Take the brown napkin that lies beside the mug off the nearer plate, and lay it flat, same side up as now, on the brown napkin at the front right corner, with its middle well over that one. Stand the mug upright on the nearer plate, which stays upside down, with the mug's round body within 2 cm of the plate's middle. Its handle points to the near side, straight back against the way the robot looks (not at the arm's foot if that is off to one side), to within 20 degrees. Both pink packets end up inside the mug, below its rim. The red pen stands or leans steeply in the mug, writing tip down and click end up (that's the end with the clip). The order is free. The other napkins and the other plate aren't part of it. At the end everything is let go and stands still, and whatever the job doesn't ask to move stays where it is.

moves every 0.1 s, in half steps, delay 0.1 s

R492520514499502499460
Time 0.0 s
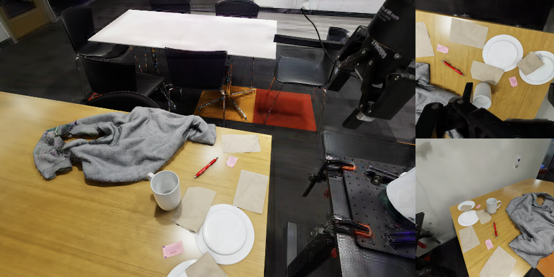C546 R554562322484599506491505401088e685488316

R485540530499504499460
R475562545499506499460
R468574558499508499460
R466576562500508497468
R465578564500506497478
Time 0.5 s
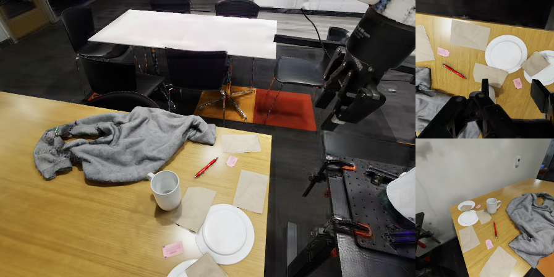C546 R552570327486599505487504401049e680485316

R463576565500506497488
R462578567500504497500
R463578568499504496500
R463580568499504496500
R463580568499504496500
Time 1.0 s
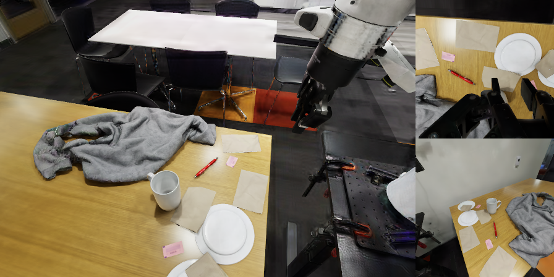C546 R547584337488599505481502402032e666479317

R469556551
R469556551503502497500
R463556554503502497500
R459562561501504499500
R456572569500506497500
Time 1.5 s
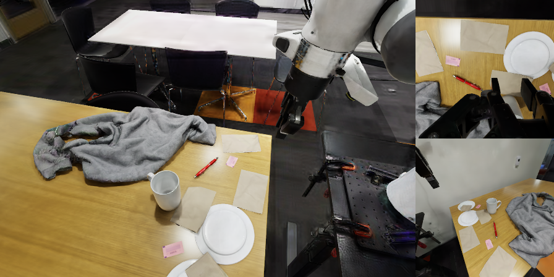C546 R543597345490599504478502403032e651475320

R455576571499506496500
R454580572500506494500
R452580574500504494500
R451582572501504496500
R451582572500504497500
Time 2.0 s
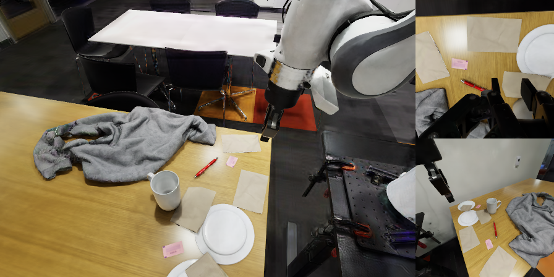C546 R538610355493600503472501404032e633475326

R454582572500504497500
R454582572500504497500
R452582571499506496500
R459558552
R459562550499504499500
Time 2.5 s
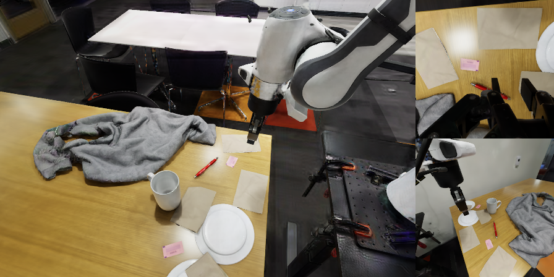C546 R533625366496600503467502406032e615480333

R459566550497504500500
R459574555497504500500
R468558547
R466566545500504500500
R465572544500504500500
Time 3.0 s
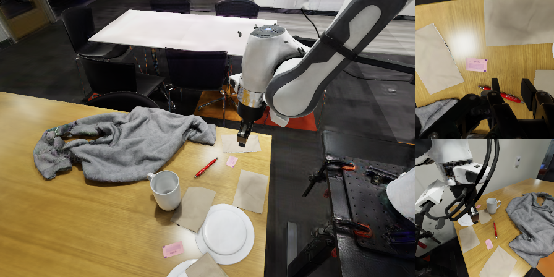C546 R529636373498600502464501407032e602487338

R463582545497506500500
R465590547497506500500
R466590543497506500500
R468582535497506500500
R469570526
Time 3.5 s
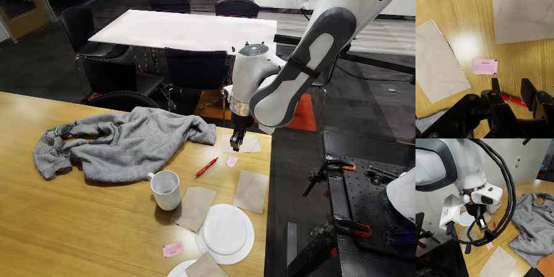C546 R526650379500600501459501409032e591496344

R470550518
R473538516
R476530516500502503500
R479526513
R482524513
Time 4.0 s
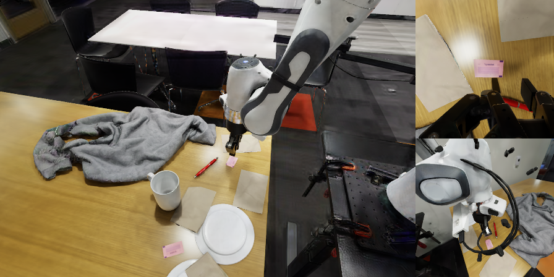C546 R524659381501600501458501409032e585503347

R483524511499502501500
R483522511
R482522513
R483518511
R484514510
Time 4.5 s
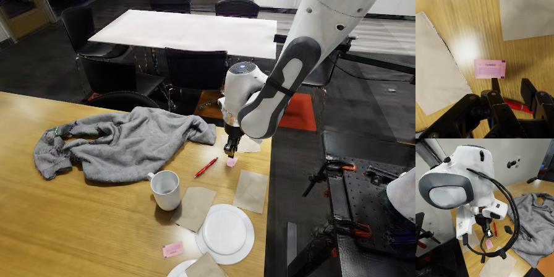C546 R523662382502600501457501410032e582506348

R487508507
R487504507
R489502506
R489500506
R490502504
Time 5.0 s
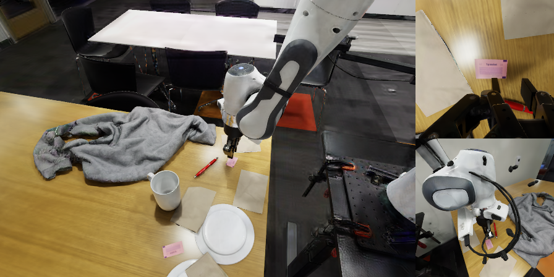C546 R523664383502600501457501410032e582507349

R492502503
R496502501
hold
hold
hold
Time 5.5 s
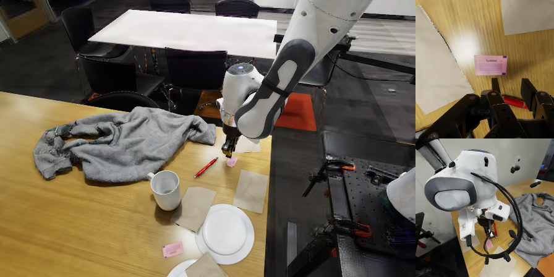C546 R521664384500600500457500410032e581508350

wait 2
R503504500500502500500
R504510499
R507516499
R507518499
R507518499
R507518499
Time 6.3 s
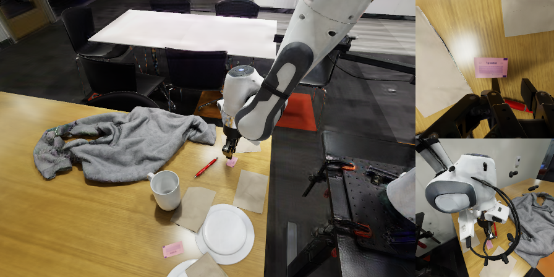C546 R522666383500600500456500410032e581509350

R506518500
R504514499
R503516500500502500500
R500516500
R500516500
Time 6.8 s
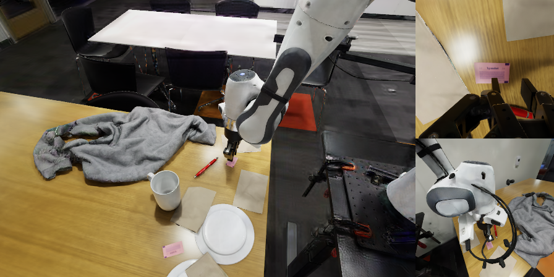C546 R523668383501600500456500410032e580511351

R499518501
R499520501
R497516500
R497518500
R497518500
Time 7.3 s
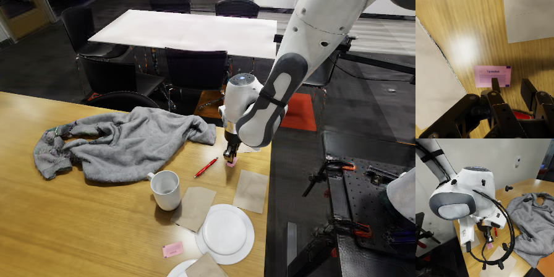C546 R523671383501600500456500410032e579513351

R499516501
R499518501
R499520501
R499518501
R499518501
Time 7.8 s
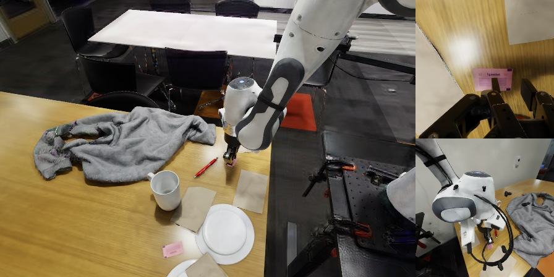C546 R523674383501600500456500410032e577515352

R499518501
R497516500
R497518500
R497520500
R499518501
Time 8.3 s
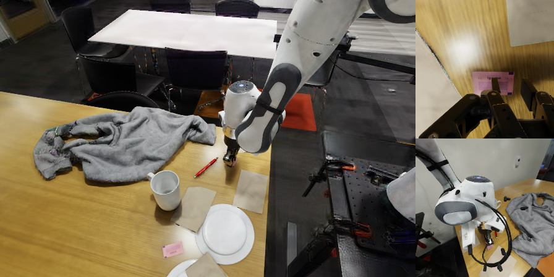C546 R523678383501600500456500410032e576518353

R497518503
R497520503
R497516503
R499518501
R500500500
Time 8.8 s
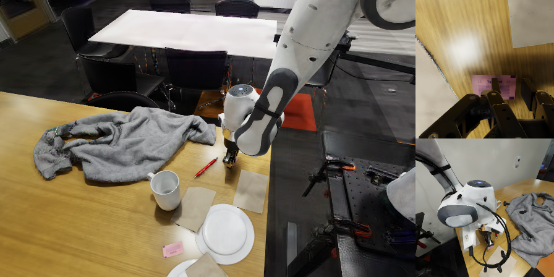C546 R523680383501600500456500410032e575520353

hold
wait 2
R500502500500500500468
R500506500500500500468
R501506499500500500471
R504508496499500499481
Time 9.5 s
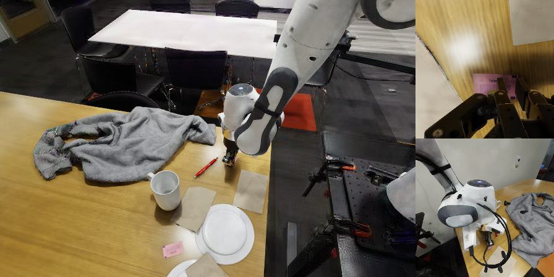C546 R523680383500600500455500410014e575520353

R506508500500500497491
R506506500500500497491
R506480500500500497491
R506454500
R499410493500490497491
R491368486500482497491
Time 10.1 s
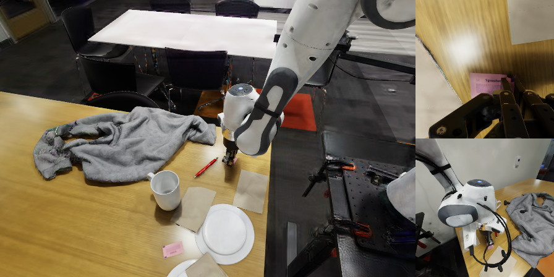C546 R522679383499600500456500410009e576518353

R484344470500468497491
R483334458500456494491
R484342448500450494491
R486354446500446494491
R486370446501446493491
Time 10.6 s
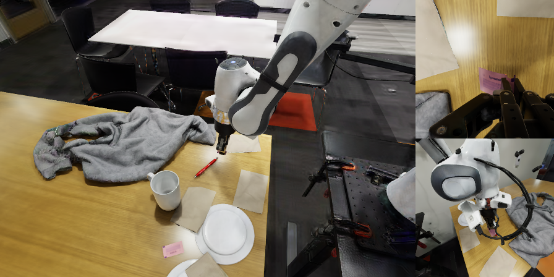C546 R513656380498600500476499403009e583505348

R484382448501444493491
R476398445503444494491
R464412445503444494491
R455432444503446494491
R446448444503448494491
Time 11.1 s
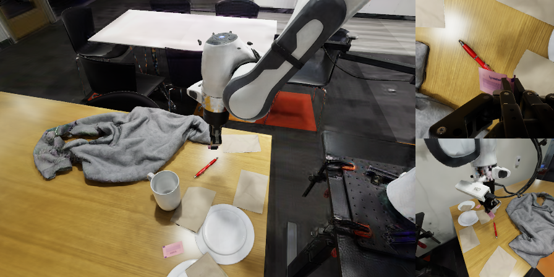C546 R504638369498600498510499401009e590497343

R459464459506460494491
R453480459506462494491
R448492459506462494491
R449500461504464493491
R440506458504462493491
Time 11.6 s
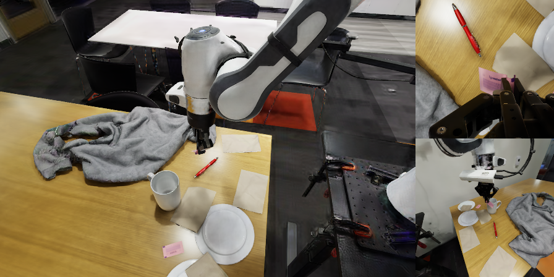C546 R494632359498600498535499406009e588497341

R435508455506460494491
R436506459504464496491
R438506461504466496491
R443506466506468494491
R449506472506470494491
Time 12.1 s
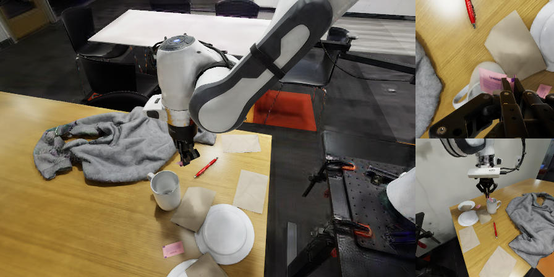C546 R482633349498600497555499417009e582503340

R456504476506474494491
R467504485506480494491
R473502490507484496491
R479500493507486496491
R482500493507488496491
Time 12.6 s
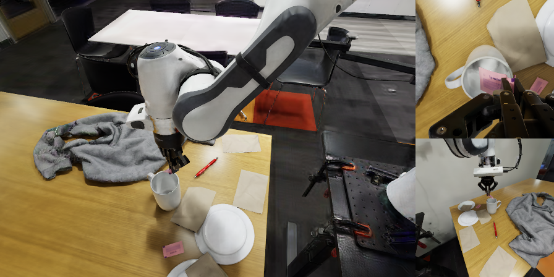C546 R476634344498600497565499424009e578507339

R484498493507488496491
R484498493506488494491
R486500494506488494491
R486500494507490496491
R490500499507492496491
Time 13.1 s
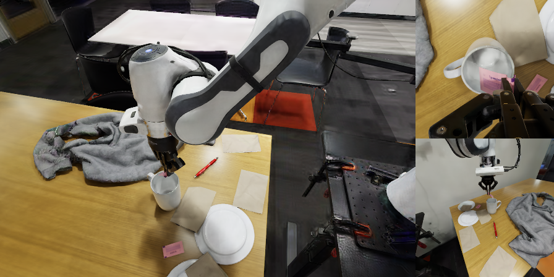C546 R472635342498600497570499429009e576510339

R496498501507494496491
R499498504507496496491
R501496507507498496491
R503496506507498496491
R503496506507498496491
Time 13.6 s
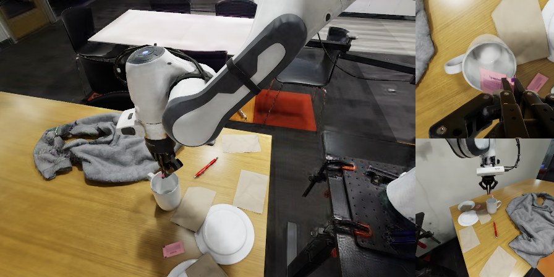C546 R471635341498600497571499430009e575511339

R501498504504498496491
hold
hold
hold
hold
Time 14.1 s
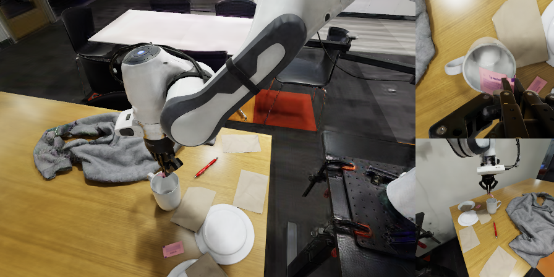C546 R471634342500600499573499431009e575511338

hold
hold
hold
hold
hold
R499520501
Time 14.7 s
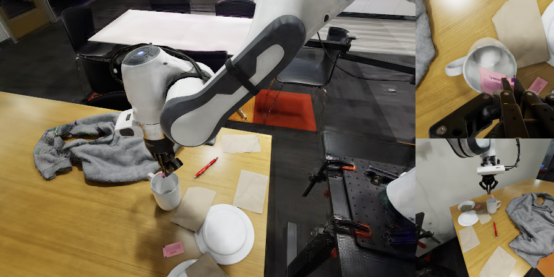C546 R471635342500600499572499431009e575512339

R496544501
R492570503
R486588503
R482570501
R477566503
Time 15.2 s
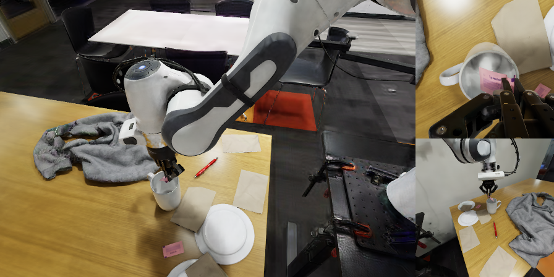C546 R472643342503600500572498431009e572516339

R475556506
R476546507
R476542507
R476538507
R477532509
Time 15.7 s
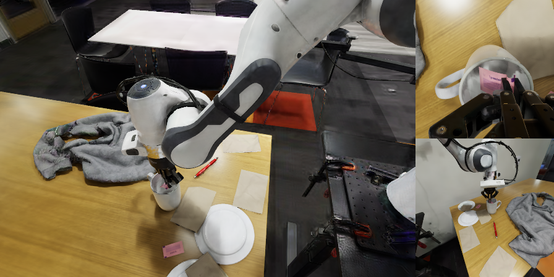C546 R470653343503600500572498430009e569523339

R479524507
R479522507
R480520506
R480520506
R483522506
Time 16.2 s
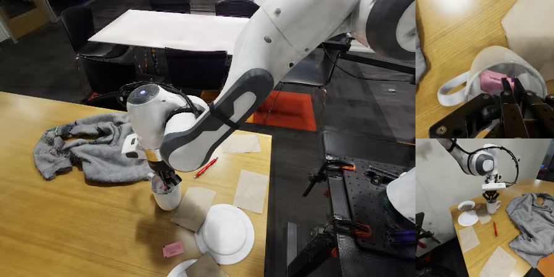C546 R469657344503600500571498430009e567527340

R483522506
R484516504
R486510503500498506491
R487506501500498506491
R487504501500498506491
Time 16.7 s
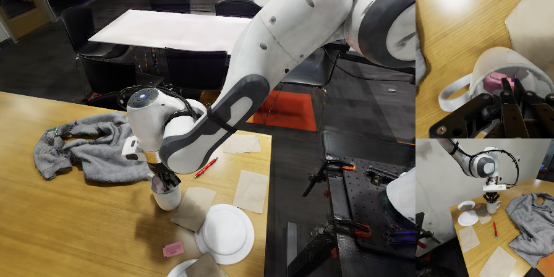C546 R468659345503600500571498430009e566530340

R489502500
R490504501
R493504501
R496504501
hold
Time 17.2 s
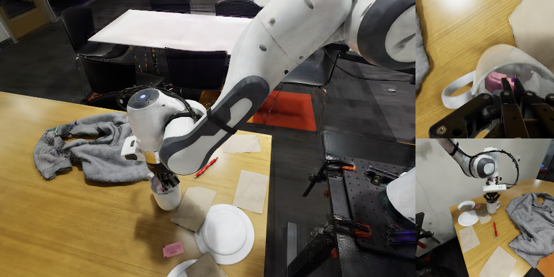C546 R467660345501600500571499430009e566530340

hold
hold
hold
hold
R500478500500498500514
R500460500500500500511
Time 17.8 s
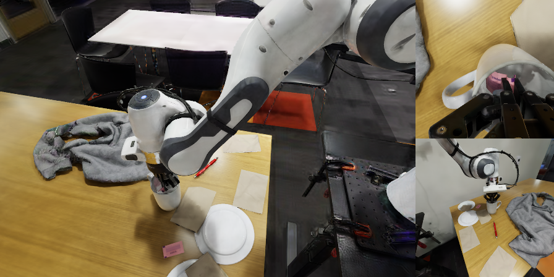C546 R466660345500600500572500430009e566530340

R503426500500500500511
R507398499
R530392482
R555400462497500494500
R568432455496500493500
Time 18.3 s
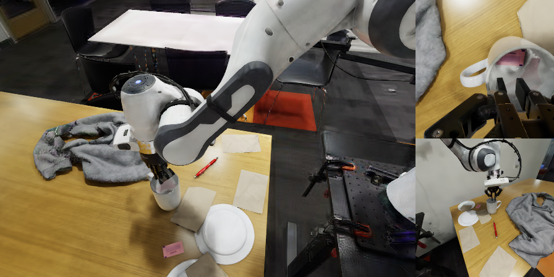C546 R463649346497600501572503431020e568525339

R571460457497502492500
R565480466497504492500
R555490470497506494500
R548492472496506496500
R542492474497506497500
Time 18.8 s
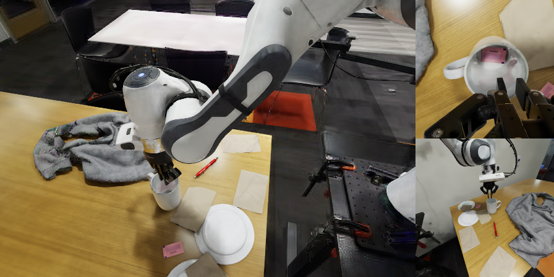C546 R469644341499600501574501433020e571517338

R537488477497508497500
R531486480497508497500
R525484483499508499500
R523484486497508500500
R523484486497508500500
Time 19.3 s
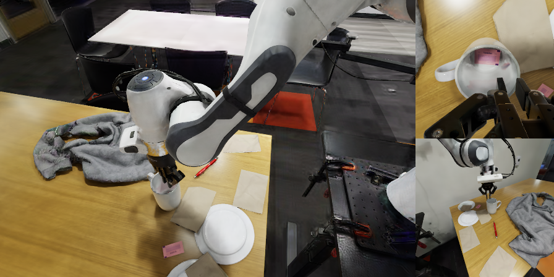C546 R471645340500600501574501433020e572516337

R523484486499508499500
R521486487497506497500
R516488490
R511494494
R507500499
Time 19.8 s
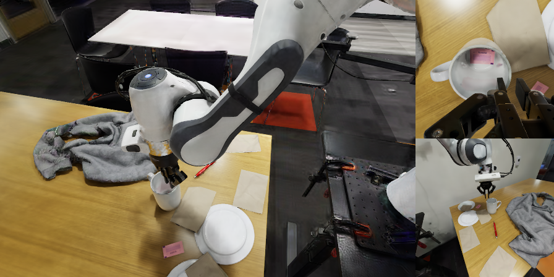C546 R473643338500600501572500431020e573514337

R501502501
R499504501
R496504501
R496502501
R497504500
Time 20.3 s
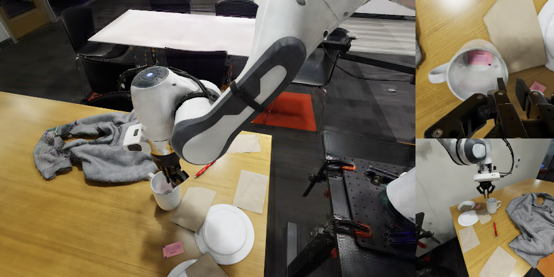C546 R474643338500600500572500430020e574513337

R497504500
R497504500
R497504500
R497504500
R496504501
R496504501
R496502501
R494502500
R494500500
R494500500
hold
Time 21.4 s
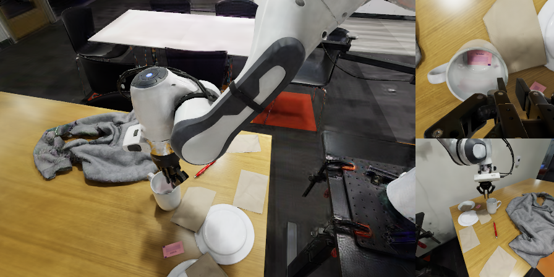C546 R474643338501600500572499430020e574513337

hold
hold
hold
hold
R501518501501498501511
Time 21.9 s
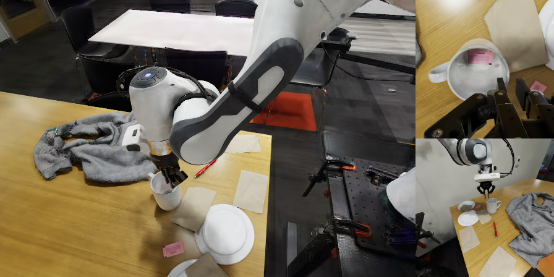C546 R474643338501600500572499430020e573514337

R500538500501500501511
R500552500501500501508
R496556501
R492550503
R489538506
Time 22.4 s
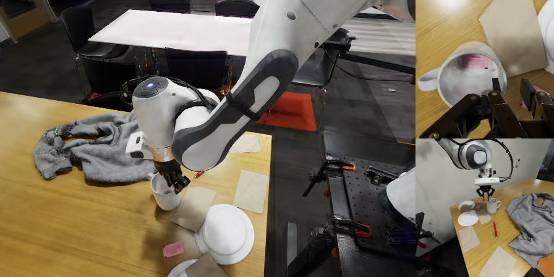C546 R475648337503600499572497430031e572516338

R487528507503500506500
R487522510504500504500
R487520510506500506500
R489522509506498506500
R490524510506498506500
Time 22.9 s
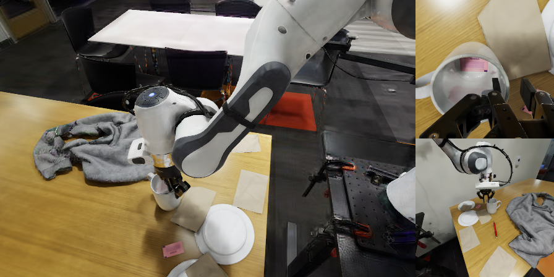C546 R475654337503600498572496430031e570520338

R490522510506498506500
R490516510506498506500
R489510511506498506500
R489504511506498506500
R492502511506498506500
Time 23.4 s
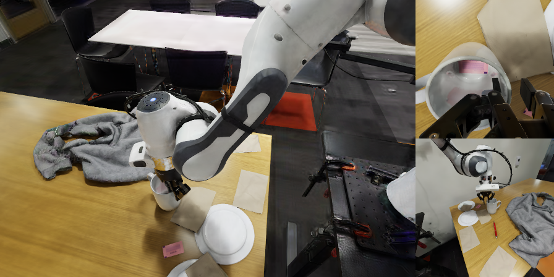C546 R475657336503600497572496430031e569522338

R492502511506498506500
R493502510506498506500
R494502509506500503500
R499502504
hold
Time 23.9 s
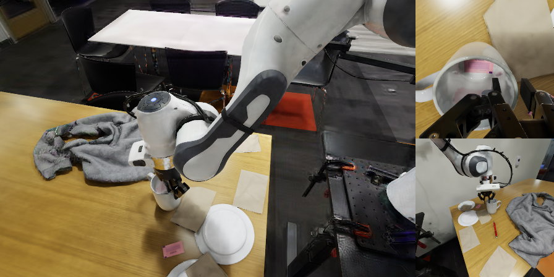C546 R474657338501600499572499431031e569522338

hold
hold
hold
hold
hold
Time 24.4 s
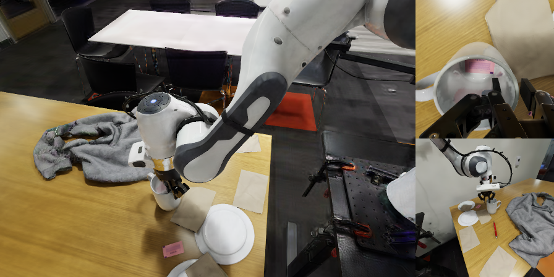C546 R473657338501600500572500431031e569522337

hold
hold
R501500499500500500469
R501500499500500500469
R501500499500500500473
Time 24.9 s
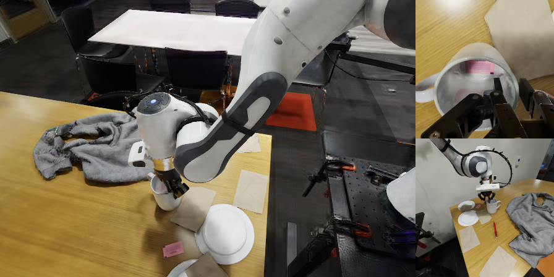C546 R473657338501600500572500430022e569522337

R501500499500500500483
R503500500500500500493
R504500499500500500493
R504500499500500500493
R504500499
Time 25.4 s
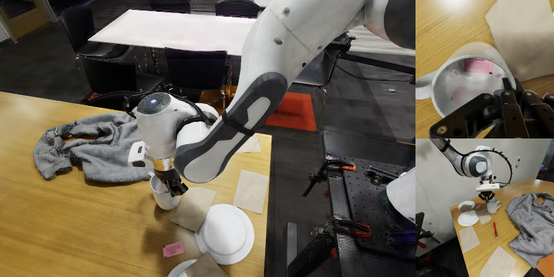C546 R473657338500600500572500430008e569522337

R504500499
R504500499
R504500499
R504500499
R504500499
R504500499
R504500499
R504488499499504499493
R504476496499508499493
R504466490499524499493
R503458486499538499493
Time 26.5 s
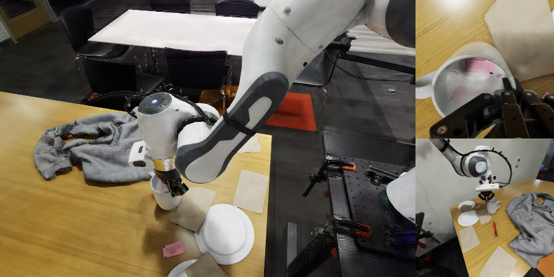C546 R474657338500600500570500429007e569521337

R503452480499548499493
R500446480500554500493
R500444480500556500493
R501442479500558500493
R504448479500558500493
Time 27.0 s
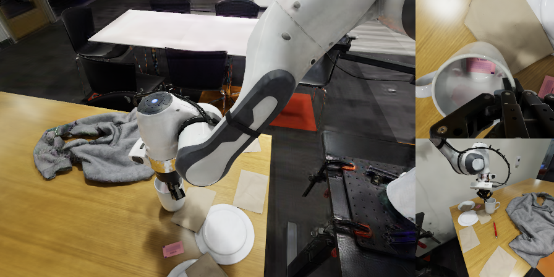C546 R475654334501600500546500411007e570518334

R506454480500558500493
R508460480500558500493
R510464482499558501493
R511466480499558501493
R510468479500558503493
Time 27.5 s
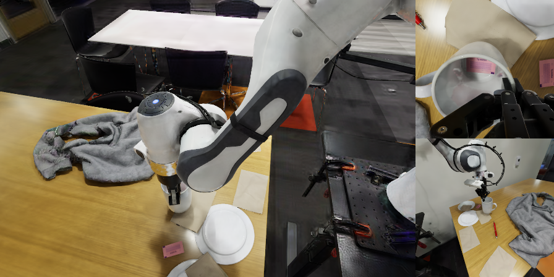C546 R478651330502600500510500401007e571515328

R511468480500558503493
R511470477500558503493
R513470479499558504493
R514470480499558504493
R517470480497558503493
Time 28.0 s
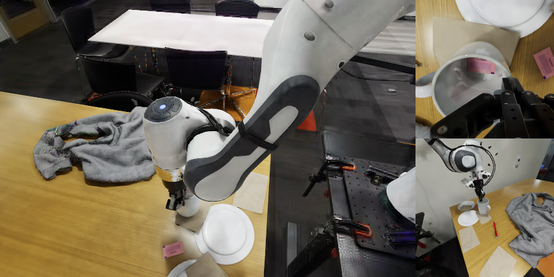C546 R482651327501600501474501404007e573512324

R518470482499558501493
R518470482499558501493
R518470482499558504493
R518470482499558504493
R521470482497558503493
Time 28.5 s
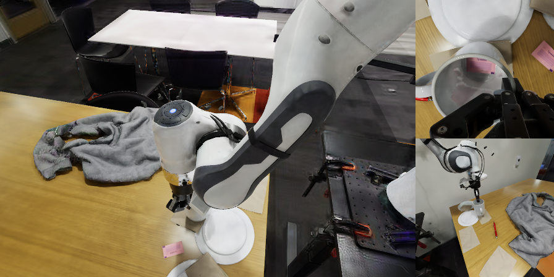C546 R487651324501600501440502420007e575509319

R523470483497558503493
R521470484497556503493
R521470484497556503493
R520470486497556503493
R520472486497558503493
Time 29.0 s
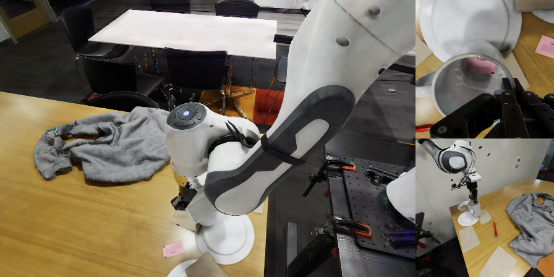C546 R492651323501600501416502446007e577506315

R521472487497558503493
R521476487497558503493
R520478489497556503493
R517480489497556503493
R516482490497556503493
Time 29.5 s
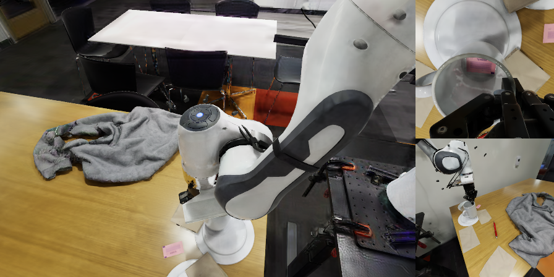C546 R498651322501600502402502481007e579504311

R514482491497556503493
R514482491497556503493
R513482493496558504493
R510482493496558504493
R504486493496548504493
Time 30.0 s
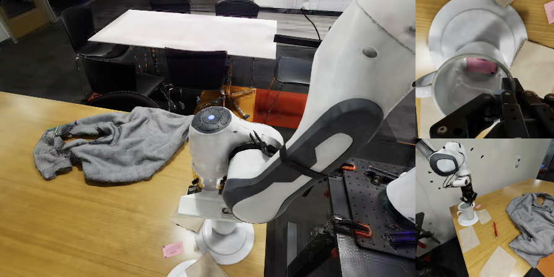C546 R503652323501600502402501518007e581503308

R500490492494538503493
R493490490494526503493
R487494487494516503493
R482496487497508503493
R480502486
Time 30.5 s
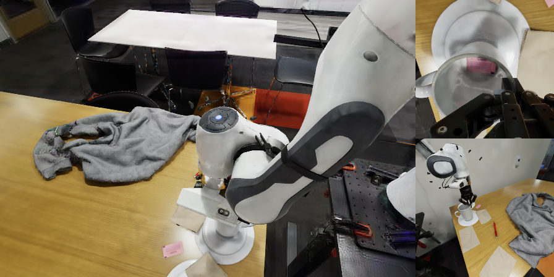C546 R506654324502600502407501537007e581503307

R480504486
R480504486
R480504486
R480504486
R480504486
R480504486
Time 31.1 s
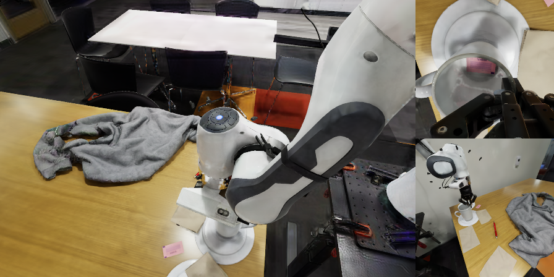C546 R506654324501600501408501539007e581503307

R482504490
R484504493
R489504497
R494504500
R499504501
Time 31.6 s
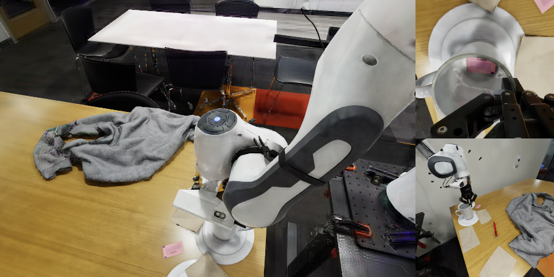C546 R504654322500600501408499539007e581504306

R501504501
R501504501
R501504501
R501504501499498499519
R504504501499498499519
R504504501499498499519
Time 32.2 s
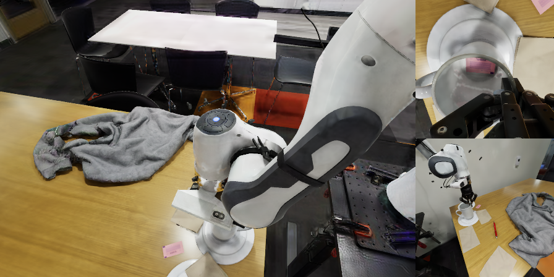C546 R503654322500600501408499539013e580504306

R504500501499498499509
R501496501
R501492501
R503492500
R504492499
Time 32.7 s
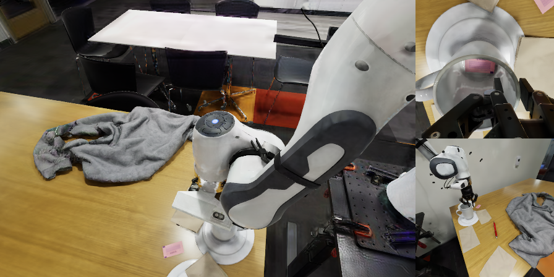C546 R503655323500600501408500538026e580505306

R503492497
R504492496
R503492497
R504466499
R506442500
R499406496499496499500
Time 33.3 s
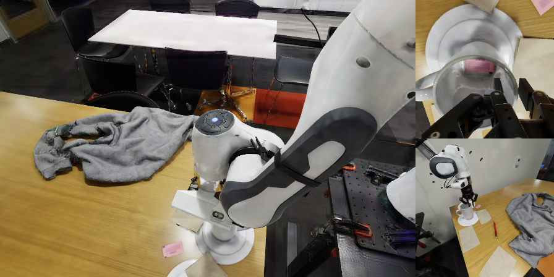C546 R503654322500600500408500538026e581504307

R494376494501490499500
R476404482503476497500
R459444468504466499500
R460484472504470499500
R452528472506466497500
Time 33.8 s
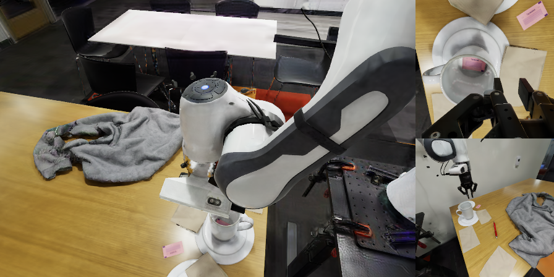C546 R497637318499600497404500528026e587497308

R445556473507460496500
R450560482507466496500
R448576487508464497500
R446586489507460499500
R455576492507466499500
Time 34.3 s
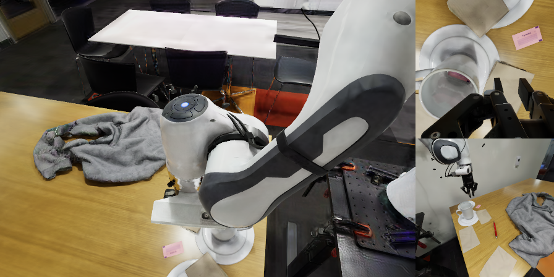C546 R490642312500600497400500506026e582502307

R458578494506468500500
R460574497506470500500
R463570497506472500500
R465566499506474503500
R469554500506480503500
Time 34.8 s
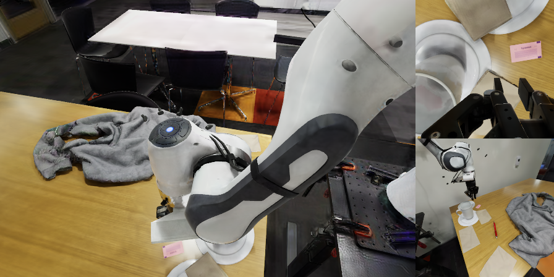C546 R486651310501600497401501487026e575510307

R475550500506484503500
R476544501506486503500
R479542501506486503500
R480542503506488503500
R480544503506488503500
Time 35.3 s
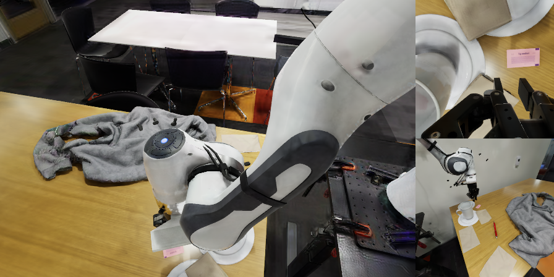C546 R483656308501600497402501479026e572515307

R482544504506488503500
R483540503506490503500
R484534504506492503500
R487530504506494503500
R489526506506496503500
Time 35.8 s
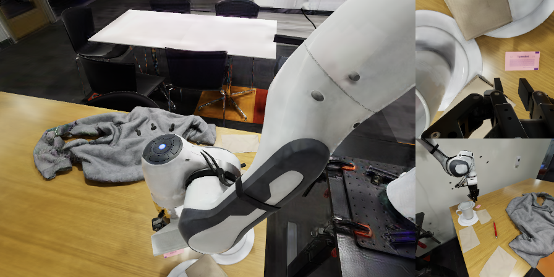C546 R482659308501600497403501474026e571518307

R490524507506498503500
R490524507506498503500
R492522506
R494518503
R496510501
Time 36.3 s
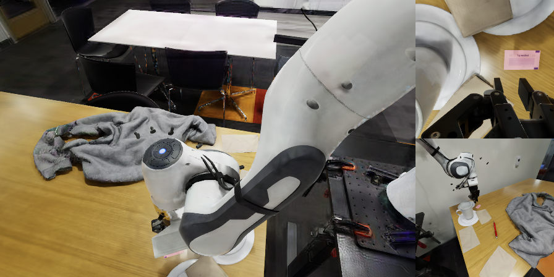C546 R481661309501600499404500472026e570519307

hold
R499496499
R501494499
R501494499
R504496499
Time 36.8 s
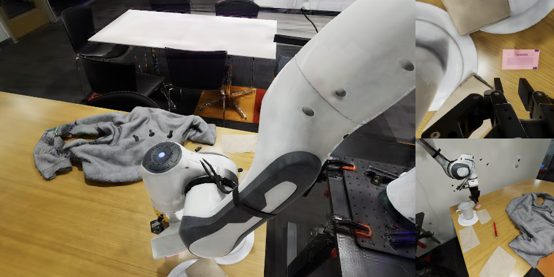C546 R480663309500600500404500473026e569521307

R504496499
R504496499
R504496499
R504496499
R504496499
R504496499
R504496499
R506496500
R506496500
R504496501
R504496501
R507498501
R507500501
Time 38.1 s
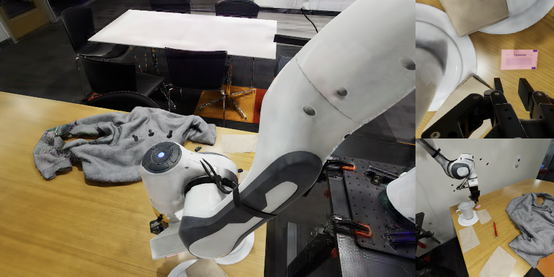C546 R480662309500600500404500473026e569521307

R507500501
R504500501
hold
hold
hold
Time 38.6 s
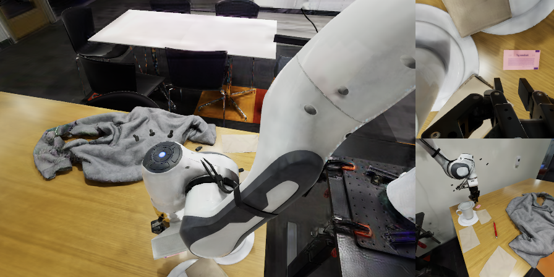C546 R481662309500600500404500473026e569520307

hold
R500526494500500500506
R500550489500500500506
R499552487
R494566486
R487570487
R479568487
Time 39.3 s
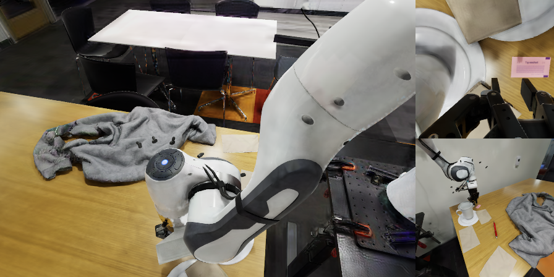C546 R484666308503600500404502473032e569522306

R472566489500500506500
R469558489500502506500
R469548492499502507500
R469542492499502507500
R470540493499500507500
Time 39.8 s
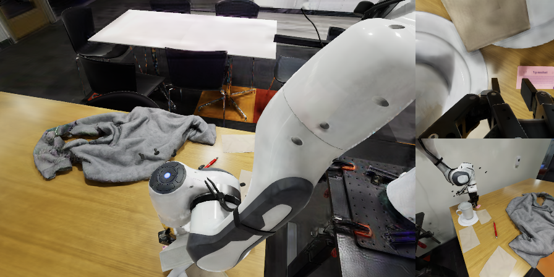C546 R485673307504600501404504473032e567527305

R470540493499502507500
R472542494499502507500
R472544494499502507500
R472540494499502507500
R473534493499502507500
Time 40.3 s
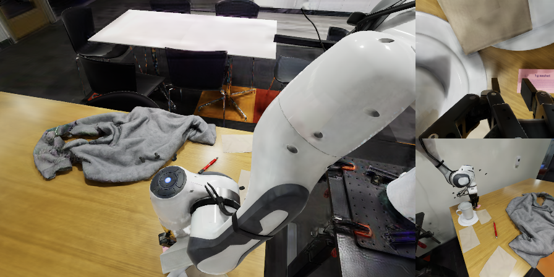C546 R485677306503600501404503473032e566529305

R473528493499500507500
R473524493497500506500
R473524493497500506500
R475524494497500506500
R479522496497502506500
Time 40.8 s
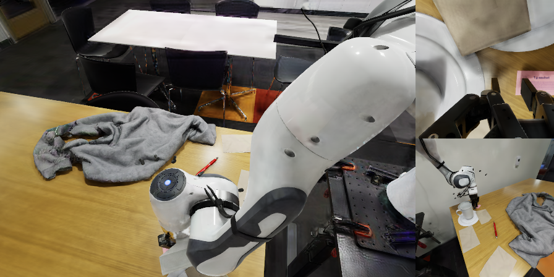C546 R483678306503600501404503472032e565531305

R484518499
R490510499
R494504500
R497504500
hold
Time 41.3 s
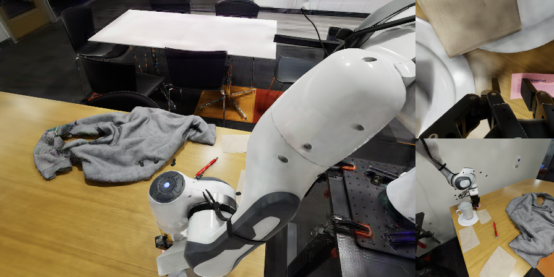C546 R481680306500600500404500473032e564534305

hold
hold
hold
hold
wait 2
R503504500500498500468
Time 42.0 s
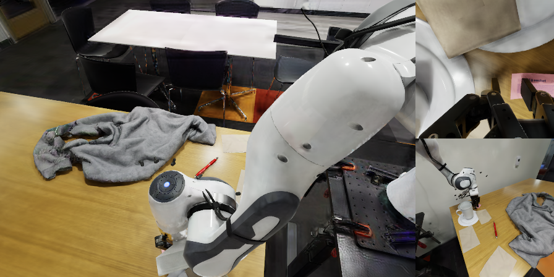C546 R481680306500600500403500474032e564534305

R503506500500498500468
R504506501500498500471
R511508503500498497481
R516508504501498496490
R514506503501498496491
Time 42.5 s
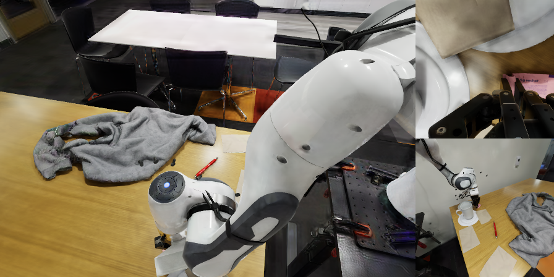C546 R479680305499600500404498474010e564534305

R514482503501498496491
R516458504
R520418506501494496491
R523376508501488496491
R535340513501478496491
R538358513501480496491
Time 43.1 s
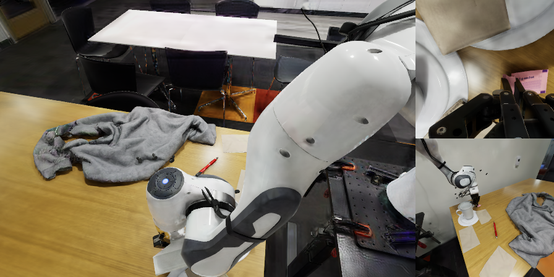C546 R479677305498600499404498473009e565532305

R552352518503474494491
R565350522503468494491
R571340528504460493491
R564370524503470494491
R575368529503466494491
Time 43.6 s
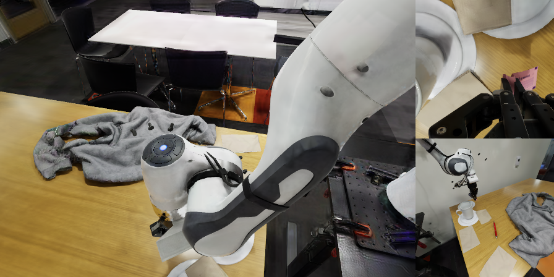C546 R480656306498600499409498458009e572516308

R589370535504460496491
R605384542504456496491
R616396545503458497491
R616414542501462496491
R619436542501464496491
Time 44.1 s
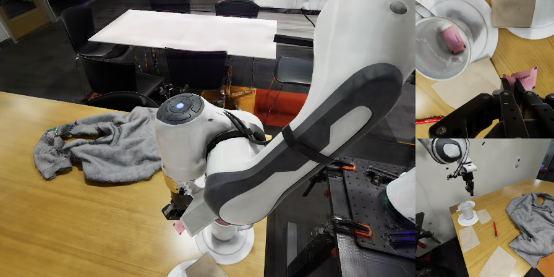C546 R489639312499600499421499439009e582501312

R612454538501468499491
R601466532503472500491
R586470527501476501491
R569470518501482501491
R559470514500484503491
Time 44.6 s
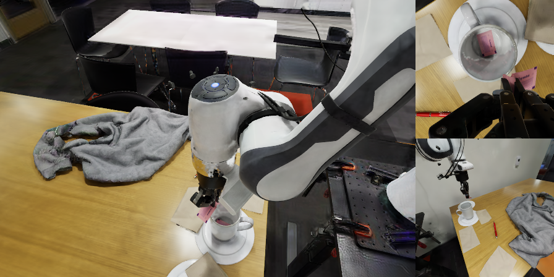C546 R504635319502600500433501426009e591492316

R552472513501486504491
R547472513501486504491
R545474511501488501491
R542472511501490501491
R540472511500490503491
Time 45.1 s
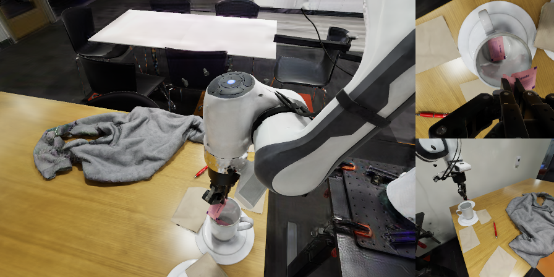C546 R510635321502600499437501422009e594490318

R540472511501490504491
R535472510501490504491
R531472506500492503491
R525472503501494501491
R523472503
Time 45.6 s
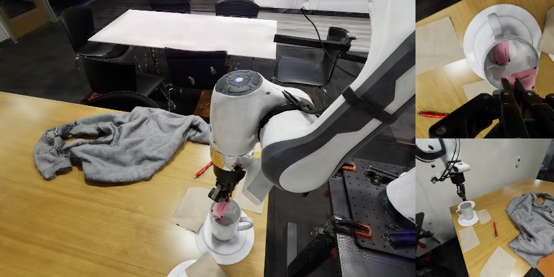C546 R513635322501600499440500420009e596489319

R521474501
R521474501
R518474501
R513476501
R507484501
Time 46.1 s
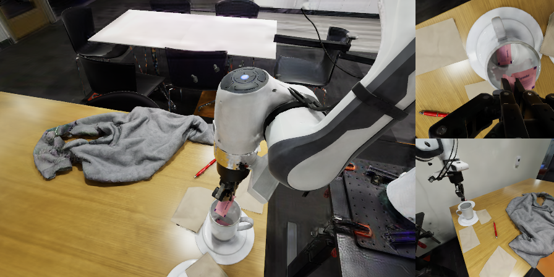C546 R515633322501600500442501419009e598487319

R503492503
hold
R499504501
R496506501
R496506501
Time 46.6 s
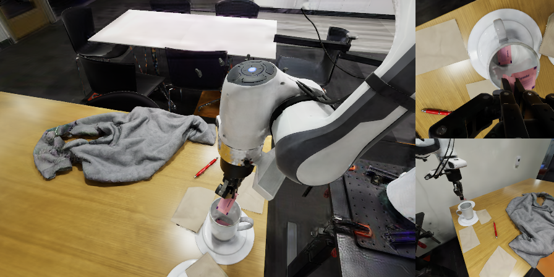C546 R516631322500600500442500419009e600486319

R494506500
R494506500
R494506500
R494506500
R494506500
R494504500
R494502500
R494500500
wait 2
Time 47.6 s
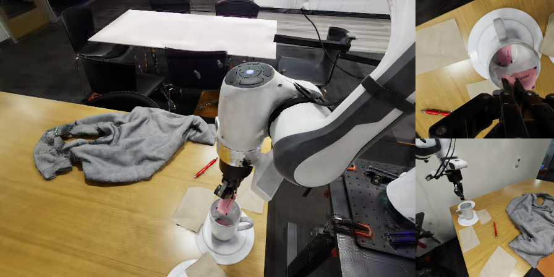C546 R515632323500600500442500419009e599486319

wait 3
R503522500
R503544500
R501570501
R497588503
R492572500
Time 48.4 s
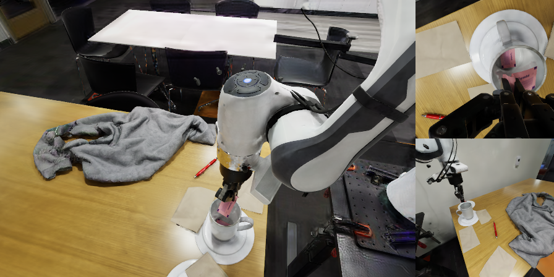C546 R517637323502600501442502419009e596488319

R487568496
R483560492497500506491
R484548490496500507491
R483544489496500507491
R484538487496500504491
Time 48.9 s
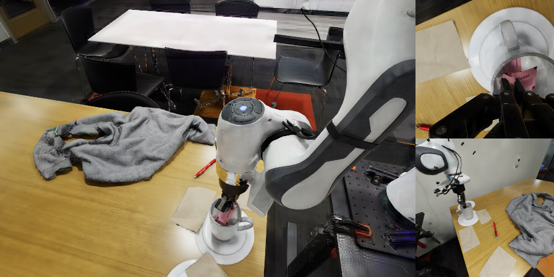C546 R516649323503600502442503419009e588494318

R482534487496500504491
R483526489497500506491
R484522490496500507491
R487520490497502506491
R487520490497502506491
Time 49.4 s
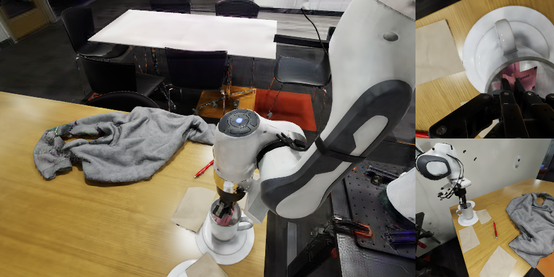C546 R515654322503600502442503419009e584498317

R486520489497502506491
R486520489497502506491
R489516489496502504491
R490510490496502504491
R490506493497502506491
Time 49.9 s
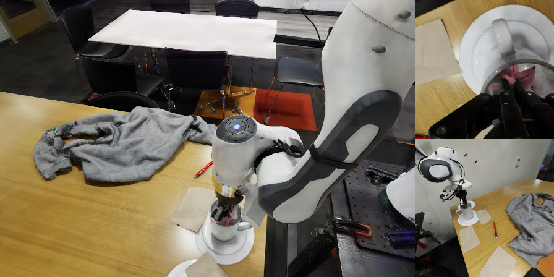C546 R514657321503600502442503418009e582500317

R491502494497502506491
R493502496497502506491
R493502496497502506491
R496502496
hold
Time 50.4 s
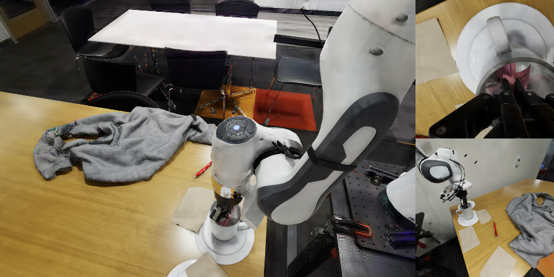C546 R513657320501600501441502419009e582501317

hold
R504500501
R504498501
R504498501
R504498501
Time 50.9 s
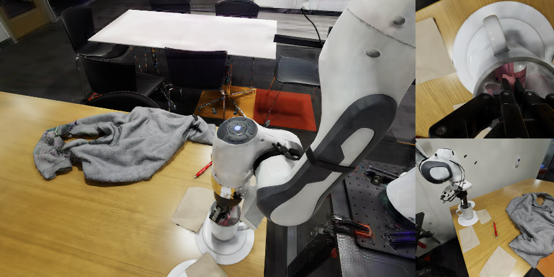C546 R513657320500600500441500419009e581501317

R506498500
R504498499
R503496500
R501496499
R500496500
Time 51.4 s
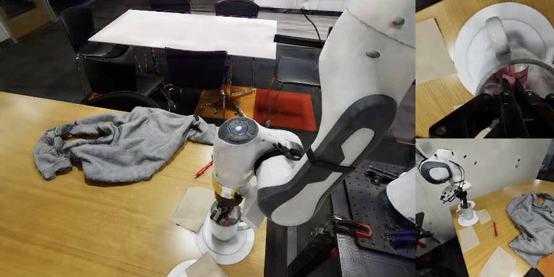C546 R513657320500600500441500419009e581501317

R500496500
R500496500
R500496500
R500496500
R500496500
R500496500
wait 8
R500472500500500500514
R501446501500500500511
R501402504499500499511
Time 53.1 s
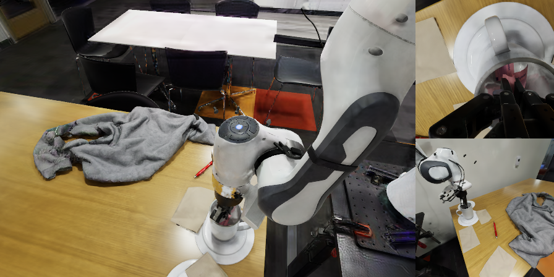C546 R513657320500600500441500419009e582500317

R503368508
R492390537500494497500
R482426564501490499500
R476468581503488497500
R471514589504486496500
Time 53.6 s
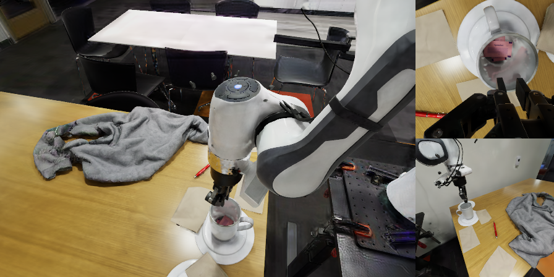C546 R510638323498600498443497418020e592491320

R462540589504486496500
R452558585504486496500
R455556562504488496500
R452568557504488496500
R451576552503486497500
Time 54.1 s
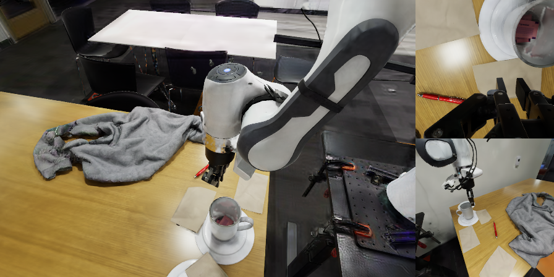C546 R507641338499600499448498415020e588494325

R446586557503486497500
R452574548501488499500
R451580550503488500500
R451580547503488500500
R451580544501490501500
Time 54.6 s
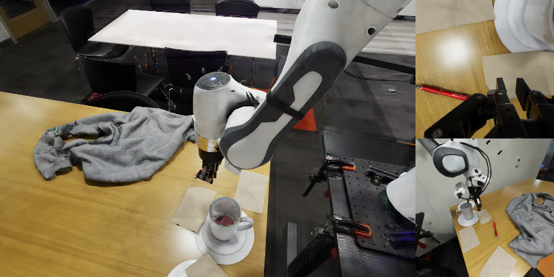C546 R503650346501600499453499412020e581501329

R453576541501490501500
R459564533501492501500
R462558527503492503500
R463550523503492503500
R466546520503492503500
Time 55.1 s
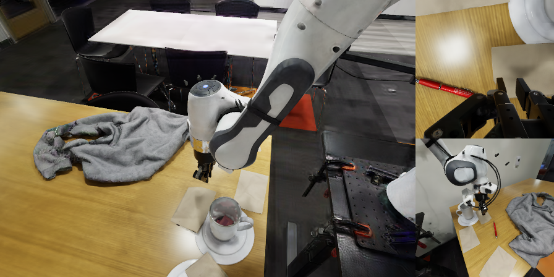C546 R499659353501600499457499410020e575509333

R470544518503494500500
R473542518503494500500
R475542520503494500500
R476540518503494500500
R477538517503494500500
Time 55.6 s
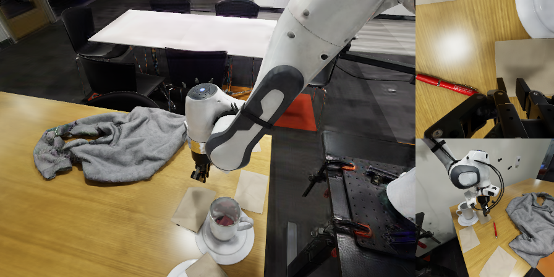C546 R497662355501600499459499409020e573513334

R479534513
R480530511
R483528509
R484526507
R484524507
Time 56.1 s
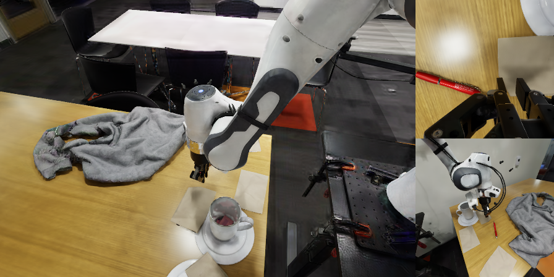C546 R496664356501600499460499409020e572514335

R484524507
R486522506
R490518504
R494510503
R496502501
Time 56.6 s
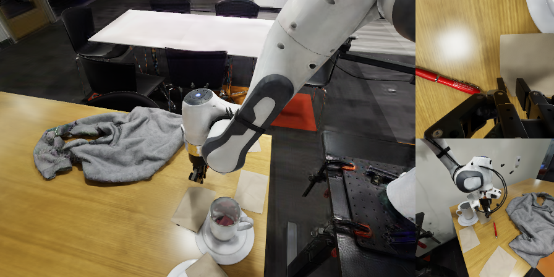C546 R495667357501600500462500408020e571517336

R497496500
R499494499
R503494497
R504496499
R504496499
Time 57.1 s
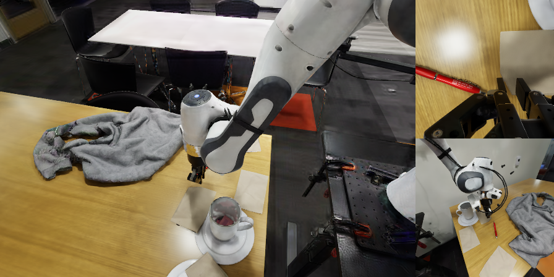C546 R494668357501600500462500408020e570518336

R504496499
R504496499
R504496499
R504496499
R504496499
R504496499
R504496499
R504496499
R504496499
R504496499
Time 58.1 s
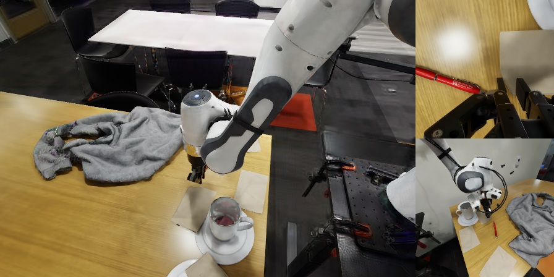C546 R494667357501600500461500408020e570518336

R504498499
hold
hold
hold
hold
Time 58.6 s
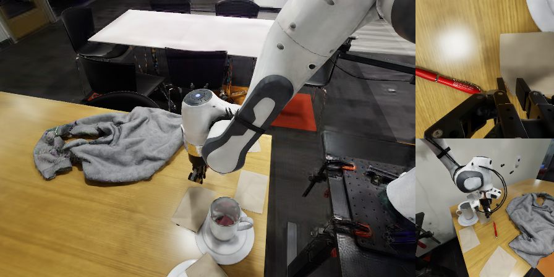C546 R494667357501600500461500408020e571518336

hold
R503520500500500500510
R506538500500498500510
R506540500500498500508
R503550500
R499552501
R497552503
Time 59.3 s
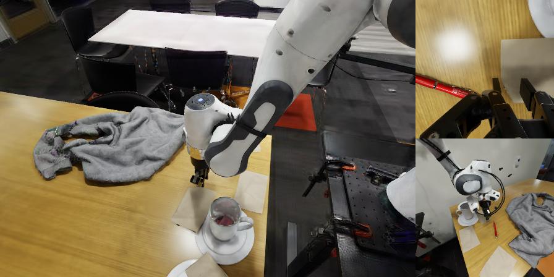C546 R496670356501600500461500408030e570519336

R494550503
R490544504
R487540504
R484538507
R482538507
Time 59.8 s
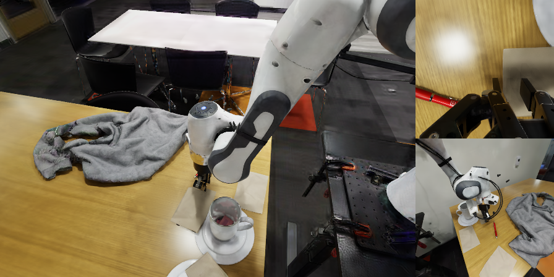C546 R498675356501600500462501408031e569522336

R482540507
R482534507
R482530507
R482524507
R482522507
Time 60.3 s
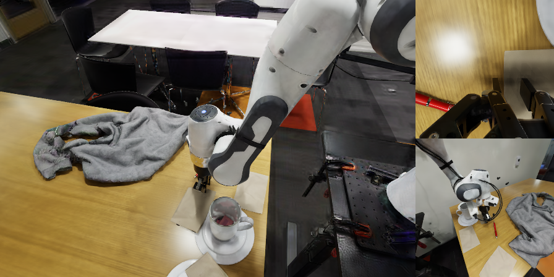C546 R498678356501600500462501408031e568524336

R482520507
R484520507
R487520507
R492516506
R494510503
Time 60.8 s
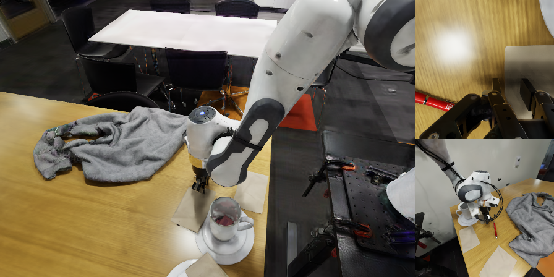C546 R497679356501600500462501408031e567526336

R496502501
hold
hold
R506500497
R506498497
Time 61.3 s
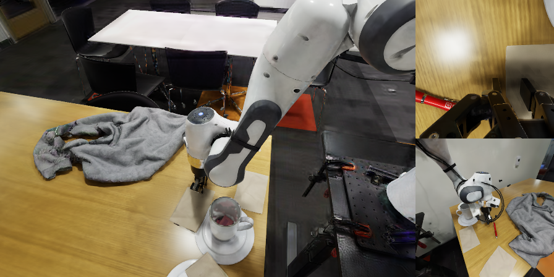C546 R495681357500600500461500408031e566527337

R506498497
R506498497
R506498497
R506498497
R504498499
R504498499
R504498499
R504498499
R504498499
R504498499
R503498500
R503502500500498500469
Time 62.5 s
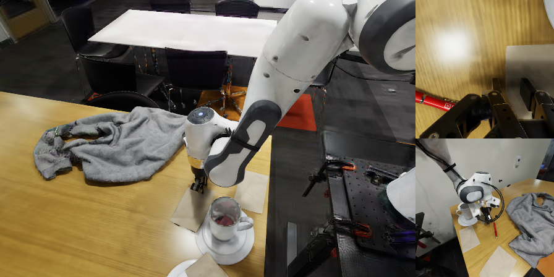C546 R495681357500600500462500407031e566527337

R503504500500498500470
R503504500500500500473
R506506506500500500483
R506506503500500500492
R503506503500500500491
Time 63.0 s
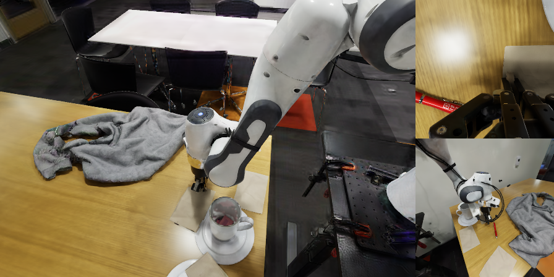C546 R495681356501600500463500407009e567527337

R504480501500506500492
R503454500500512500491
R501410499500520500492
R499370496501528501492
R500338494503534500492
R504324493503536500492
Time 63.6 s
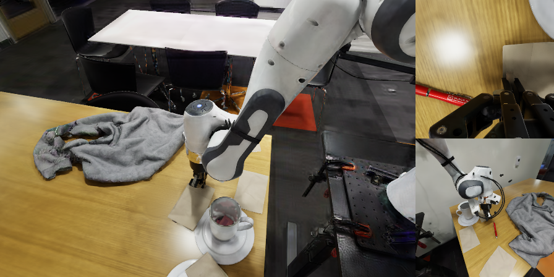C546 R494672356500600498456499410009e569521336

R508320489503538500492
R511324489503538500492
R520336506503544500492
R523348523503550500492
R531386551503552500492
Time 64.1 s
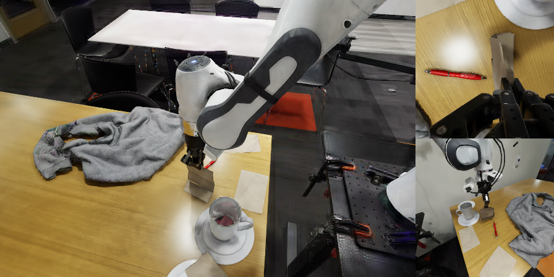C546 R494643355501600499439499421009e580503331

R536422572504552501492
R533454566503544503492
R531478571501542501492
R528488573501542501492
R526492579501542501492
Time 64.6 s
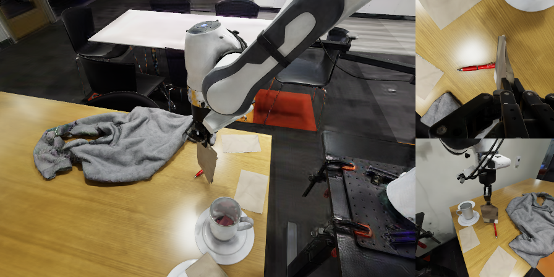C546 R499632368501600499421500439009e587496332

R526492585501542501492
R524494589501542501492
R521494586503542503492
R519498589503542503492
R519500592504544501492
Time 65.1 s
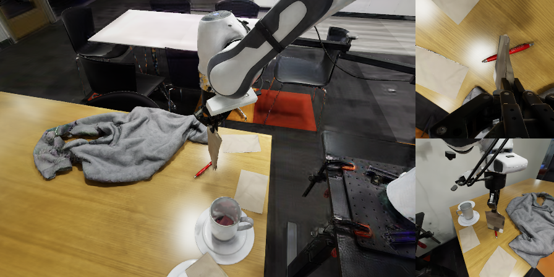C546 R505632382501600499410500456009e588496336

R516502589503542500492
R512502590503540500492
R504502583503538500492
R499502578504534501492
R495502568504530501492
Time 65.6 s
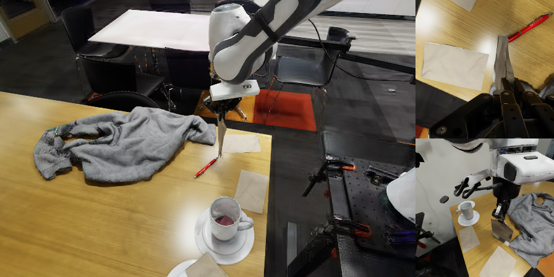C546 R512632398501600498402501479009e588497341

R490500552504524501492
R487500544503520500492
R487498538503518500492
R486498537503518500492
R487498538504516501492
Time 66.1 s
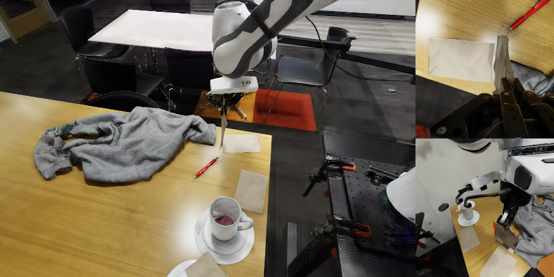C546 R514633405501600498401501489009e587499343

R487498538504516501492
R487498535504516501492
R487498535503516500492
R486496531503512500492
R483496526503510500492
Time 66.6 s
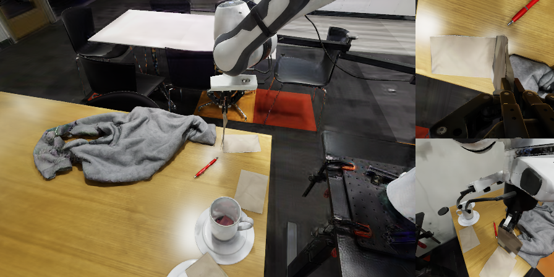C546 R515633408501600498400501494009e587499344

R482496521504508501492
R482496518504508501492
R483496517504508501492
R483496517504508501492
R484498516503506500492
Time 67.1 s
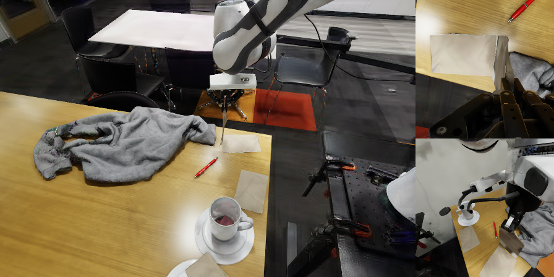C546 R515633409501600498400500495009e587500345

R490500510
R493500504
R497500500
hold
hold
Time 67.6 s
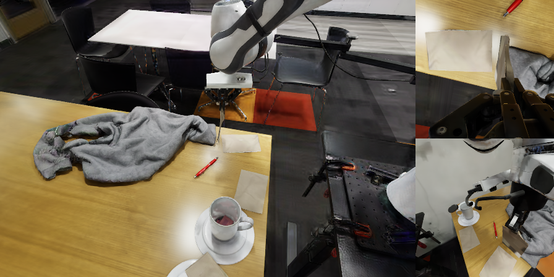C546 R513633412500600500400500498009e586501345

R503498497
hold
hold
hold
hold
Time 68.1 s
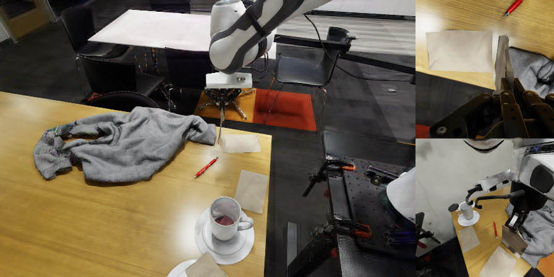C546 R513633411501600500400501498009e585501345

hold
hold
hold
hold
hold
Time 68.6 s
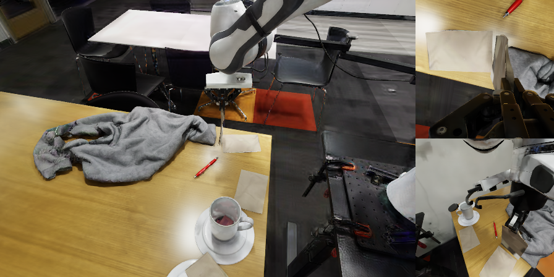C546 R513633411501600500400501498009e585501345

hold
hold
hold
hold
hold
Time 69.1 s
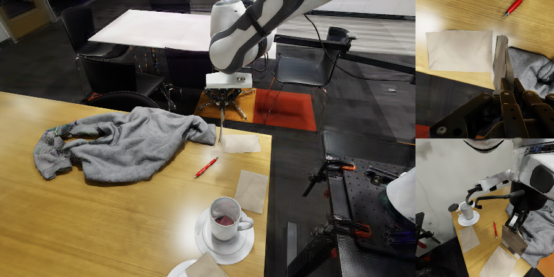C546 R513633411501600500400501498009e585501345

hold
hold
hold
hold
hold
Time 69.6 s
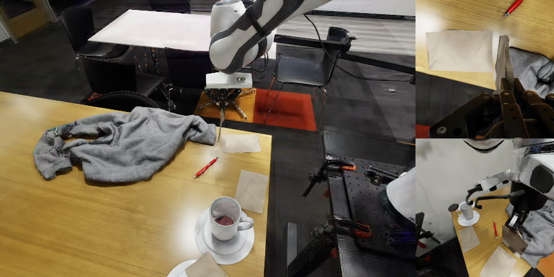C546 R513633411501600500400501498009e585501345

hold
hold
hold
R506522500501502501492
R513546501501506501492
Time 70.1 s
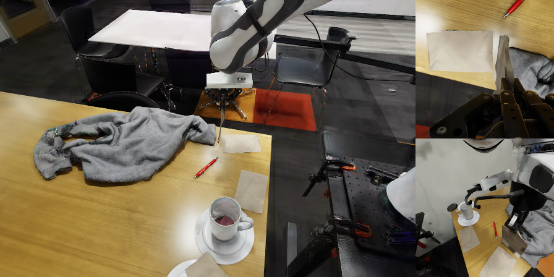C546 R513633411501600500400501498009e585501345

R531568503501506501492
R544582507501506501492
R538574510
R547570513
R552564513
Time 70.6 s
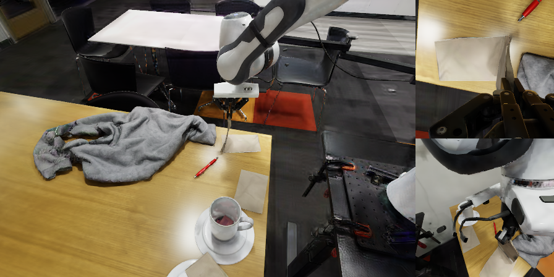C546 R521642410502600498400502503009e585502346

R548554511504498504492
R555556510504496504492
R558560510504496504492
R547552507
R551556508
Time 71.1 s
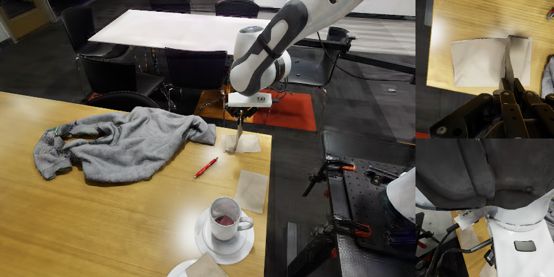C546 R533650410502600499400502503009e585503348

R552562510
R538552510
R545560511
R548566511
R534554511
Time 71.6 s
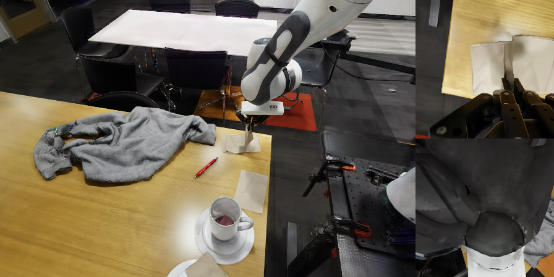C546 R543658409501600498400501503009e586504352

R537560511
R534562511
R525554511
R523556511
R516554513
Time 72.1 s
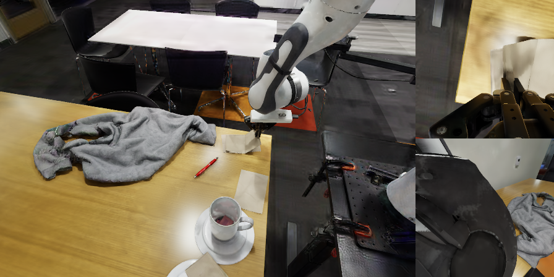C546 R551666409501600498400501503009e586507357

R511552511
R507544513
R504542513
R501538513
R499536513
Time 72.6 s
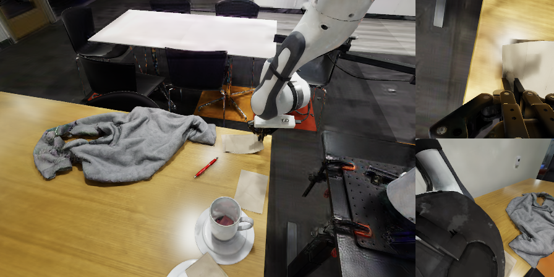C546 R555672409501600498400501503009e586511361

R499536513
R500536514
R500538514
R497532514
R493528516
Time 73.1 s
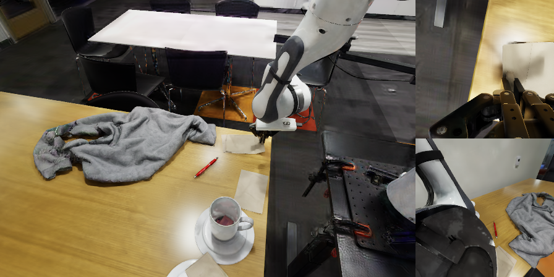C546 R557675409501600498400501502009e585512362

R490524516
R487520516
R487520516
R487520516
R489520514
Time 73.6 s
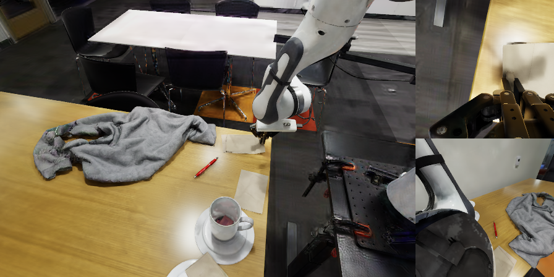C546 R557676409501600499400501502009e585513363

R492516511
R496510507
R497504503
hold
R499496499
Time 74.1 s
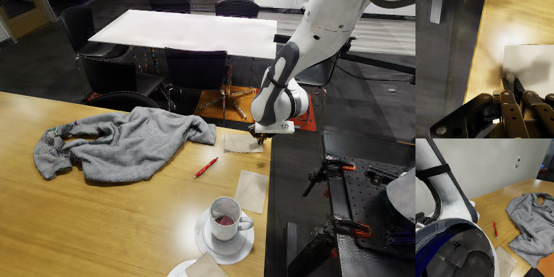C546 R556679411500600500400500502009e585516365

R500494497
R501494499
R503494497
R503494497
R503494497
R503494497
R503494497
R503494497
R503494497
R503496497
R503496497
R503496497
R503498497
R503498497
hold
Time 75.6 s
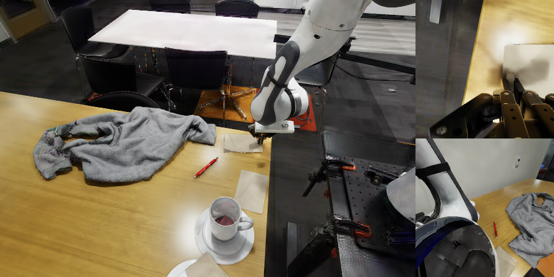C546 R556678411500600500400500502009e585516365

hold
hold
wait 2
R500474500500500500524
R499448499500500500524
R476422485507508496523
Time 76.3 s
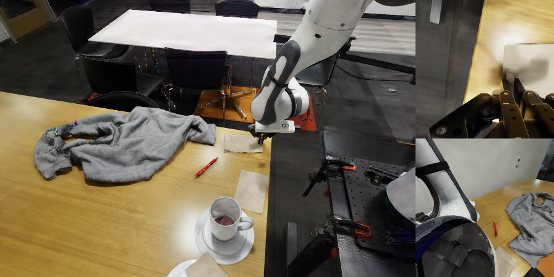C546 R556677411500600500400500502014e585514363

R453404468513516493513
R432424449518524490500
R418452435523528489500
R428482439523528489500
R433500451524530487500
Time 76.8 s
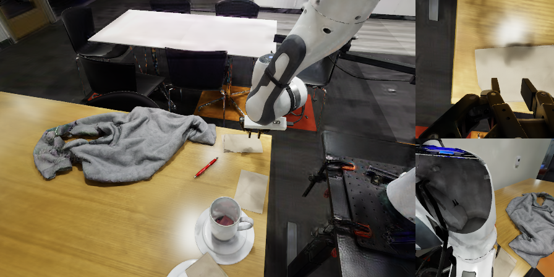C546 R545663404503600509401502511033e580507345

R436510468527532484500
R439514482528530486500
R425516485531528486500
R417516485531528486500
R418516489531526486500
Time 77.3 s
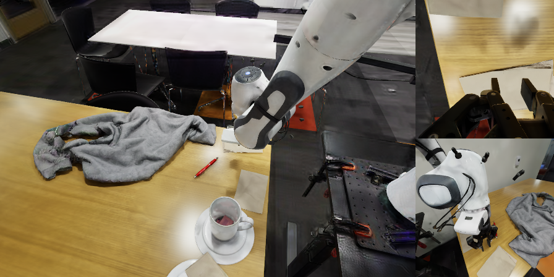C546 R534662392512597520404506529033e573512322

R414516488532526484500
R411516488534526486500
R414514490534526486500
R411514488534526486500
R409514486535526484500
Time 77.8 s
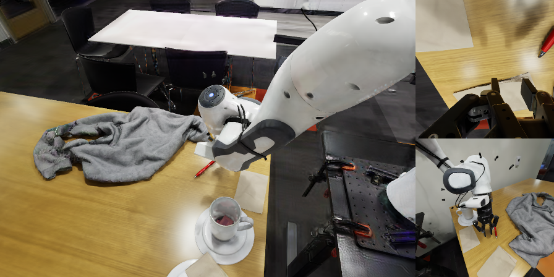C546 R520662384523593529411507546033e569523304

R412514489534524486500
R412514489535522487500
R419514493535520487500
R428514496532518487500
R435516500528516489500
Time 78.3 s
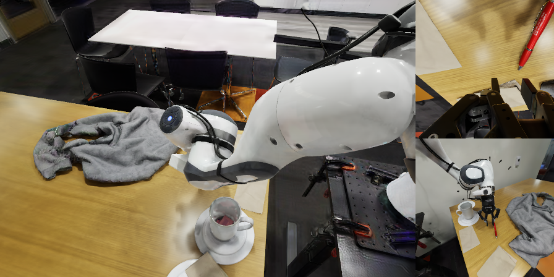C546 R507661376534586537420506560033e566536297

R449516506523512491500
R456516510521508493500
R462516513520508494500
R466514511518508493500
R468514510517506494500
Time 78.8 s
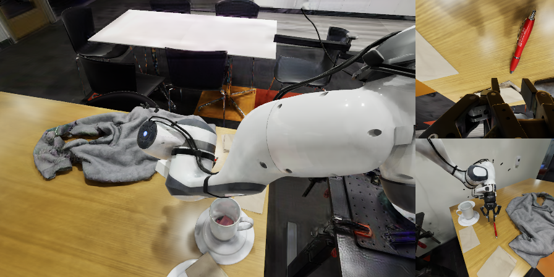C546 R501661373540582541425504566033e564545297

R468514510517506494500
R470514510516506496500
R470516510516504496500
R476516513514504494500
R482516513513502496500
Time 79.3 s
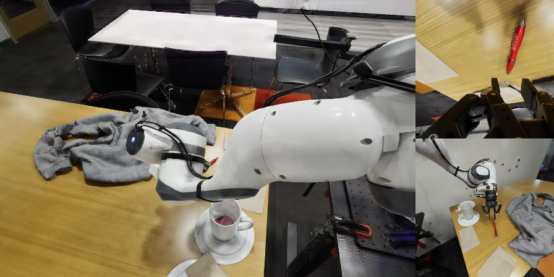C546 R497661371543580542427503569033e563549299

R486516517511500497500
R489516517511500497500
R492514517511500497500
R492514514511500497500
R489514511507498499500
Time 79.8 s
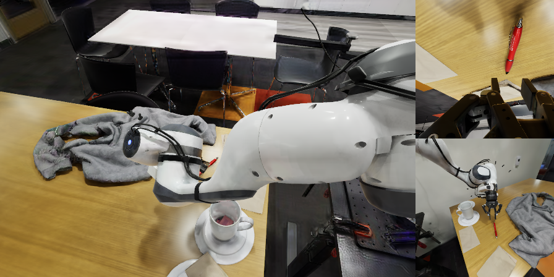C546 R496662372545578544428502570033e563551300

R487510504
R487504499
R491498494
R494496494
R500496494
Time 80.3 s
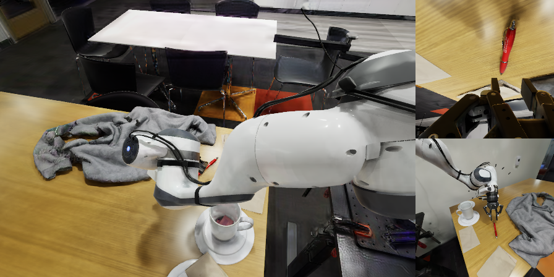C546 R495664374545576547427500569033e562555301

R503498497
R503498497
R503498497
R504498496
R504498496
R504498496
R504498496
R503498497
R503498497
R504498499
R506498500
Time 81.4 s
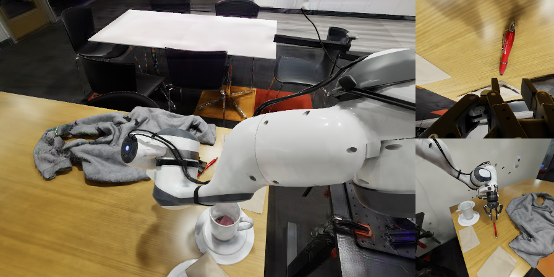C546 R494663373544577546428500569033e562554302

hold
hold
hold
hold
hold
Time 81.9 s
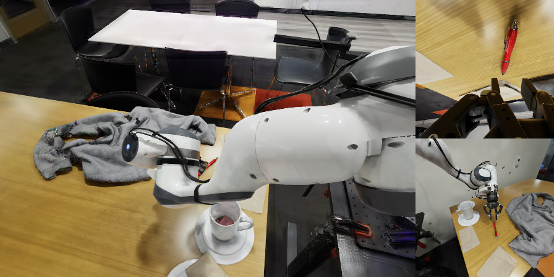C546 R495663373545577546428501569033e562554302

hold
R494524500501500501510
R492544500501502501510
R490546501503502500507
R486554506
R483558511
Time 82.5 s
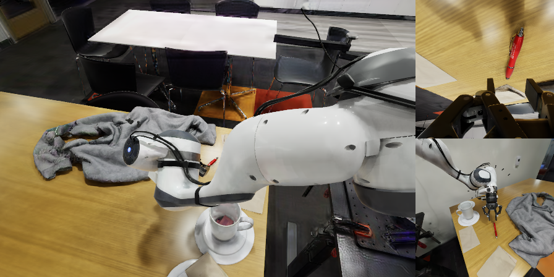C546 R496665372546577544428502570043e562554302

R482558513
R483554511
R482546510504502501500e494546540
R483542509e494540540
R483538509
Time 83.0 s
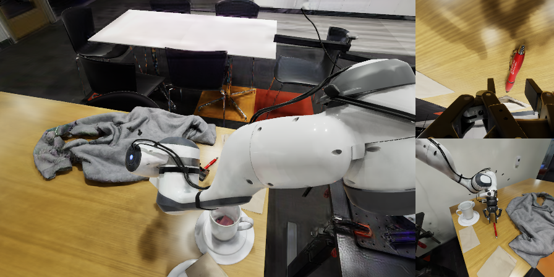C546 R496673372546577545429502570042e561559305

R484536510
R487536510
R490534510
R492530509
R493526507
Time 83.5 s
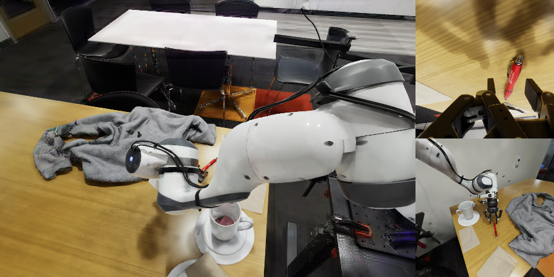C546 R495676372546577544429502570042e561561308

R493524507
R493522507
R493520507
R493518507
R490510501
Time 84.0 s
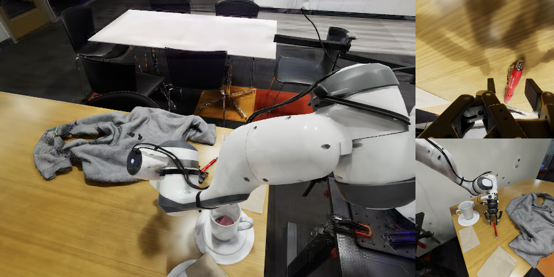C546 R495678373546577544429501571042e561563309

R487500499
R487494496
R492490497
R497492500
R500494503
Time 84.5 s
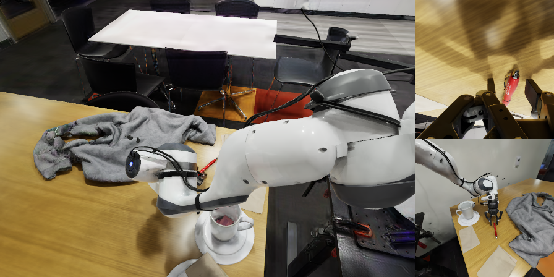C546 R493679373546577545429501571042e561566311

R503498503
R504498501
R504500499
R504500499
R504500499
R504500499
R504500499
R504500499
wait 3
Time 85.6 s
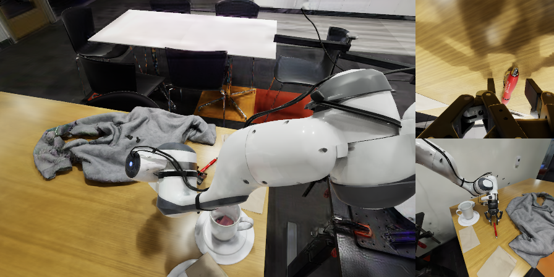C546 R494679373546576545429500571042e561566311

hold
hold
hold
hold
R499500499499500501460
R499500499499500501460
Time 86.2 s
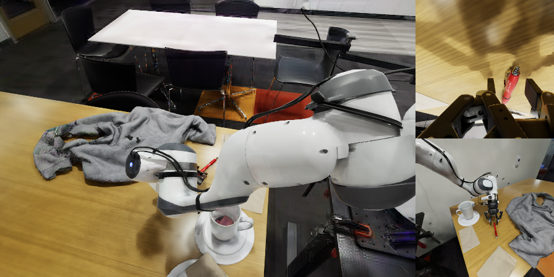C546 R494679373546576546429500571040e561566310

R499500499499500501462
R499500499499500501472
R499500499499500501482
R500500497499500501488
R500500497499500501488
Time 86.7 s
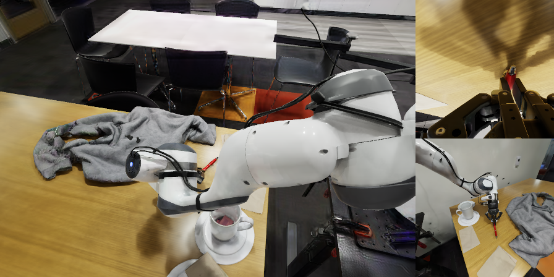C546 R494679373546576546429500570012e561566310

R500500497497500500488
hold
hold
hold
hold
hold
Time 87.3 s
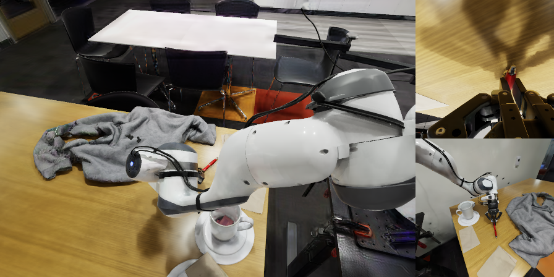C546 R494679373545577546429500571012e561565310

hold
hold
hold
R500474497497502503490
R501446496494502506490
R503414486483502517490
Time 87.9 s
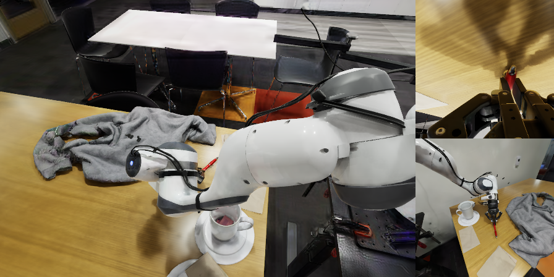C546 R494678373545577546429500570012e561565310

R508392475473500527490
R518378465465500533490
R531372457462502535490
R542380446459502535490
R548388438459502535490
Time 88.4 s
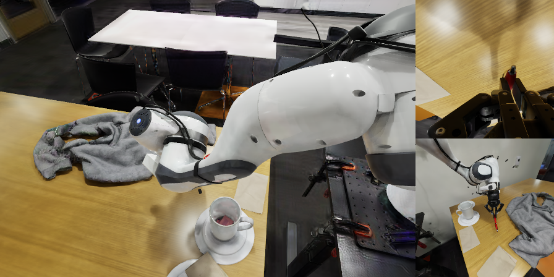C546 R490660371530590531429499570012e564539305

R551400423458502537490
R549408416459502538490e589324532
R549414408458500540490e596336542
R548416404459500541490
R548418404459502541490
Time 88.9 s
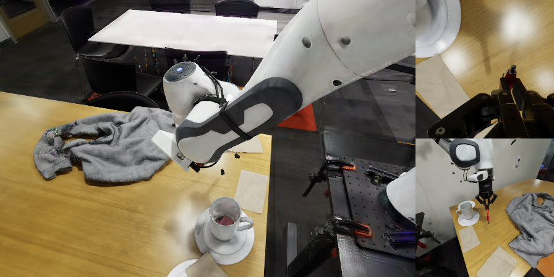C546 R496644357507599507429500570012e576511307

R546418405459502541490
R546420408459502541490
R546420411459502541490
R545420415461504540490
R544420419463504540490
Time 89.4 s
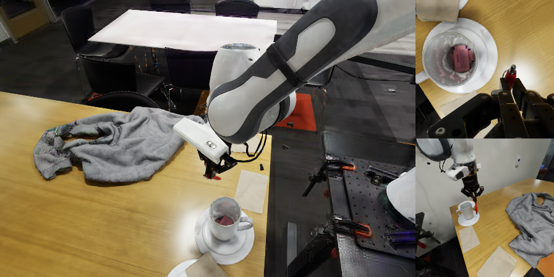C546 R502632337482596480428501570012e592492315

R541422422463504540490
R539424424465504538490
R534432438469504534490
R528442446473504530490
R517458469480502520490
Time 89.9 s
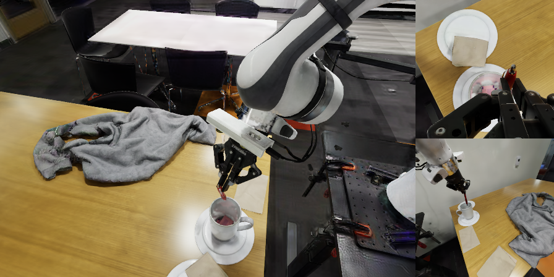C546 R509621320460582459428500570012e606482321

R507472490487502510490
R499484504493504504490
R493490510494504503490
R492494509496506501490
R492496509494506500490
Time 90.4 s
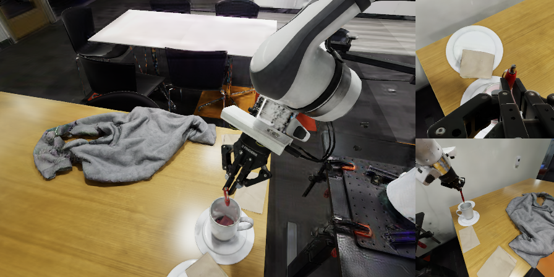C546 R512617316456578455428499569012e612480322

R492496509
R493496507
R493496504
R493498501
R493498501
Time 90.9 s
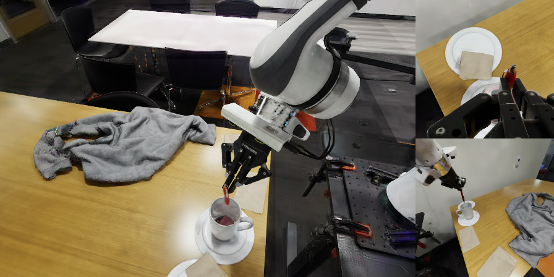C546 R511617317455577454429500570012e612480322

R493500501
R496500501
hold
hold
hold
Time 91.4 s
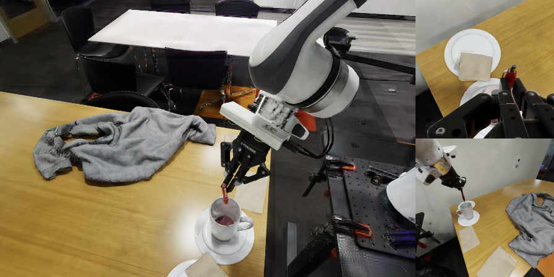C546 R511616317454576454429500571012e612480322

hold
R500504497
hold
hold
hold
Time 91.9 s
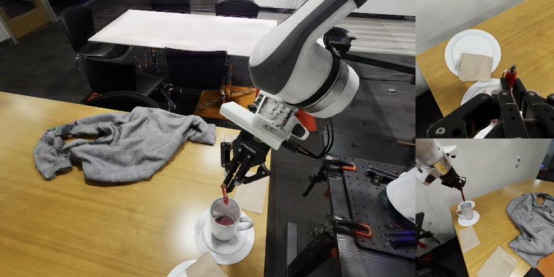C546 R511616317454576454430501571012e612480322

R500504503
R500504503
R500504503
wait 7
R500524500
R500550500
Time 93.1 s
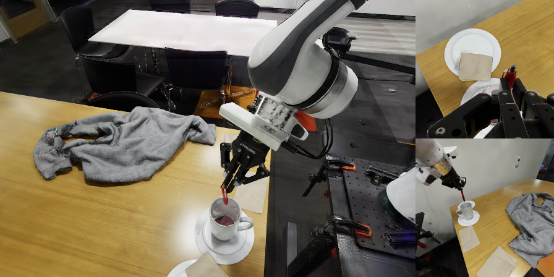C546 R511617317455576454430501571012e610481322

R500578500
R497596500
R494596500
R492596500
R490588501
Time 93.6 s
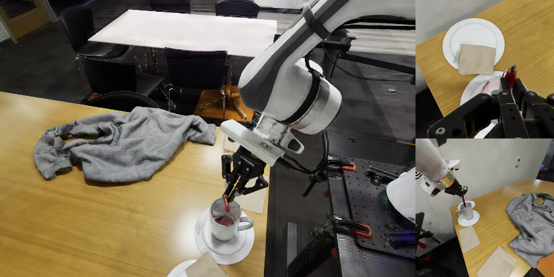C546 R512629317456577454430502572012e601485320

R489578500
R489560503
R489548503501498504490
R490538501500498506490
R490532501500498506490
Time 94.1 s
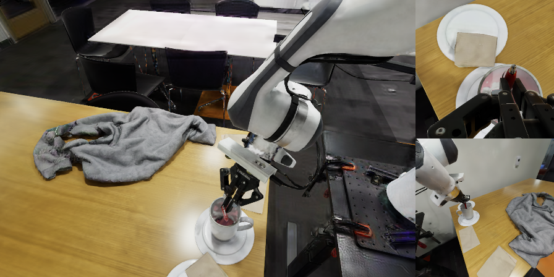C546 R512642317457578455430502571012e591492318

R493526501500498506490
R494524503500500506490
R496522501500500506490
R496520501499500507490
R496520501499500507490
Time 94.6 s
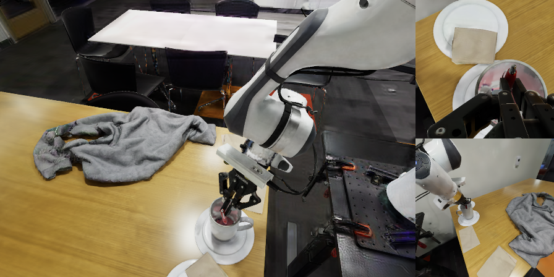C546 R511647317457578455429502571012e587496317

R496514501500500506490
R496510501
R494504500
R496500499500500506490
R496500499500500506490
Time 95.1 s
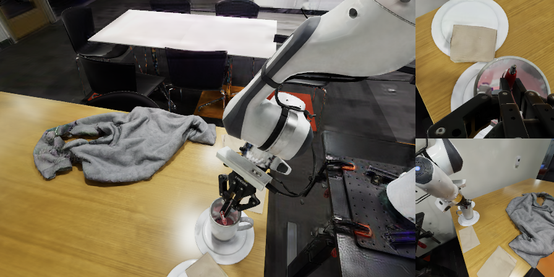C546 R511649317457578455429502571012e585497317

R499500499500500506490
R499500499
hold
R501500499499498501516
R501498499499500501516
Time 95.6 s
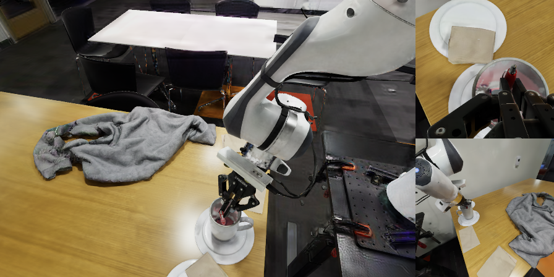C546 R510650317455577455429500571012e585497318

R501498499500500500516
R503500500500500500507
hold
hold
hold
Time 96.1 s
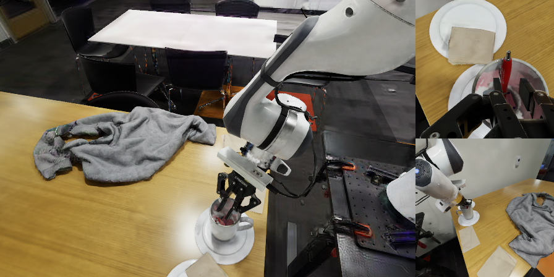C546 R511650317455577455429500571028e585497318

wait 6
R511474508
R518450518
R534410534
R545374545
R550364547
R550366541
R541402524
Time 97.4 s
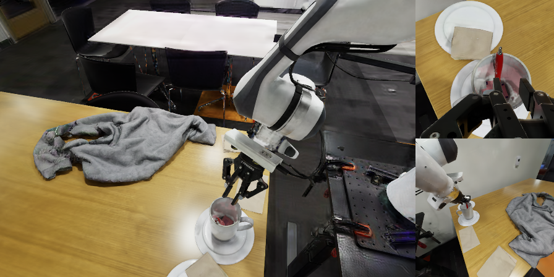C546 R514640323455577454428499569028e593490321

R530438510
R521468501
R516486501500502494500
R511492503501502493500
R507492504501502493500
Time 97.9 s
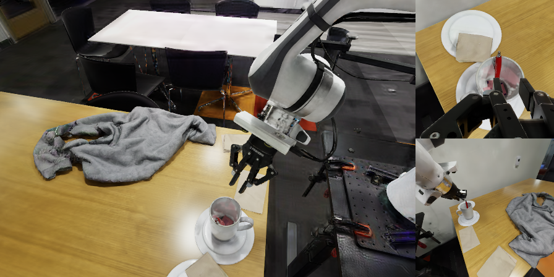C546 R518629325454575454428499570028e604483324

R503488503
R501488501
R501492499
R501496499
hold
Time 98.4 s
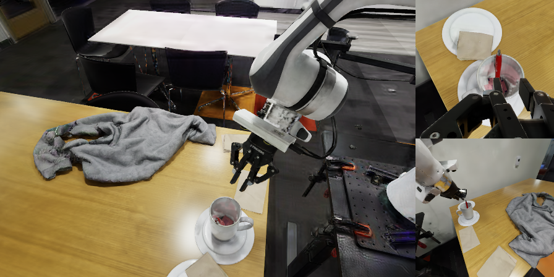C546 R519627326455577454429500570028e606483324

hold
hold
hold
hold
hold
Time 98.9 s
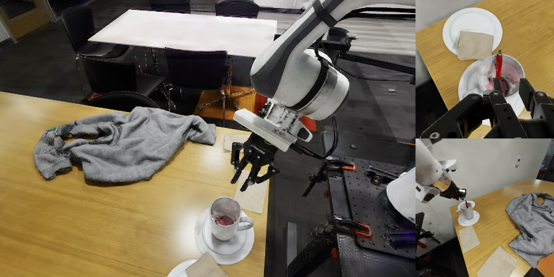C546 R519627326455577454429500571028e606482324

hold
hold
hold
hold
hold
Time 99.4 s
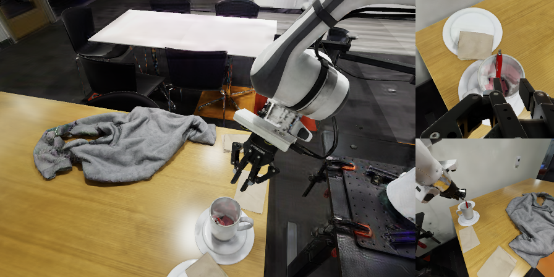C546 R519627326455577454429500571028e606482324

hold
hold
hold
hold
hold
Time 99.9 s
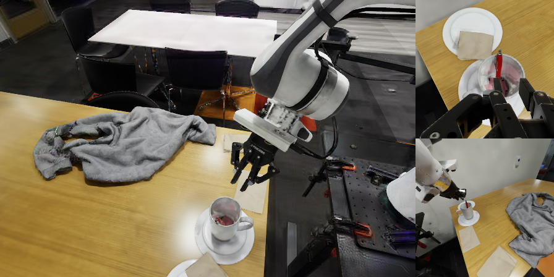C546 R519627326455577454429500571028e606482324

done
